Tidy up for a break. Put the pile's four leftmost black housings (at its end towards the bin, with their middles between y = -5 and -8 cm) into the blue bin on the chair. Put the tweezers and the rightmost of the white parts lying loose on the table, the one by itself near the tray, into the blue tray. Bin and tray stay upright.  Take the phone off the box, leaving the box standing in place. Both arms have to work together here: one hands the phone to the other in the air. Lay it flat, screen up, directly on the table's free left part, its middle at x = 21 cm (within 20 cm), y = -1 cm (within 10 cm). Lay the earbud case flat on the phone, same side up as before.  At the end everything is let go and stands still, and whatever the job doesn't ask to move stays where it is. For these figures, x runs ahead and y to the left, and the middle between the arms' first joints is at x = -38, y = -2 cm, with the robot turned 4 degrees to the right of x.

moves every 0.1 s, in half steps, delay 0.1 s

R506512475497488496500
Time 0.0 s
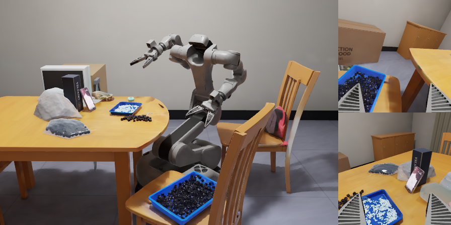C521 R439608757438538432426499567119e526626858 L533665641438534429422469554118e631626774

R513524449494476491500
R523536415492460487500
R527544392489450484500
R533548380489444482500e373534482
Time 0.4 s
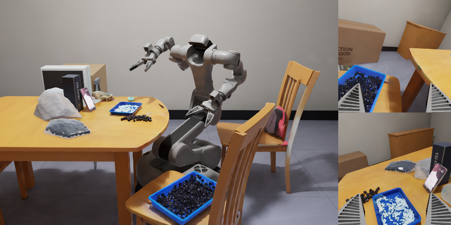C521 R443616741462539416412512545119e512631857 L533665641438534429422469554118e631626774

R533548378489442484500e377530469
R533546378487442484500
R531544377487440482500
R527542377489440484500e365494447
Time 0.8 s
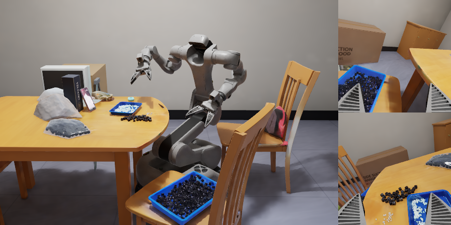C521 R451629716507534406404529503119e486637848 L533665641438534429422469554118e631626774

R523542380489442486500e356470442
R518546397497440496493
R509546413504438509493
R498536441513442526487
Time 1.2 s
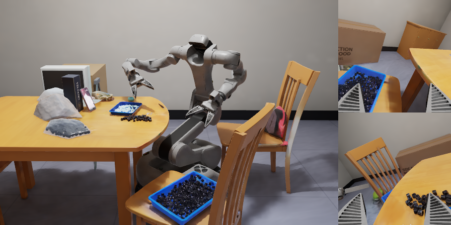C521 R460643695551529419416538461112e460630835 L533665641438534429422469554118e631626774

R484528466520448541490e367394390
R474516490522452555485e403456379
R476510504527450562490e417486365
R477502516531450572484e421474364
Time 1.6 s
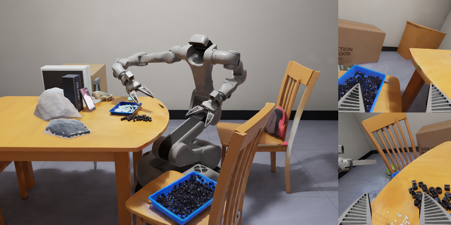C521 R460653694562550439422528444089e441618820 L533665641438534429422469554118e631626774

R476496525532450580489e425448373
R473488531533452583484e428402395
R470484536531456584490e436364414
R465486543532456586485e446338424
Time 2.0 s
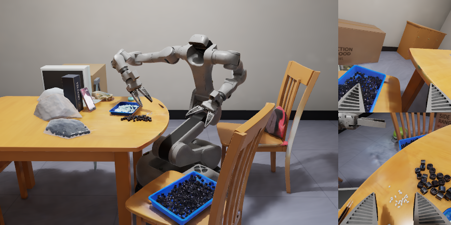C521 R461658700553578466432516429065e432611805 L533665641438534429422469554118e631626774

R460488552533456592490e456316423
R457486556533454594486e467306417
R452486561533454596491e479302404
R449484556528460586492e490320412
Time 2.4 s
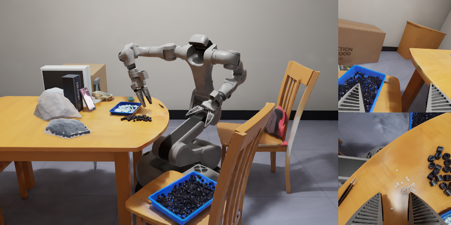C521 R462662706530595488444508418044e427594795 L533665641438534429422469554118e631626774

R447478544521468573500e501346425
R455470518508482547500e504396455
R480468489497494517500
R495492495
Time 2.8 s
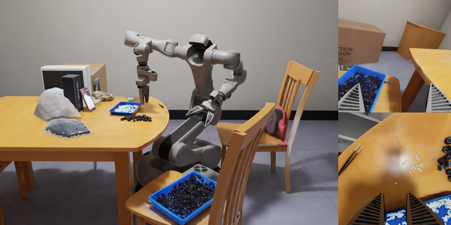C521 R456659712500600499454500411040e426576785 L533665641438534429422469554118e631626774

hold
hold
R508518497500500500485
R515536493500500502485
R522550496502500500482
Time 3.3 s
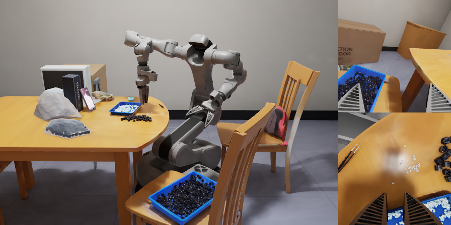C521 R456662711499600499454499411023e426576784 L533665641438534429422469554118e631626774

R522556498502500500489e500506478
R514546501e502496487
R500526498
R497512496
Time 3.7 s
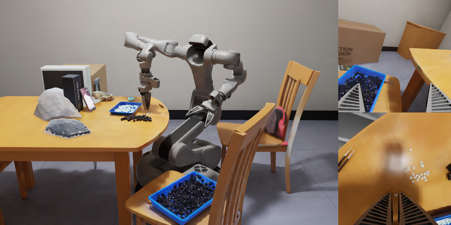C521 R459671710499600500454499411011e426577780 L533665641438534429422469554118e631626774

R502506500
R502504500
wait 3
R502504500
hold
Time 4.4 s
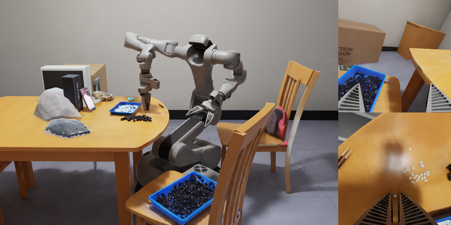C521 R459672710499600500454500411011e426577780 L533665641438534429422469554118e631626774

Re502488502
Re502486502
R498496498
hold
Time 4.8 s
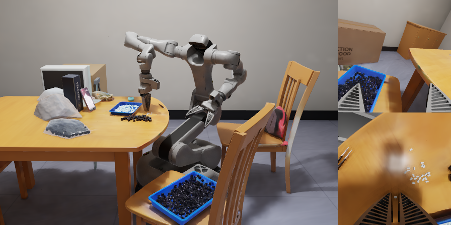C521 R459673711500600500454500411011e426577780 L533665641438534429422469554118e631626774

hold
R498500498
R499502496
R500502500
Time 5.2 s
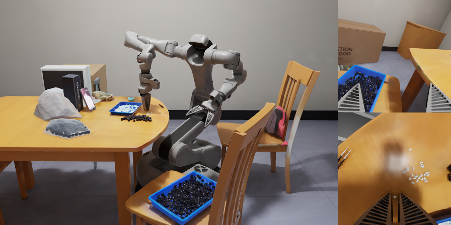C521 R459672710499600499454499411011e426576780 L533665641438534429422469554118e631626774

Re502488502
Re502488502
hold
hold
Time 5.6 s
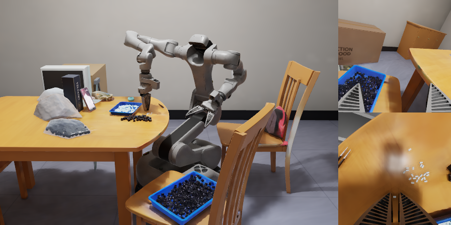C521 R459673710499600500454499411011e426575780 L533665641438534429422469554118e631626774

hold
R500502500
R500502500
R500502500
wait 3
R500502500500500500489
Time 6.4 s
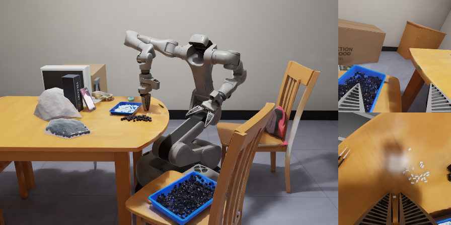C521 R459673710499600500454499411011e426575780 L533665641438534429422469554118e631626774

R500502500500500500489
hold
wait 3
R500480500
R500458500
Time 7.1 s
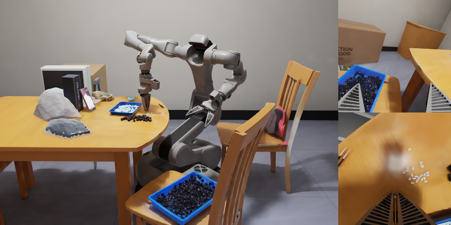C521 R459672711500600500454500411004e427574781 L533665641438534429422469554118e631626774

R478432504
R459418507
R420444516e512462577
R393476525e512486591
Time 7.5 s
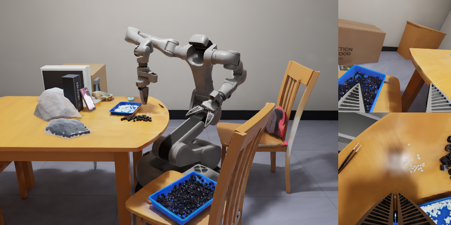C521 R451662715500600502454502411004e428569788 L533665641438534429422469554118e631626774

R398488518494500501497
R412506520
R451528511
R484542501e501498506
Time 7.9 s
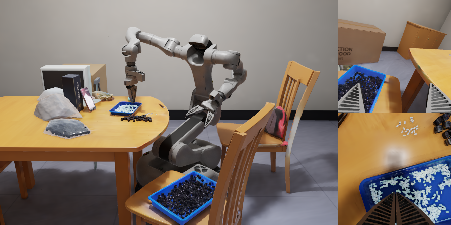C521 R434663719500600500454500411000e429570800 L533665641438534429422469554118e631626774

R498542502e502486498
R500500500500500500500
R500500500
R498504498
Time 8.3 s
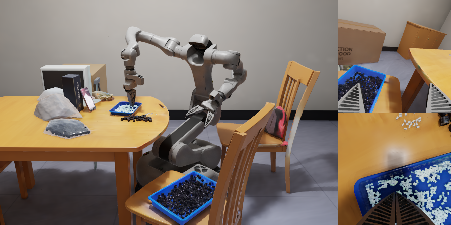C521 R434668719501600500454500411000e429570800 L533665641438534429422469554118e631626774

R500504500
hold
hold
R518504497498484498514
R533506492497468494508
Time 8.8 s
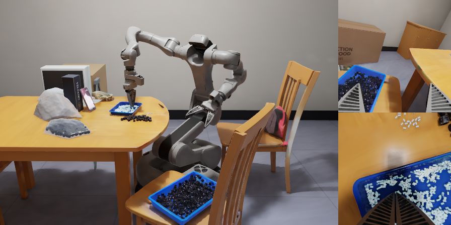C521 R435669719501600500458500409003e429570801 L533665641438534429422469554118e631626774

R535504492497466494509
R531504492497470494500e504482499
R518504499499484496500e504480497
R499490492
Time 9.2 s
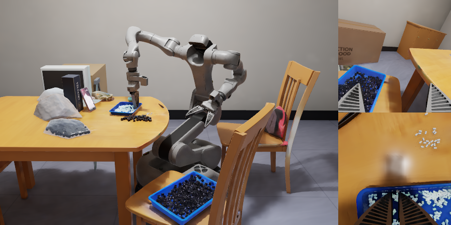C521 R442671718505600499476500403011e430569801 L533665641438534429422469554118e631626774

R497494496
R500496498
R500496498
hold
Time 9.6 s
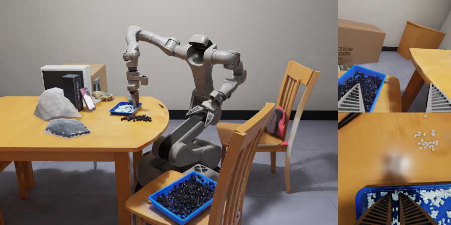C521 R441670718505600499476500403011e430568801 L533665641438534429422469554118e631626774

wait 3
R500504498
R500506498
R500506500
R500504500e501488496
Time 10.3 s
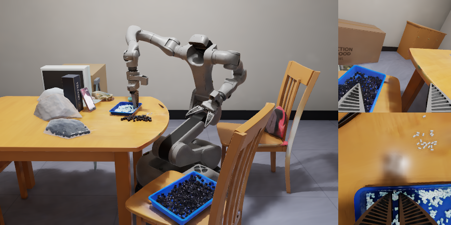C521 R441670717505600498476500403011e430568801 L533665641438534429422469554118e631626774

Re501488496
R497498496
hold
hold
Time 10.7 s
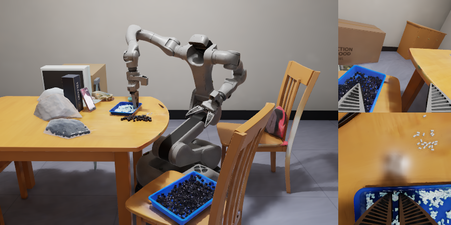C521 R441670717505600499476500403011e430567800 L533665641438534429422469554118e631626774

R500504500
R500504502
R501504504
Re504486497
Re504486497
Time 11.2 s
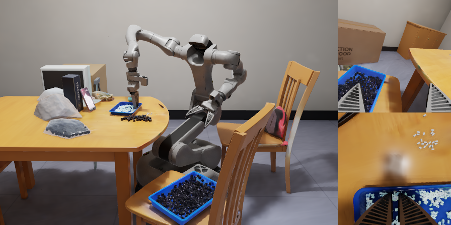C521 R442671717505600499476500403011e430566800 L533665641438534429422469554118e631626774

hold
R500500498
R500502498
R500504500
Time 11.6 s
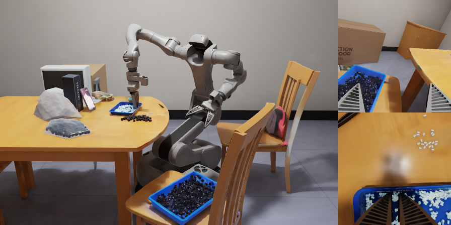C521 R442671717505600499476500403011e430565800 L533665641438534429422469554118e631626774

Re503488495
Re504488497
hold
hold
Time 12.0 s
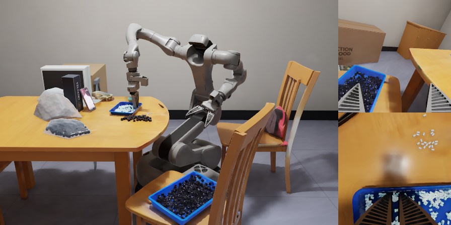C521 R441671717505600499476500403011e431563799 L533665641438534429422469554118e631626774

hold
R500500502502498510500
R503498504505496519500
R503500504504496513500
hold
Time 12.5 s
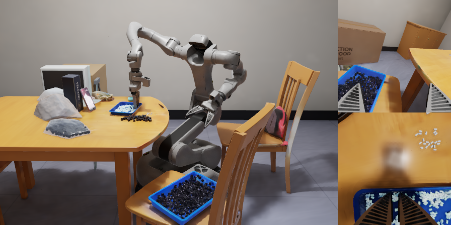C521 R442671717497600501478500402011e431560796 L533665641438534429422469554118e631626774

R500502500e505480495
R500504500e507478493
hold
hold
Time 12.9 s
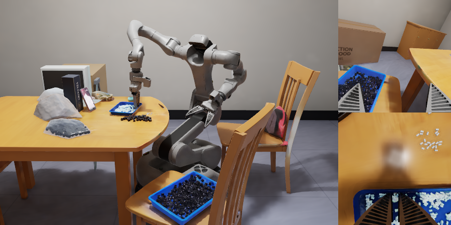C521 R442671717497600501478500402011e431558795 L533665641438534429422469554118e631626774

hold
hold
R500502502500500500489
R500504502500500500489
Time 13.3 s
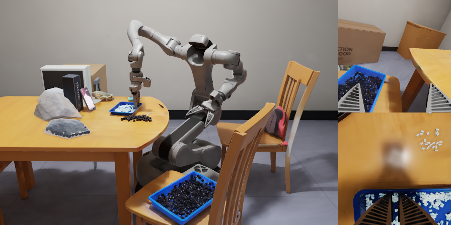C521 R442671717497600501478500402001e431558795 L533665641438534429422469554118e631626774

hold
hold
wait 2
R500498502500500502514
R500496502501500504512
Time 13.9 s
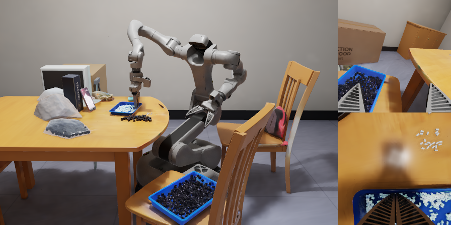C521 R442671717496600500479500402001e432556793 L533665641438534429422469554118e631626774

R500496502505500517510
R504496501507500529500
R505500505508500535500
R503504508511500537500
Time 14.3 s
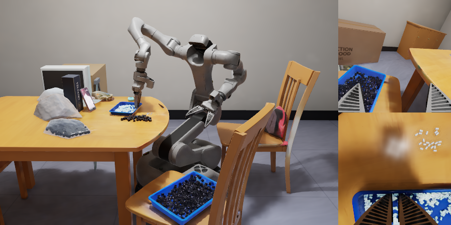C521 R442670716479598503478498402011e433552784 L533665641438534429422469554118e631626774

R502508510508500521500
R502510510505498505500
R501506504
R501506504
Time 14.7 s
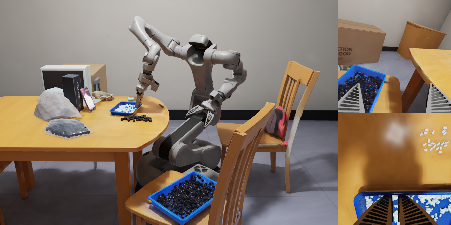C521 R443671717470595506478499402011e435550773 L533665641438534429422469554118e631626774

R498504502
R498504502
R498504502
hold
hold
hold
hold
R500504502
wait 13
R500502502500500500490
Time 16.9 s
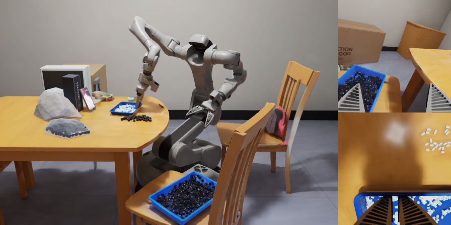C521 R443671717470595506479500402011e435550773 L533665641438534429422469554118e631626774

R500502502500500500490
R502498502
hold
hold
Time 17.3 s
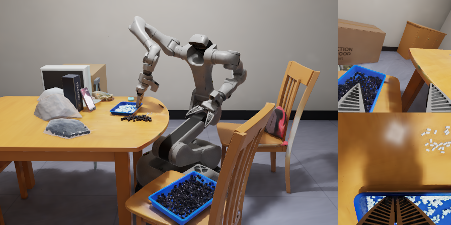C521 R443671717470595506479500402000e435550774 L533665641438534429422469554118e631626774

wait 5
R500494502
R500492502500500498500
R496488501498500486500
R494486499494502477500
R489484494490502469500
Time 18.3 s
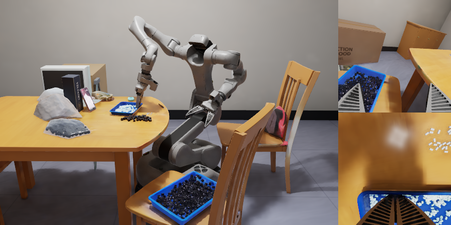C521 R442671719479598506479501402000e434551781 L533665641438534429422469554118e631626774

R485488495490502467500
R490488490493502481500
R496490491495500495500
R499494496
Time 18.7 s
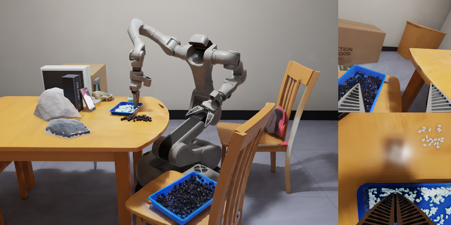C521 R441669718493600502479501402000e432555794 L533665641438534429422469554118e631626774

R500496498
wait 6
R488500514
R478500526500500502500
R482502522
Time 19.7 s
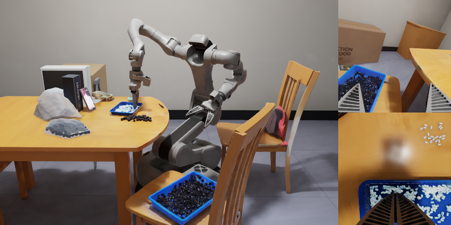C521 R438669721492600502479500402000e433555797 L533665641438534429422469554118e631626774

R486506515498500502500
R491504508e505490505
Re504488497
R497498496
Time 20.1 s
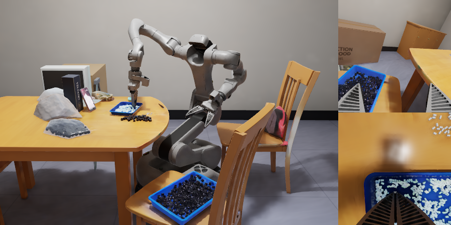C521 R436670723491600502479500402000e433555800 L533665641438534429422469554118e631626774

hold
hold
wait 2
R500500500500502500516
R500500502500502500516
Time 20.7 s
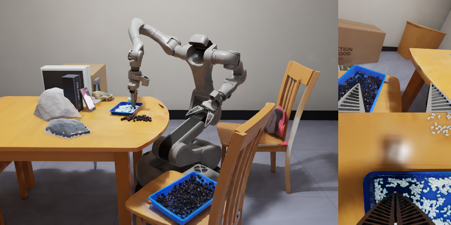C521 R436670723491600502478500402004e434555799 L533665641438534429422469554118e631626774

R500500500500500500512
hold
hold
hold
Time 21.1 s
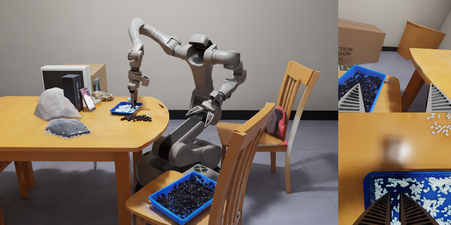C521 R436670723491600502478500402015e434554800 L533665641438534429422469554118e631626774

hold
R500474500
R502446500
R518440499500474500500
R535448502500448500500
R548472508502434498500e516478523
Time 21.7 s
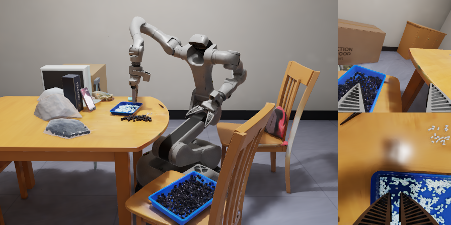C521 R440661724492600501497501400015e436552803 L533665641438534429422469554118e631626774

R552490509502428498500e513480514
R552494509502426500505
R557498510504426497505
R557498510504426497500
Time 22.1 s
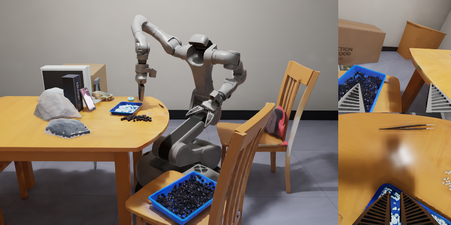C521 R451659725493600499548502412019e437549805 L533665641438534429422469554118e631626774

R557502514503428495500
R559502514503428495500e500488480
R560504516504426497500e499486472
R556502518506426499500
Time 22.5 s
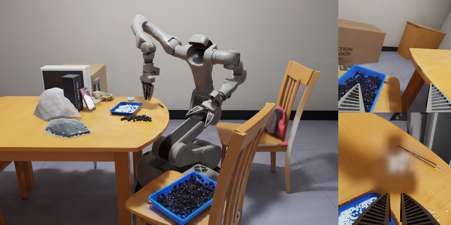C521 R463659727496600497586502449019e437549801 L533665641438534429422469554118e631626774

R558504518506426497500
R556506520506426497506
R559508522508428497506
R553508521508434497500e480528447
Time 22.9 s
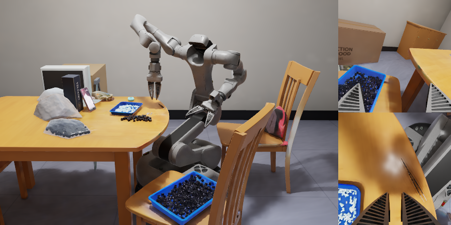C521 R474659729498600497600502501024e435549793 L533665641438534429422469554118e631626774

R547508522506440497500e481534449
R538510520506456497500
R529508515506468497500
R514506510504482499500
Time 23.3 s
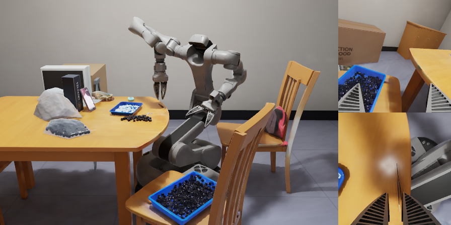C521 R482659731500600499594500535024e433552785 L533665641438534429422469554118e631626774

R503504508
hold
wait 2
R502520498
R503540495
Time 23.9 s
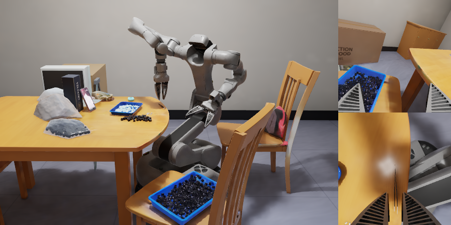C521 R482661731500600500593500537024e432554782 L533665641438534429422469554118e631626774

R506548499
R504548501500498498500
R504538501
R505530505
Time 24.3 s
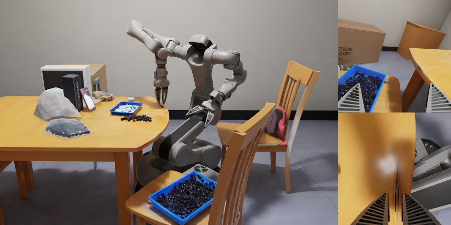C521 R483669731500600500592500539024e430558780 L533665641438534429422469554118e631626774

R501518504
R500506502
R500502500
hold
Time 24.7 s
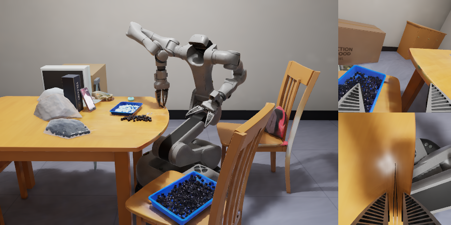C521 R483671731500600500592500539024e430560779 L533665641438534429422469554118e631626774

R500502500500502500476
R500502500500502500476
R500500502500500500495
hold
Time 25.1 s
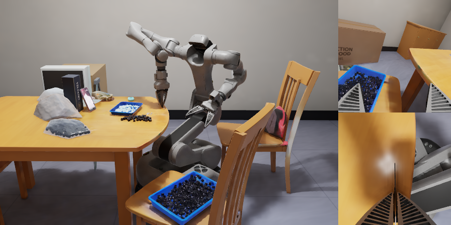C521 R483672731500600500592500538004e430560780 L533665641438534429422469554118e631626774

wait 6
R500474500
R500448500
R462430482
R430426470
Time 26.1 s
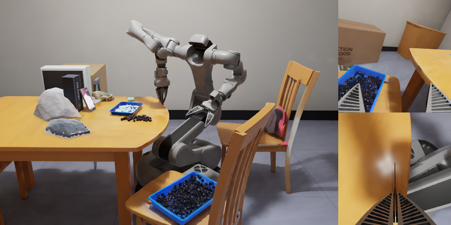C521 R481663731501600501592499539004e431558782 L533665641438534429422469554118e631626774

R397456457
R376486453
R377502461
R364494455
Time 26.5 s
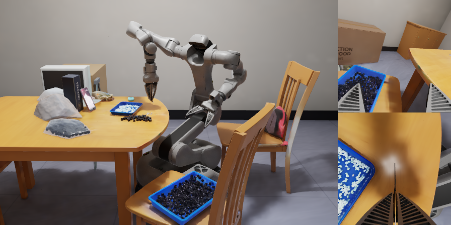C521 R461659723501600500592499539004e430559785 L533665641438534429422469554118e631626774

R346488448e506486499
R336488446e501496494
R342500447
R351514451
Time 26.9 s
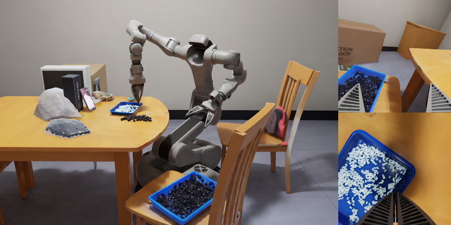C521 R437659714500600499592500538004e431558785 L533665641438534429422469554118e631626774

R406538474e500498476
R472550491e501498482
R496532491
R499526496
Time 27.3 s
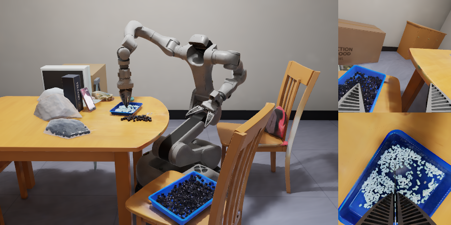C521 R425666711500600500592500538004e430558783 L533665641438534429422469554118e631626774

R502518500
R502508500e503494491
Re503490493
R497494494
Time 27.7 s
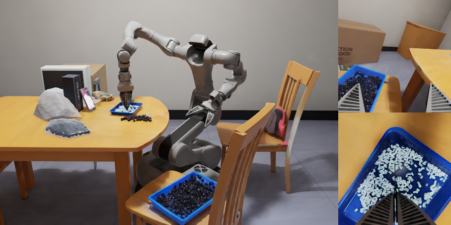C521 R426669711501600500592499538004e430559783 L533665641438534429422469554118e631626774

R499496496
R499496496
hold
hold
hold
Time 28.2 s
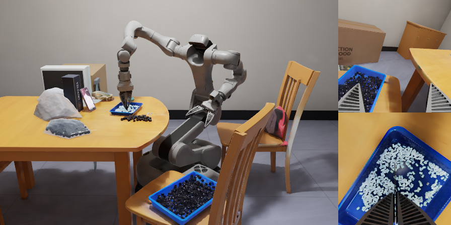C521 R425669711500600500592500538004e431558782 L533665641438534429422469554118e631626774

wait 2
R500500500502500500515
R500500500502500500515
R500502500500500502512
hold
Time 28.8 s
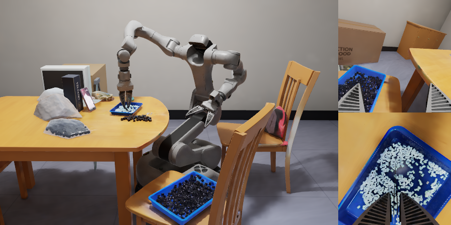C521 R425668710500600500592500538017e431558782 L533665641438534429422469554118e631626774

R503502504
hold
hold
R500474500 L481496495497512496500
R500446500 L462492491495522493500
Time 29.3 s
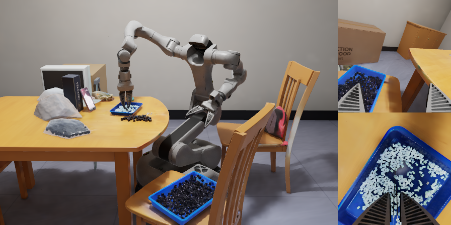C521 R426668711501600501592499538017e431556782 L533666641437536431422471556118e632630768

R479410496497516505506 L426476485490538490500e536598374
R465392498493530507506e529438513 L405468480485550486500e532620315
R451418499490548510512e521456515 L390462477481556485500
R434444496486560515510 L388462473483558485500
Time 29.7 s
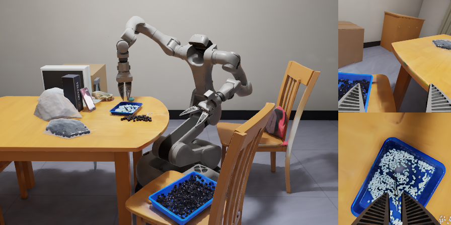C521 R422651711498600497598503518027e434550784 L517663638422538451442482579118e636645739

R434466504488562514514 L391462469481558483500
R434474506488562514510 L394460466478558482500e493468235
R430472504488566514514e537436514 L399464471480558481500e488418250
R424464495485568517510e545428510 L407468466480556479500
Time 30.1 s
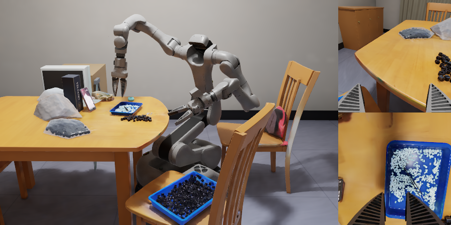C521 R412649714490599494596508473044e437544786 L495659635413546483480496598118e632645690

R419454490485566521514 L414468475479554475494
R426460495487564519510 L421466480479552473494
R428466497487562517514e513482514 L431464490479548471485
R431468498487562517510e499502518 L439456491476542470488
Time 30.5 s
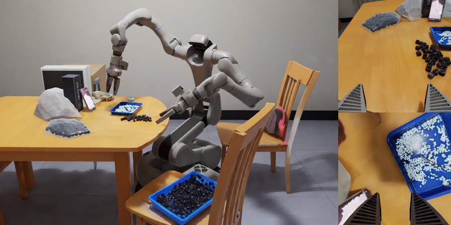C521 R398642713475597494571514431061e443535787 L479660638423563513521504598106e619621655

R438476503486564513513 L447456509474540466479e373366403
R438476507488564512510 L449458532473540460484e351362419
R436474507490562514514e488516502 L457464556472540454473e332354437
R436474507490562514510e480528502 L462466574471538450480e312342462
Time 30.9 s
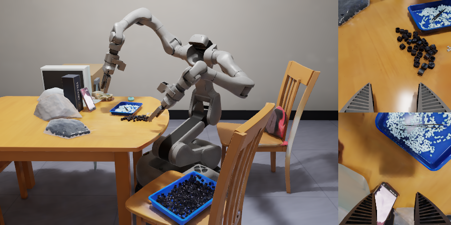C521 R386637713464593499532511406078e443535788 L472662647448582523547505588072e594598640

R445488508486566511514 L467468577471534452474e311340491
R443486508488566510510 L466466573472532456484e319346524
R446482508490558510512 L466460547479522475486
R452484506492550510508e490516467 L471472532485514486494
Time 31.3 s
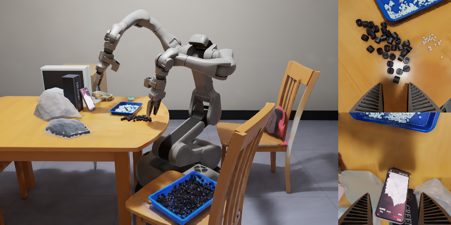C521 R375634714460591508486502401095e441538784 L468660662481597517566500575043e565576639

R464488504493540507508e489518472 L488490514493506493500
R473498507495532505505 L492490503e492466512
R485498505498516502500 L497496496e501474506
R494500503 L495490493
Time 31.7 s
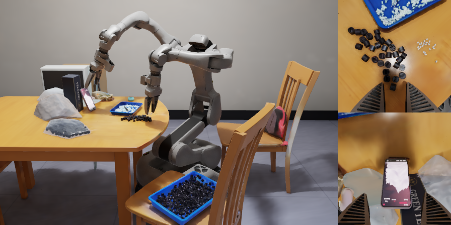C521 R369632715458590513465497406101e440540780 L467659664484598514568500574040e558569643

R500500502 L498496498
hold
hold
hold
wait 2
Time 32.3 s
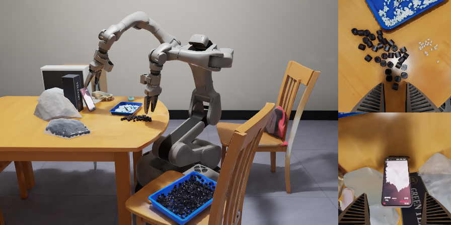C521 R369632715458590513465497406101e440540779 L467659664484598514568500574040e558568643

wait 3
L506520497500506498489
L509538492500514498489
L508546490498512498489
L507548493498508498494e502500500
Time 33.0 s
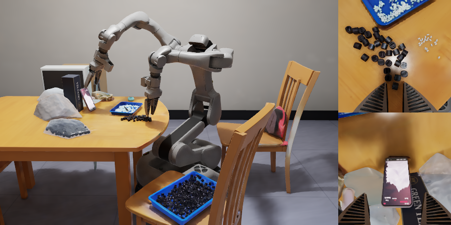C521 R369632715458590513465498406101e440540779 L468664663486598515572500569026e558568643

L503540495e500492502
L497520494
L497510496
L502506502
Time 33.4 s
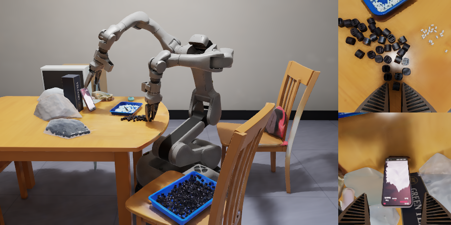C521 R369632715458590513465498406101e440540779 L468670662486598514574501568023e558569643

L502504502
L502504502
L502504502
L502502502
L500502502
L500502502502500500484
L500500502500500500484
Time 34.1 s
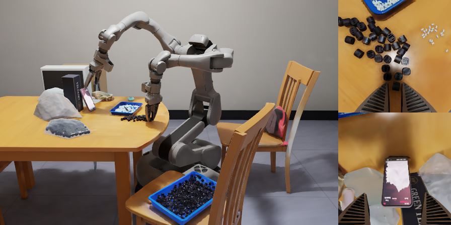C521 R369632715458590513465498406101e440540779 L468671663486598514574500568012e558569642

L500500500500500500495
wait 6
L502472500
L506446497
L534438465
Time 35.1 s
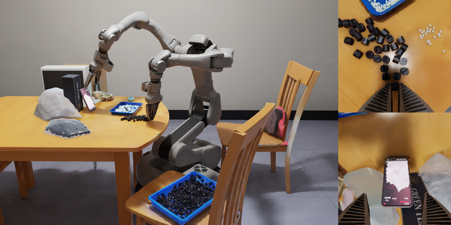C521 R369632715458590513465498406101e440540779 L469666663487598515574500567011e562566642

L564442440e579442496
L587468417e600454492
L588478403
L599504403498504502490
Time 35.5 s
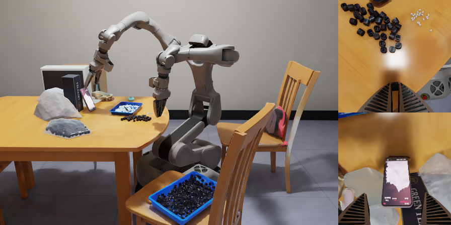C521 R369632715458590513465498406101e440540779 L486660649487598515574499567011e576560641

L599518405498508502490
L594538410496516501490
L588552411496520499490e560512504
L583570418496526499490e539516501
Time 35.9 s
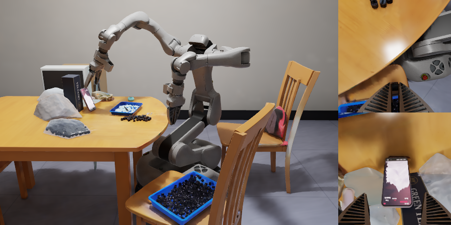C521 R369632715458590513465498406101e440540779 L506670631491598516581498559011e592564640

L568568413492532501490
L566582423494532499490
L569598431495532497490
L564608438495530497490
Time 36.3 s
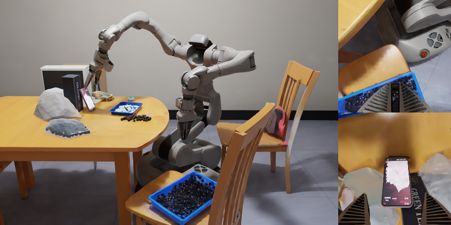C521 R369632715458590513465498406101e440540779 L519685615494599513592501538011e596570639

L561614444495528497490
L551624458497522496490
L545630468497516496490e453550488
L533634480500508498490
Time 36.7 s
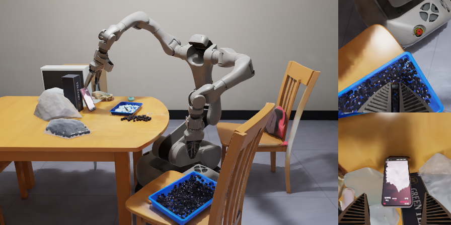C521 R369632715458590513465498406101e440540779 L530710605497599511597501523011e590580637

L520630484
L519614495
L518594501
L511566502
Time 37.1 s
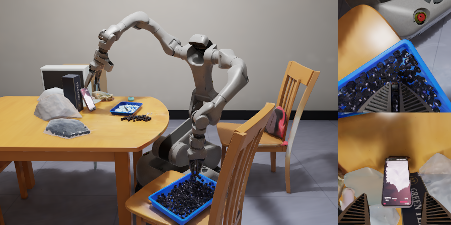C521 R369632715458590513465498406101e440540779 L533732602496599511597501523011e581590636

L505550503
L500526502
L502510500
L500502498
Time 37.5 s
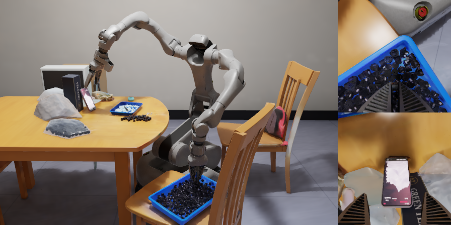C521 R369632715458590513465498406102e440540779 L533738603497599511597500523011e578595636

hold
hold
L500500498498502500514
L500500498498502500510
L500498498500500500508
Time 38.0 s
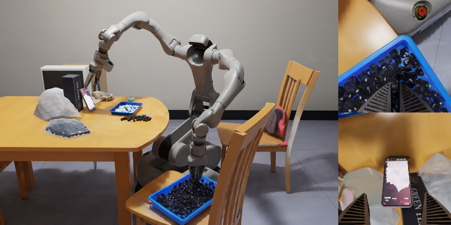C521 R369632715458590513465498406102e440540779 L533738603497599511598500522019e578595636

hold
hold
hold
L496474503
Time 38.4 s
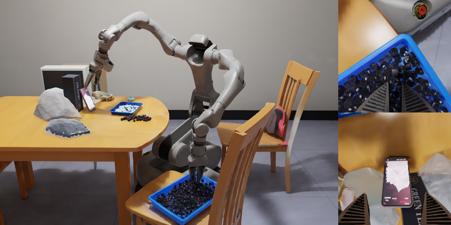C521 R369632715458590513465498406102e440540779 L533738602497599510598500522019e579594636

L493450505
L489412504
L489386504
L483372505498500500500
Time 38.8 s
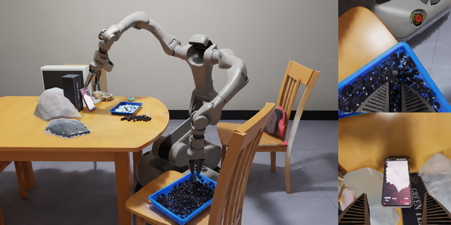C521 R369632715458590513465498406102e440540779 L532722604498599511598499521019e584586636

L479368508498502500500
L465370520496510503500
L456374528494516503500
L446380540494520503500
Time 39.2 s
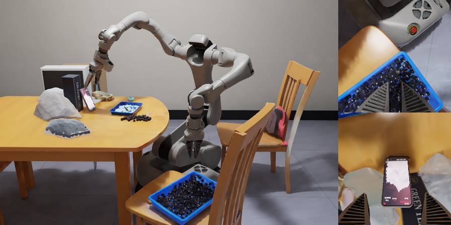C521 R369632715458590513465498406102e440540779 L527697609499600510599499514019e591573638

L441386547494524503500
L437396556492528503500
L434402561492532503500
L429410568492534501500
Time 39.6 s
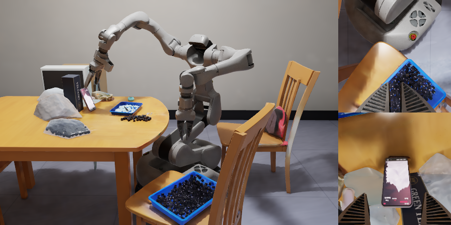C521 R369632715458590513465498406102e440540779 L514676620499600505600502495019e590562640

L425416570492534501500e443428522
L418430578492532501500
L407438580492530501500
L406466590494526501505
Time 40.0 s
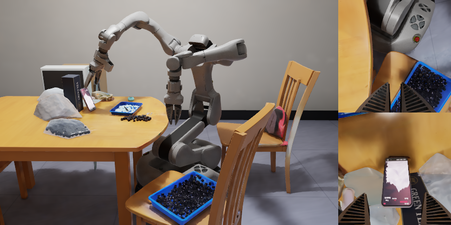C521 R369632715458590513465498406102e440540779 L498661636498600501596502473019e579552644

L408486590494522499505
L409504593496518499506e400472540
L407518596498516498500e393480548
L412516585496514501505
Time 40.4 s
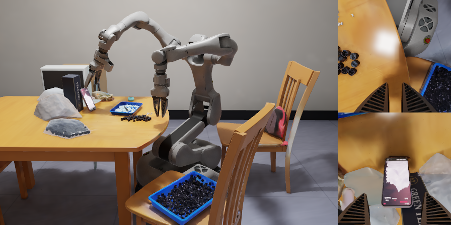C521 R369632715458590513465498406102e440540779 L479660655499600498592500460025e561547651

L419518582496512501500
L444518561498508498500
L461514544500506500500e449490544
L482510522e473486531
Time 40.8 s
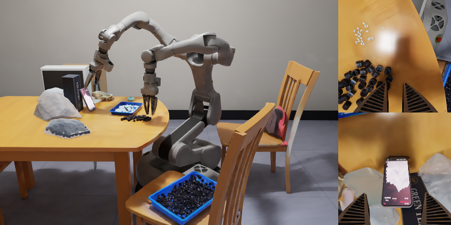C521 R369632715458590513465498406102e440540779 L467664667498600497589500454027e548547658

L491496504
L496498499
hold
hold
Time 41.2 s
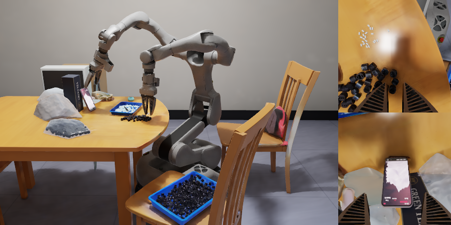C521 R369632715458590513465498406102e440540779 L466663668498600496588500453027e545545661

hold
L500520500502500500495
L500540500502500500495
L502544500e480504514
L502538498e479496520
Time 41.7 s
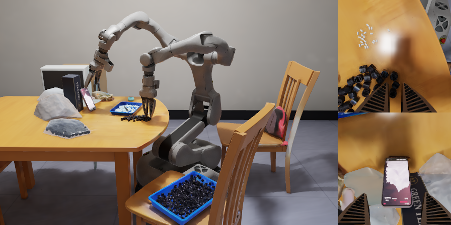C521 R369632715458590513465498406102e440540779 L466670668498600498589500454023e544546661

L496510501
hold
hold
hold
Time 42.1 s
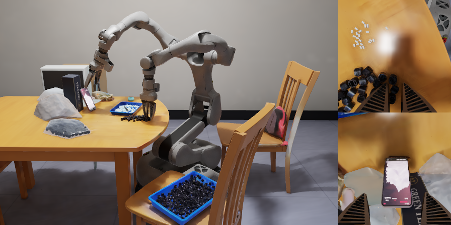C521 R369632715458590513465498406102e440540779 L466671668498600497589500453023e542546663

hold
L498500500500500500484
L498500500500500500484
L500500500500500500493
L500500500500500500493
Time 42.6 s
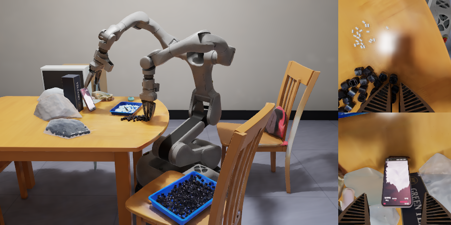C521 R369632715458590513465498406102e440540779 L466671668498600497589500453014e542546663

L500500500500500500494
hold
hold
hold
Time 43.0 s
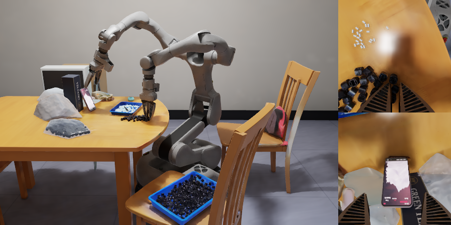C521 R369632715458590513465498406102e440540779 L466671668498600497589500453014e543545663

hold
L502476498
L504452497
L529438468
L555440441e560452495
L579466419e571460485
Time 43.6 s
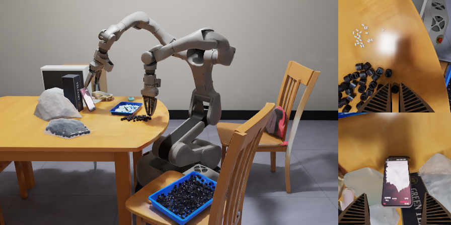C521 R369632715458590513465498406102e440540779 L472662662499600497589500454014e550541661

L581480410
L586496403498498500490
L587504405500494500490
L583520406502488502490
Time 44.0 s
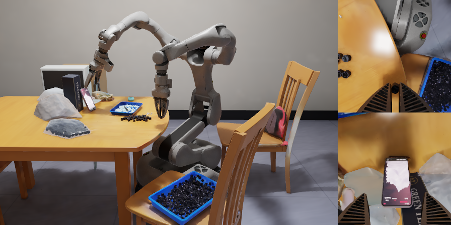C521 R369632715458590513465498406102e440540779 L490661644499600497589499455014e564539655

L578532405502482502490
L573548406504474501490
L567560407506468501490
L563576411508460499490e511546472
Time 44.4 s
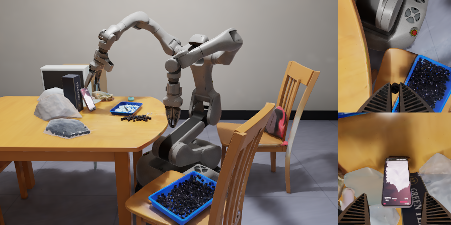C521 R369632715458590513465498406102e440540779 L505670625499600500596501472014e574545648

L558586413510456498490e497554472
L548590418508456499490
L551600424508458499490
L549608434510462498490
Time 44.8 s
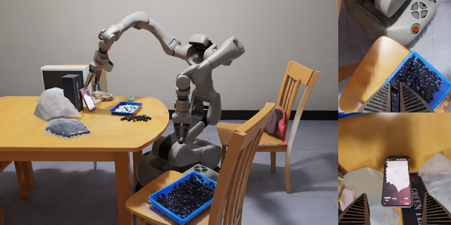C521 R369632715458590513465498406102e440540779 L515687607498600506600502502014e573557643

L550616440509466496490
L543626456506476497490
L535632467504484497490
L529632483504492497490
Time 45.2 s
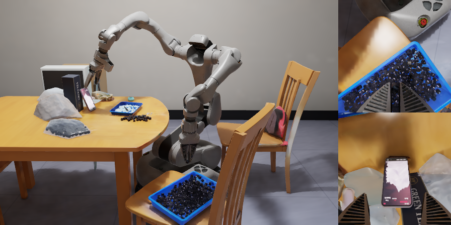C521 R369632715458590513465498406102e440540779 L523710596497600509598501521014e568575639

L526634495e466618502
L519612503e473604507
L527594505
L517568505
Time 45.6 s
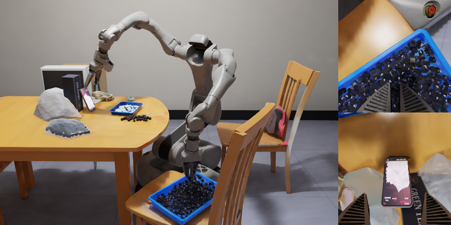C521 R369632715458590513465498406102e440540779 L525731594496599510597501523014e561594640

L511552504
L505528503
L503512506
L499504504
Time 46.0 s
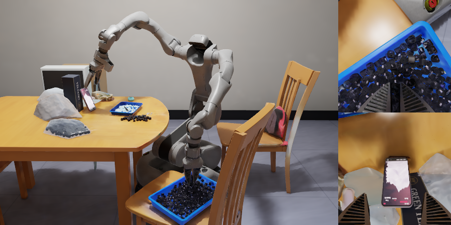C521 R369632715458590513465498406102e440540779 L526737594498599510598500522014e558602642

hold
L500502502500500500514
L500502502500500500508
L502500500500500500505
hold
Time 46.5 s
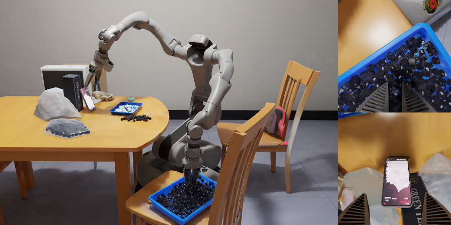C521 R369632715458590513465498406102e440540779 L526738595498599510598500522021e558601642

hold
hold
L498474500
L496450503
L490410500
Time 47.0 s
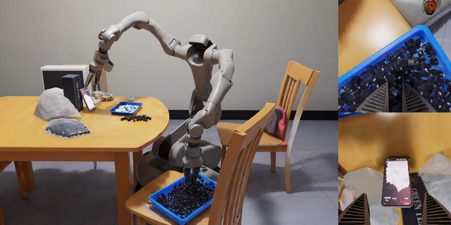C521 R369632715458590513465498406102e440540779 L526733596497599511598500522021e561595640

L490384500
L480368504
L477364508498496500500
L463366521498488502500e560412504
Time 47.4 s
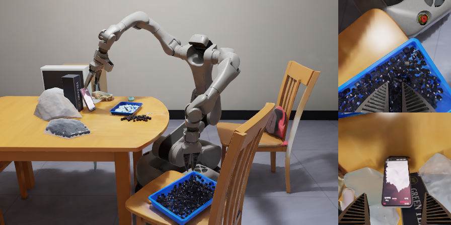C521 R369632715458590513465498406102e440540779 L524710598499599511597499523021e570576638

L456370528498484502500e554420509
L452380541500478502500
L444384549498474502500
L437390554498472500500
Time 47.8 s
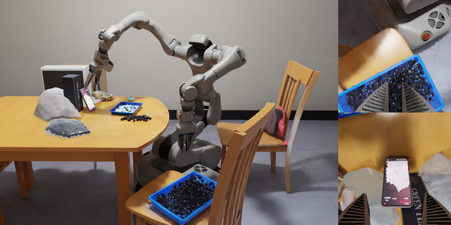C521 R369632715458590513465498406102e440540779 L514686607496599510593500538021e578561641

L433396559498470500500
L429408568498468500500
L428414574500468500500
L423432579500472500500e454444537
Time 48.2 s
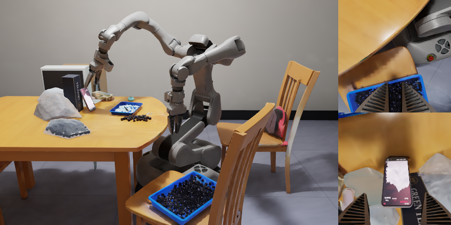C521 R369632715458590513465498406102e440540779 L500667620493599509581500558021e576549646

L420446585498474498500e444452538
L419466592496478499500
L422486597498480498500
L427508600501484496506
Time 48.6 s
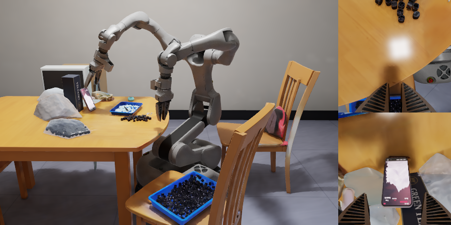C521 R369632715458590513465498406102e440540779 L482658639491599507569501572021e564542653

L425520603501486496506
L430526596500488498506
L437528589500490498500e427530523
L457522565502494498500e444526518
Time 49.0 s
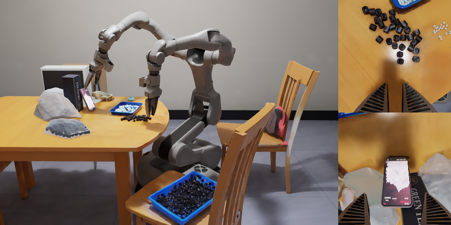C521 R369632715458590513465498406102e440540779 L466661658490599506562502578027e551543658

L474520547501496496500
L486508525
L496504513
L501502504
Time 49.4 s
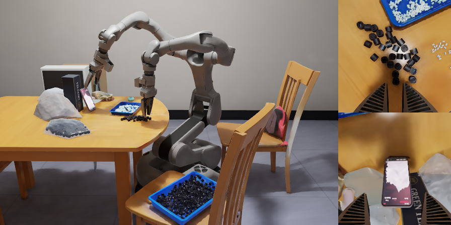C521 R369632715458590513465498406102e440540779 L463663663492599506561501579027e544546661

L501502504
L501502504
L501502504
L501502504
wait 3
L500520502500500502496
L502540500
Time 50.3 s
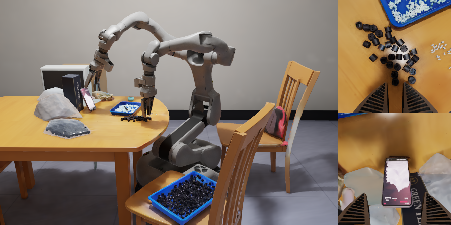C521 R369632715458590513465498406102e440540779 L462664663491599506561501579026e544547660

L506544501
L505536503
L503520504
L503508504e495498505
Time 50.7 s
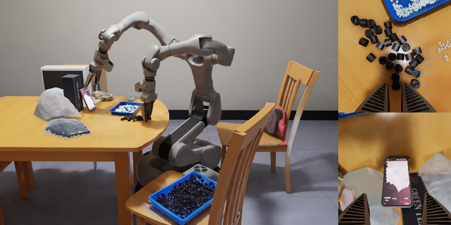C521 R369632715458590513465498406102e440540779 L463671663491599506561501579023e544550659

Le495494507
L496498499
L497498496
hold
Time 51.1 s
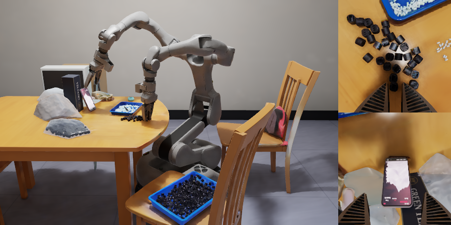C521 R369632715458590513465498406102e440540779 L463671664491599507561500579023e543550659

hold
L500498498500500500483
L500500498500500500483
L500500500500500500493
L500500500500500500493
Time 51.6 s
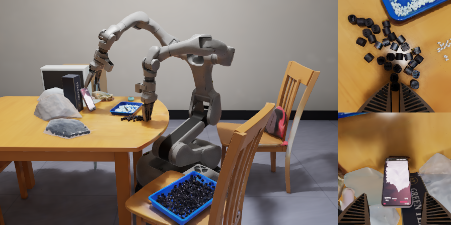C521 R369632715458590513465498406102e440540779 L463671664491599506561500579014e544549659

L500500500500500500493
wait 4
L502474498
L504448497
L535440467
L564442438
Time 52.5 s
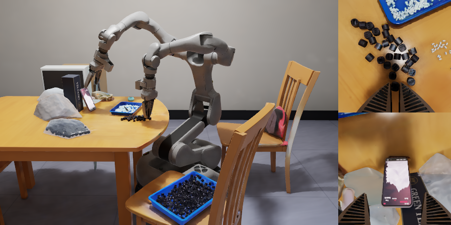C521 R369632715458590513465498406102e440540779 L466664662491599507561500579014e549545659

L586466422
L594486414
L600502413
L599506415
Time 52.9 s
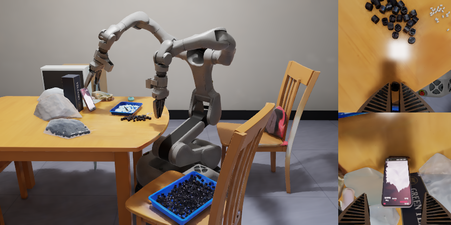C521 R369632715458590513465498406102e440540779 L486661644492599506561500579014e566542652

L597518418e599526464
L591528419e594536467
L592552425
L589562427
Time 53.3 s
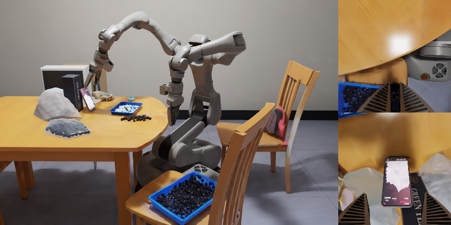C521 R369632715458590513465498406102e440540779 L506668627492599506561500579014e584547646

L581568429
L577572429
L577582431
L576590434
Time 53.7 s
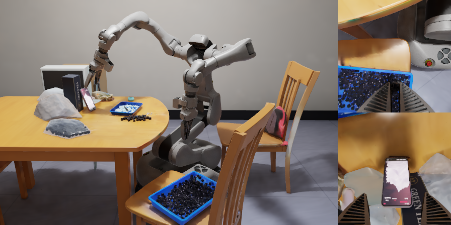C521 R369632715458590513465498406102e440540779 L522683612491599506561501579014e593556643

L570600439
L567606443
L559618455
L551628465e484580478
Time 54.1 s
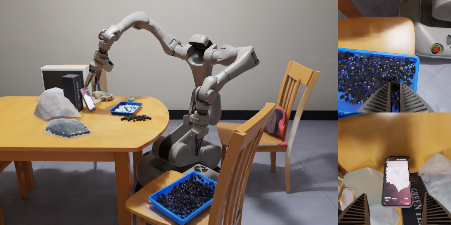C521 R369632715458590513465498406102e440540779 L534703599490599506561501579014e595568640

L539636481e472586481
L538646495
L525620502
L516592507
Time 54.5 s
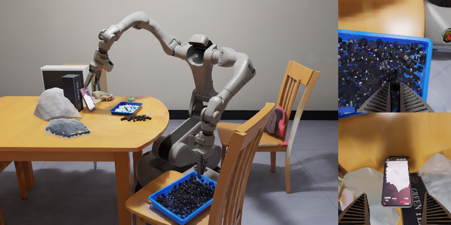C521 R369632715458590513465498406102e440540779 L540727594491599506561501579014e589581637

L507566507
L503550508
L499528506
L499512506
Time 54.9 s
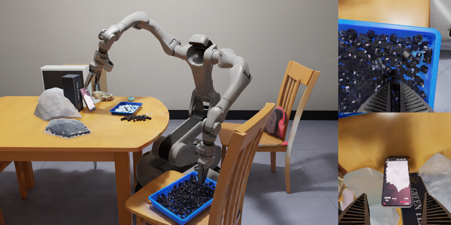C521 R369632715458590513465498406102e440540779 L541737595491599506561500579014e584588636

L496502503
L496500501
L496500503
L496502503
L496502503
hold
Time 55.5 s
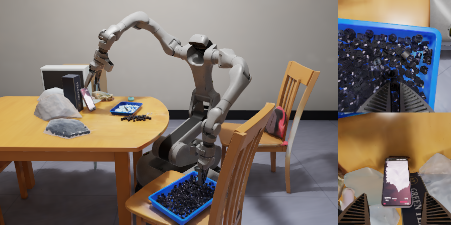C521 R369632715458590513465498406102e440540779 L541738595491599506561500579014e584589636

hold
L500500500500498498514
L500500500500498498507
hold
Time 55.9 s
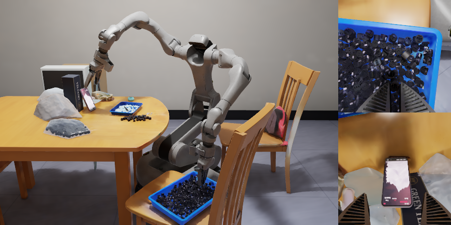C521 R369632715458590513465498406102e440540779 L541738595492599506560500580021e584589636

hold
hold
hold
L496472503
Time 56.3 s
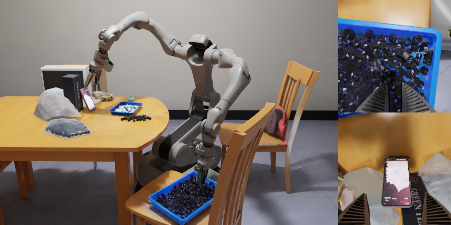C521 R369632715458590513465498406102e440540779 L541738595492599506560500580021e585587636

L494444503
L494404499
L492378499
L478362504
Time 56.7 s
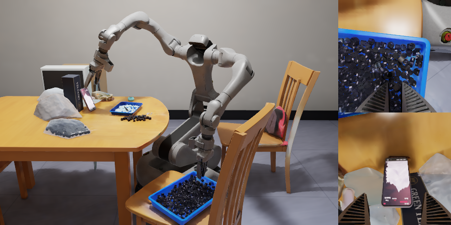C521 R369632715458590513465498406102e440540779 L539721598492599508560499580021e590579637

L473358507e560440518
L459366520e548450518
L454380537
L441388547
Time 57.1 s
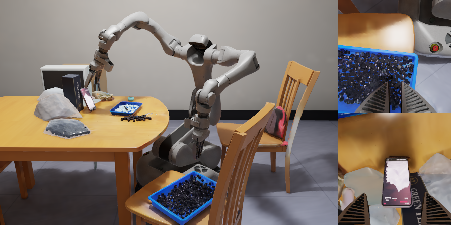C521 R369632715458590513465498406102e440540779 L532695604492599507560499580021e598567640

L429390555
L424402564
L423408569
L424418573
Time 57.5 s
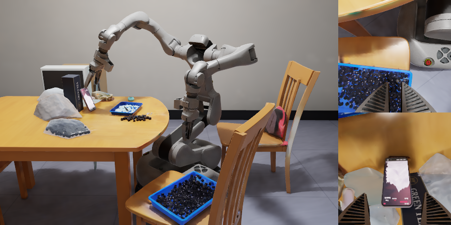C521 R369632715458590513465498406102e440540779 L516674618491599507560500580021e594557643

L420424575
L417440582
L414452586
L415476594
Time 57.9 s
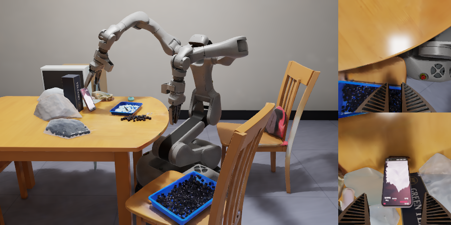C521 R369632715458590513465498406102e440540779 L498660635491599507560500580021e581549645

L414492597
L416510600500502498505
L417522602500502498505
L426530597499500496507
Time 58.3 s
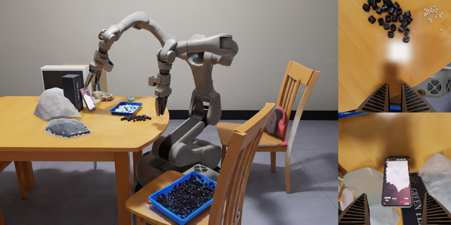C521 R369632715458590513465498406102e440540779 L479659656490599506561501579024e564548649

L429530592499500496505
L450524570e427504537
L468518548e451492535
L476502514
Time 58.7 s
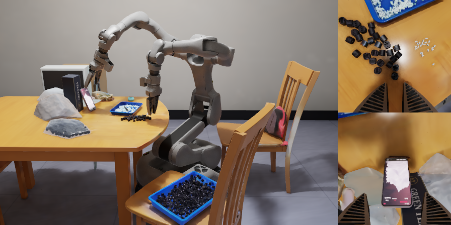C521 R369632715458590513465498406102e440540779 L469663671492599507561499580027e549551654

L490498502
L497500496
L497500496
L497500496
L497500496
hold
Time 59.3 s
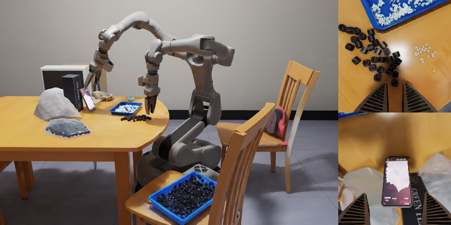C521 R369632715458590513465498406102e440540779 L468663672492599506561500579027e547550656

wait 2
L500520498500500500495
L502540498500500500495
L506546501
L507540505e494500503
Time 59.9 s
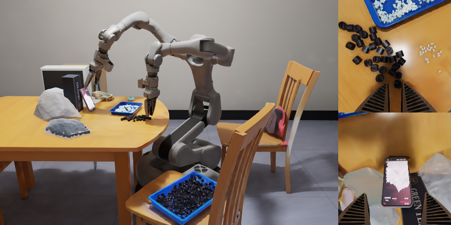C521 R369632715458590513465498406102e440540779 L467668670491599505560501580023e546552655

L505522505e496490509
L492496499
hold
hold
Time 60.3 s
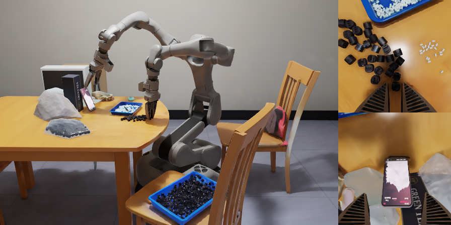C521 R369632715458590513465498406102e440540779 L468671671492599506561500580023e546552656

hold
L500500500500500502484
L500500500500500502484
L501500504500500500493
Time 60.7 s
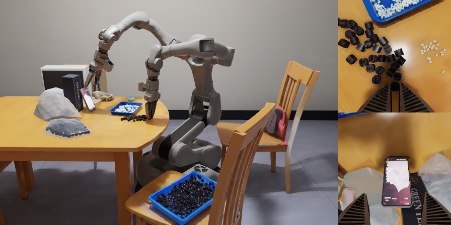C521 R369632715458590513465498406102e440540779 L468671671491599506560501580014e546552656

L501502504500500500494
L500502500500500500494
hold
hold
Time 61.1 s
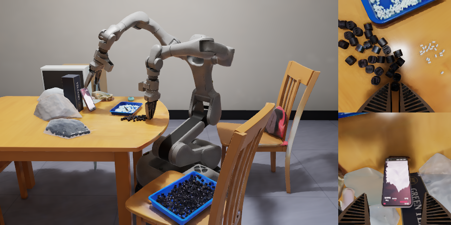C521 R369632715458590513465498406102e440540779 L467671671491599506561500580014e547551656

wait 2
L504474497
L505446495
L531436460
L556440429e575440497
L575464407e591454484
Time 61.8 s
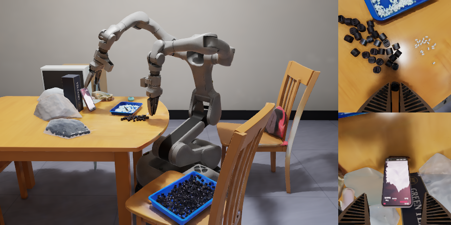C521 R369632715458590513465498406102e440540779 L476663665493600507560499580014e555546654

L578476401
L588496399
L586504399
L579516398500498502490
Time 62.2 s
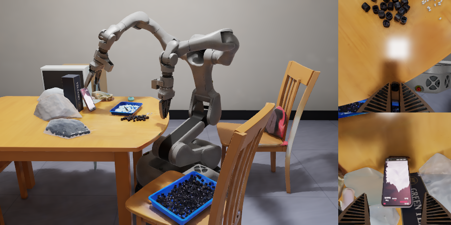C521 R369632715458590513465498406102e440540779 L494662644493600506561500579014e573543650

L575524399
L570540402500496502490e568544472
L564550401501494504490e560552473
L565572407502494502490
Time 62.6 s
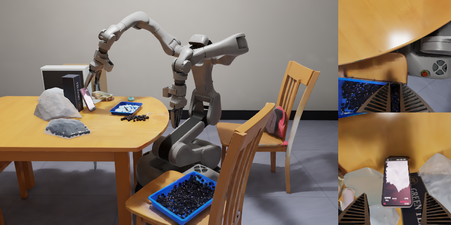C521 R369632715458590513465498406102e440540779 L509670623492599506559501581014e586549645

L560578406502494500490
L559582410502494500490
L559588412500494500490
L556598417
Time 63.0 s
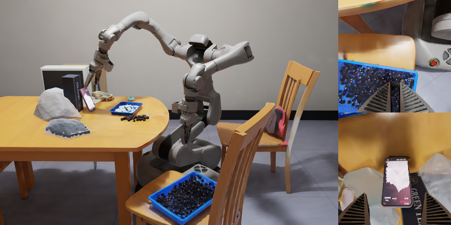C521 R369632715458590513465498406102e440540779 L521687604491599506556500583014e589560641

L553606421500496500490
R488524502500498502500 L550618438
R476546504 L542626450500498498490
R470566514498498502496 L531634470e467594486
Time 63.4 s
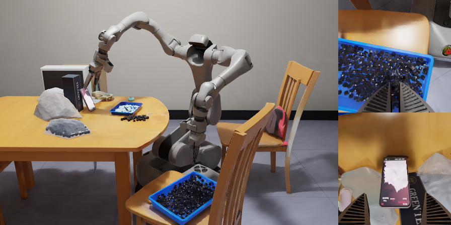C521 R367636714457590512466497406102e439542780 L530709590490599505554501584014e585574637

R466574514 L524640488e464602490
R474566513500498500500 L529626503
R478554512e477542506 L519598503
R479544510e477542508 L504566501
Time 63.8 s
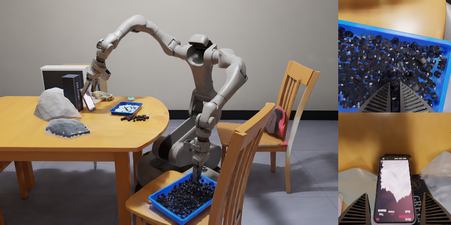C521 R361647716455589511468495405097e436547780 L533731587491599505554501584014e579589636

R484544511 L501550504
R491526508 L496526503
R498510502 L496508503
L494500501
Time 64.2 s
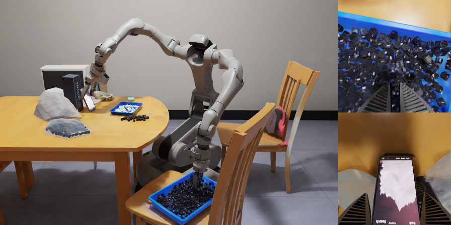C521 R359652717456589511467496406097e433551781 L534738588492600505554500584014e575595637

L494498499
L494498501
L494498501
L494498499
L496498499
hold
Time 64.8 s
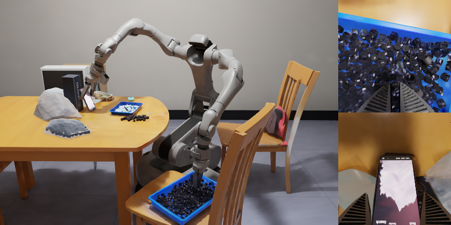C521 R359653717456589511467496406097e433552781 L534738588491599505554500584014e575595637

hold
hold
R500500500500500500467 L500500500500498500514
R500500500500500500467 L500500500500498500508
R500500500500500500480 L500500500500500500505
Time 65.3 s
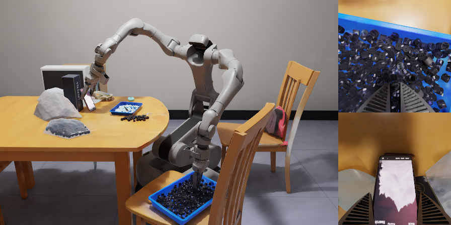C521 R359653717456589511468495406085e433552781 L534738588491599505553500585021e575595637

R500500500500500500480
R500500500500500500480
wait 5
R511488496 L498476500
R521476494 L496450503
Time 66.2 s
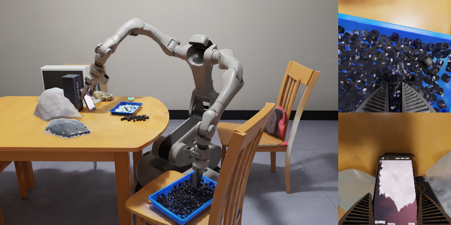C521 R359653718456589511467496406085e434551781 L533736588491599506553500585021e577592637

R532460486 L494412503
R533452482 L492386503
R546458472493500495490 L484370503
R556464464490500490490 L485366505
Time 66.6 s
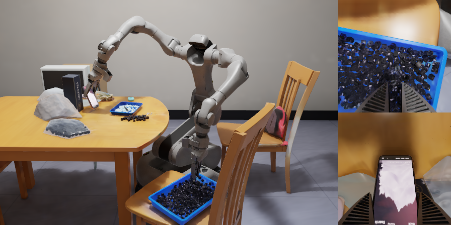C521 R367646714458590510467495406085e435548781 L531716591491599506553499585021e584580637

R565476456487500484490 L475366510501498504504e551442511
R574488448484500478490 L467370518e547450512
R578494446481500475490 L463384533503498506510
R576496446479502475490 L452388541503498508509
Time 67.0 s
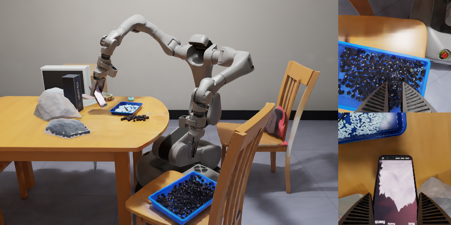C521 R383644704472596500466490406085e435547783 L524691595488599508553500585026e592568639

R576500446481502475490 L438394550506496511515
R578500446481500475490 L431402557506496511512
R578502446481500475490 L430412563506498513517
R580502445481500475490 L425416568507498515512
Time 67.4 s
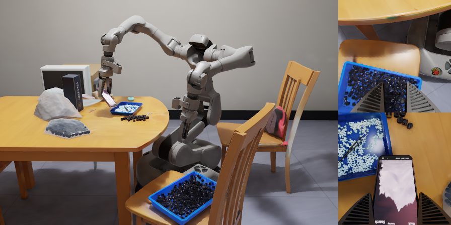C521 R399644693489599487463484409085e434550784 L510670607479597512551500586045e595561641

R580504445481500475490 L423422571505498519517
R580504447481500475490 L424426573506500521513
R582502447481500475490 L424434577507500525517
R582502445481500475490 L423440579505502530512
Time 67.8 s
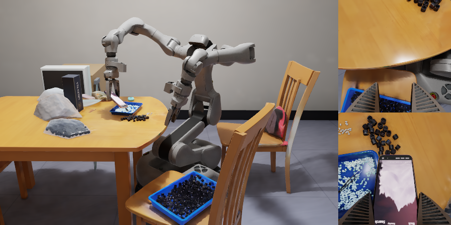C521 R415644681507596474459479411085e432554785 L493654622463592516550505586065e599558643

R580502445481500475490 L423448583504504532517
R580504447483500475490 L422452585504504534513
R569502455486500478490 L422456589504504534517
R558502463487500482490 L422458589504504536512
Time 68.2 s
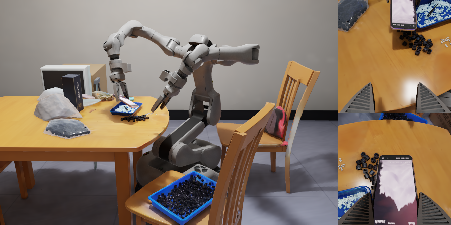C521 R431644671522590462455476414085e430559786 L475642639442579519549516585085e605560644

R546500472489500486490e491530506 L428462584504504534515e517536495
R537500477492500487490e491528504 L433466579503504530511e509536492
R517506491497502492490 L458492562505504519509
R508500497 L473498543504504511505
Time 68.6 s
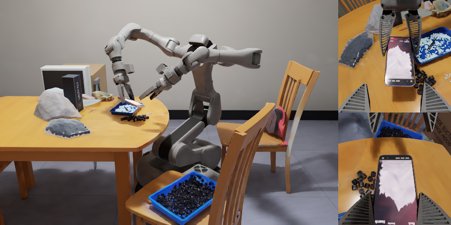C521 R438645667529586458452475416085e429562786 L461634654426564522547525584100e608564644

R503496495 L485498521503502506500
R501496496 L496502511
R501494496 L501504506
R502496498 L501504504
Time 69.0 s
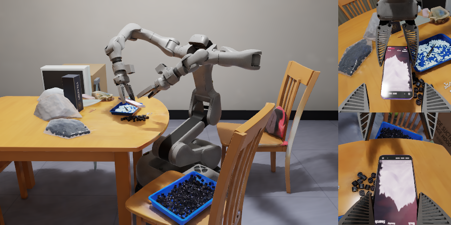C521 R438645666529586457452474416085e429563786 L459633656425562523547526584101e607566643

L501504504
hold
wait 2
L487512506
L473522509
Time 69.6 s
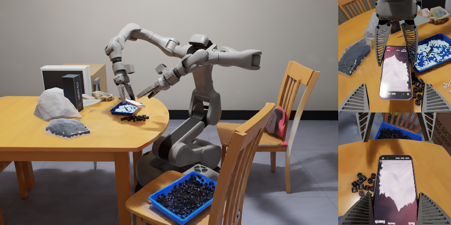C521 R438645666530585457452474416085e429563786 L458634657425562523547526584101e605566642

L462536513500502500494
L454542514500502500494
L461538511
L473530507
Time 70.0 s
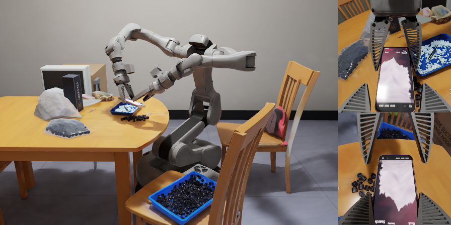C521 R438645666530585457452474416085e429563786 L450640660425561524548526584096e598567640

L478522502
L480520502
L489512498
L497506496
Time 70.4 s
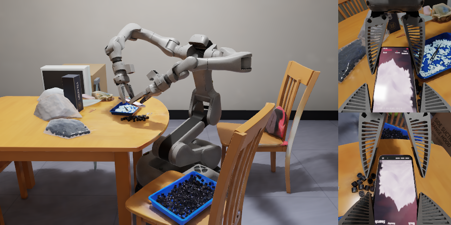C521 R438645666530585457452474416085e429563786 L447644662425561525548525584096e594568639

L499504492
L499504492
L501502492
L501502494
L501502494
L501502496
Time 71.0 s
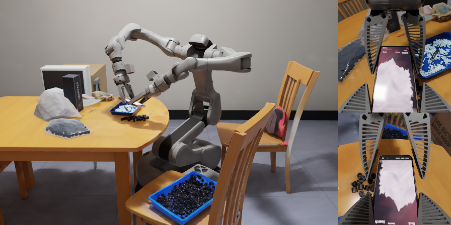C521 R438644666530585457452474416085e429563786 L447644661425561524548526584096e593568639

hold
hold
hold
L500500500500500500466
L500500500500500500466
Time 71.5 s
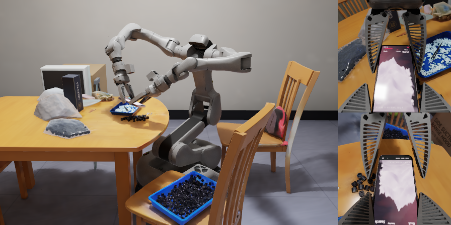C521 R438644666529585457452474416085e429563786 L447644661425562524548526584078e593568639

L500500500500500500484
L500500500500500500484
L500500500500500500484
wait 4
R500500500500500500514
R500500500500500500514
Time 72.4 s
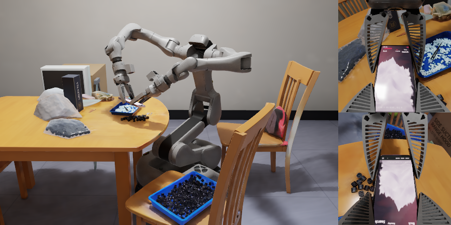C521 R438644666529585457452474416085e429563786 L447644661425562524548526584078e593568639

R500500500500500500513
hold
hold
hold
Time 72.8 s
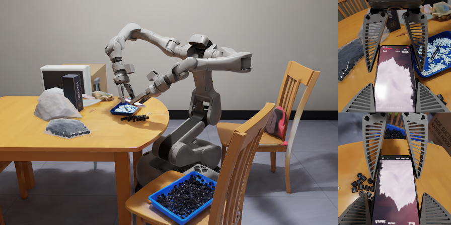C521 R438644666530585457452474416098e429562787 L447644661425562524548526584078e593568639

hold
R492476512
R484454523
R475458563509512504500 L509510482503500493490
R469472601519524507500 L518520462506498489490
R475496622528534509495 L528532440507494482490
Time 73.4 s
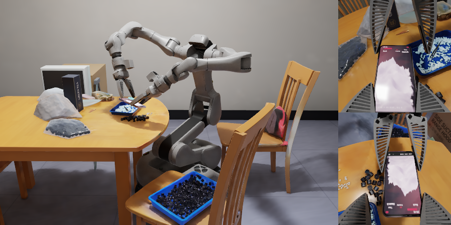C521 R435638679525589462446480418098e431559794 L449646657427564525548522585078e592568639

R478516630531538513495e517486560 L536540431508494478490
R485526633533540512494e515494548 L537540424508494476490
R487530632532540510500 L537540424508494476490
R485534635534540510495 L534540429508496478490e471510495
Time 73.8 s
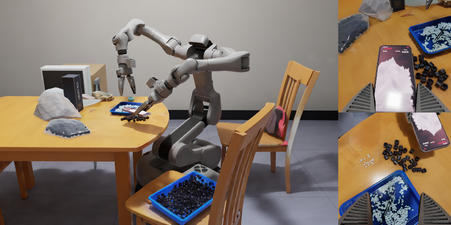C521 R431644707510597480426494433089e434555804 L457655642438574527547508588078e589568638

R485530633535540512500 L533542433509496480490e466516494
R483532635535540512495 L524556461507496484490
R484534637535540512500 L513558481503498491490
R486534637535542512495 L506544499
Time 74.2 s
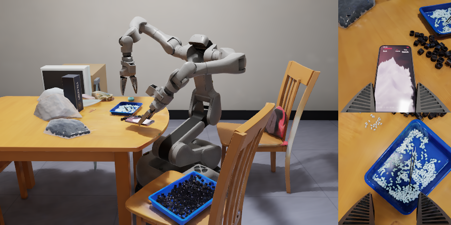C521 R429651734500600503410501457082e437552806 L461664632445579528546501589078e584570638

R486536639537542512500 L503532504
R489536632534538508500e517452479 L498526502
R483528621532532510500 L500524502
R476512580523522512500 L500514502
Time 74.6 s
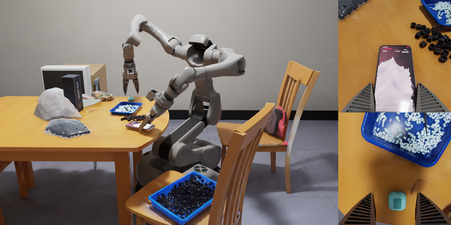C521 R428659761498596527401502485078e438547803 L462670633445579528546500589078e583573637

R485510562518518507500 L500506502
R492508534509510503500e508482488
R494502513e505488495
hold
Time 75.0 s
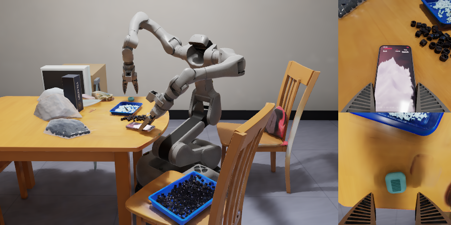C521 R426660769497594534400500492078e440543801 L462670633445579528546500589078e583573637

hold
hold
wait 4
R500516498494490499487 L500500500500500500507
R500532498486478499487
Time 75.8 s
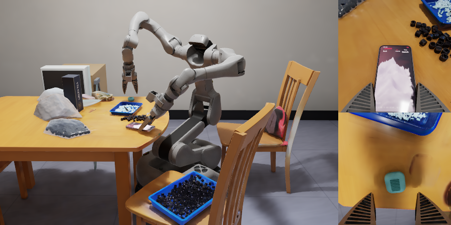C521 R425661769497594533401500490070e440543803 L462670633445579528546500589078e583573637

R503538495486482499492 L500500500500500500514
R504538489489490498500e504506522 L500500500500500500508
R497534494496494501500e500500502 L500500500500500500516
R495526495 L500500500500500500512
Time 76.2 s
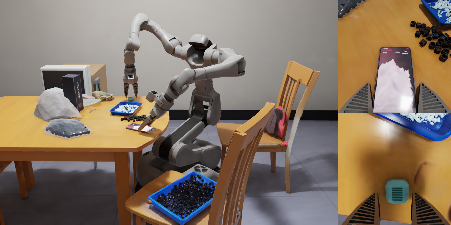C521 R425669768494597526402500481061e440546808 L462670633445579528546500589090e583573637

R500516500 L500500500500500500507
R502506500
hold
hold
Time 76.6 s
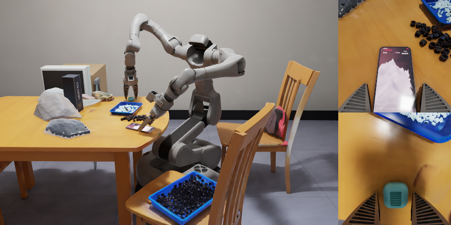C521 R426671769494596526402500480061e440546808 L462670633445579528546500589096e583573637

R500502498500500500471
R500502498500500500471
R500502498500500500489
R498500500498500500490
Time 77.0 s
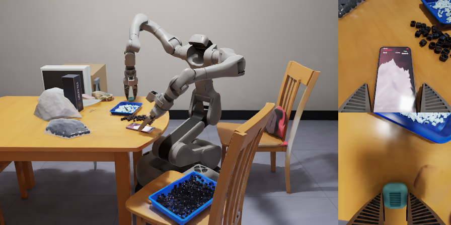C521 R426671769494596526402500480043e440546808 L462670633445579528546500589096e583573637

R498500500498500500490
hold
hold
hold
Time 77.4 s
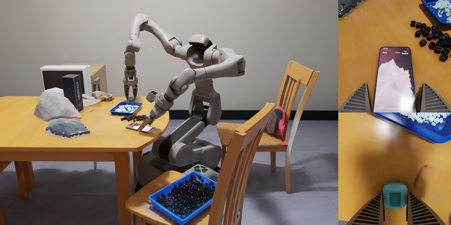C521 R426671769495597525402500480043e441545808 L462670633445579528546500589096e584572637

hold
R500476500 L504480497
R500450500 L507458495
R499426474500492502490 L524428488
R503414449500484502490 L540410483500500498500
R509444411500470502490 L569424465497498494500
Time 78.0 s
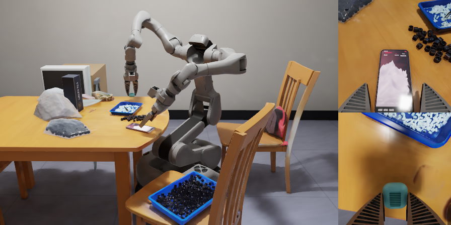C521 R428658763495597525403501475043e443540804 L467659631446579529546499589096e588569638

R516480385501462504490 L592444455495496493500
R526504384502460502490 L605458453494496491500e574492515
R528508385504460499490 L605458453494496491500e570496516
R528506381504458499490 L597470460496496491500
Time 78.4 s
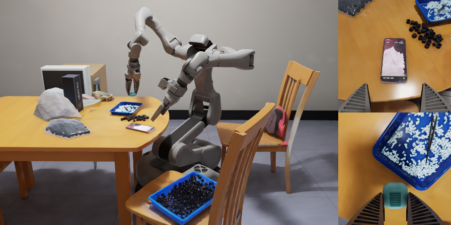C521 R432654737486597521414499448043e445534786 L487650621451584524544500590096e600565641

R528506381502458500490 L585470464497496492500
R527508379502460500490 L559474475
R529506377502460500490 L540482483499498496500
R529506377502458502490 L519490493
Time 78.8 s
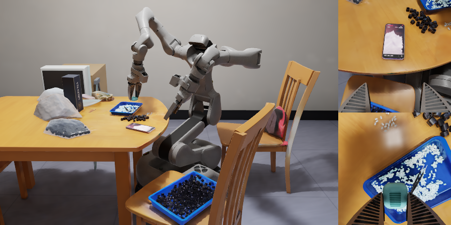C521 R438655711481597516433499425043e448534767 L500646616455586522543500590096e608564644

R528506375502458502490 L506492497
R530506375502458500490e516534420 L502498500
R532506374502458500490e515540424
R533510378502460498490 Le501484506
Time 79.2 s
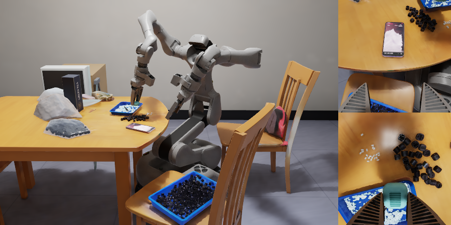C521 R444654685476596510459499409043e453539750 L500645615455586522543500590096e608563644

R532508374502460500490 Le501482506
R532508372500458500490 L492480499
R536508374500458500490
R535508376502458500490 L503506504
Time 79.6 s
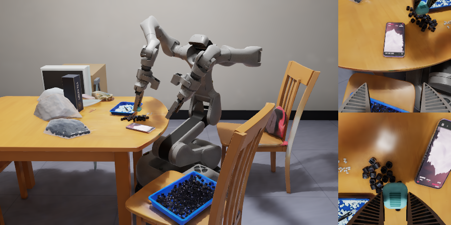C521 R449654659474596503487499401043e458549736 L500645615455587521543500590096e608562644

R535510376502458498490 L503506504
R531530401502468498490
R527548424502474500490 Le499482506
R519558460502486500490 Le499480506
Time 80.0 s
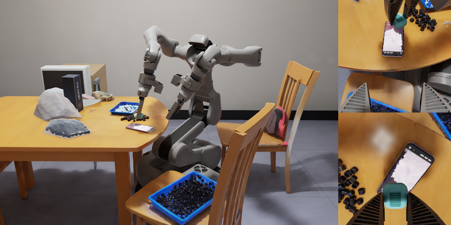C521 R454658637474596497512500401043e464562725 L501647616456587523543498590096e608561644

R512560490 L495484493
R500546500e501512496
R498532502 L504506501
R504514497 L504506501
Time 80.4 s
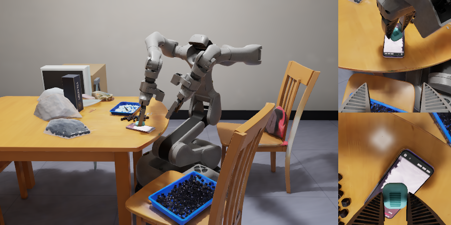C521 R455667636474597497513500401043e466569722 L500645615455587522543500590096e607559645

R502506500
hold
hold
hold
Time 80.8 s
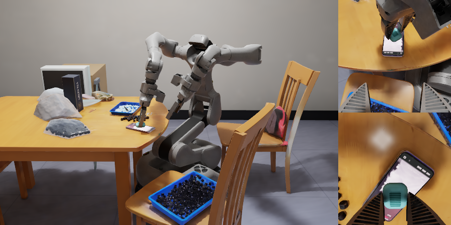C521 R456667636474597497514500401043e466569721 L501645615455587522543499590096e607559645

hold
hold
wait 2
R498500500498500500518
R498500500498500500518
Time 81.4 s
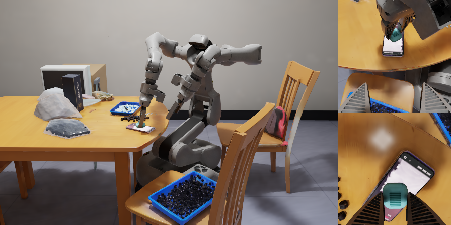C521 R456668636474597496514500401047e466569722 L501645615455587522543499590096e607559645

R498496500500500500513
hold
hold
hold
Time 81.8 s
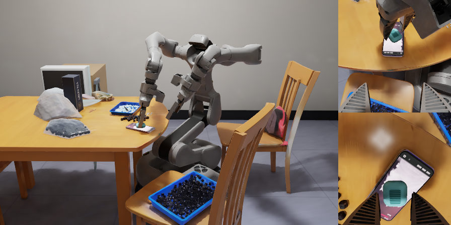C521 R455667636474597496513500401059e466568722 L501645615455587522543499590096e607559645

hold
R500474500
R500446500
R486416525
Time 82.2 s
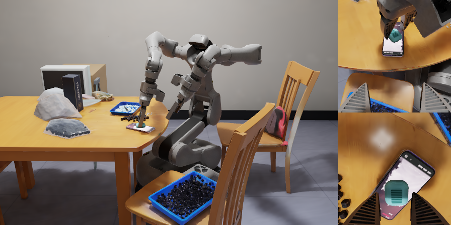C521 R456663637474597497514501401059e464564724 L501645615455587522543499590096e607559645

R472400550
R458406571
R454422581
R459444566
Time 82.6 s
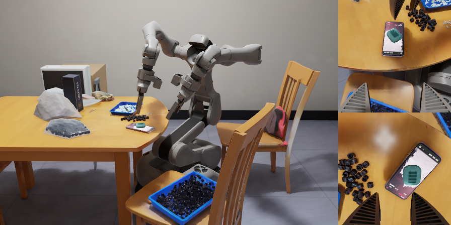C521 R449648651475597497514501401059e460550734 L501645615455587522543499590096e607559645

R471458544
R485478521e504468524
R495490505e510480508
R501492496
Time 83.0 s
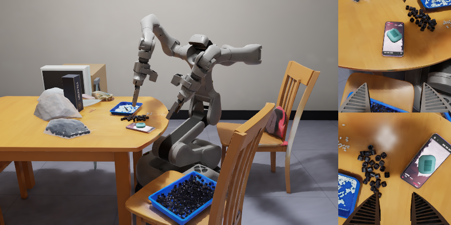C521 R446643657475597497513500401059e457542742 L501645615455587522543499590096e607559645

R500496498
R498496498
hold
hold
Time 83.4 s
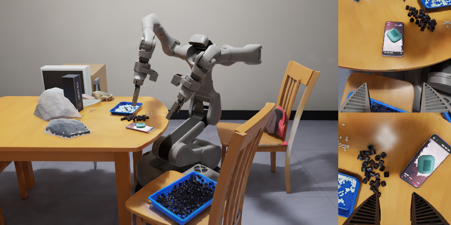C521 R446643656475597496514500401059e458541742 L501645615455587522543499590096e607559645

hold
hold
hold
hold
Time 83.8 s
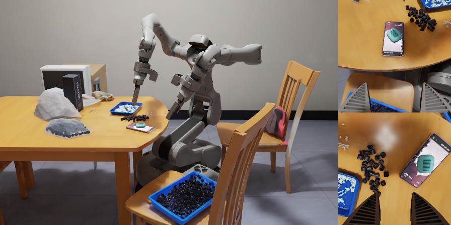C521 R446643656474597496514500401059e458541742 L501645615455587522543499590096e607559645

hold
hold
hold
hold
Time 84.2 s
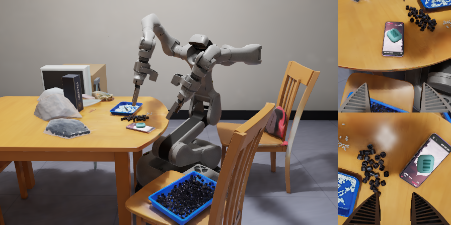C521 R446643656474597496514500401059e458541742 L501645615455587522543499590096e607559645

done
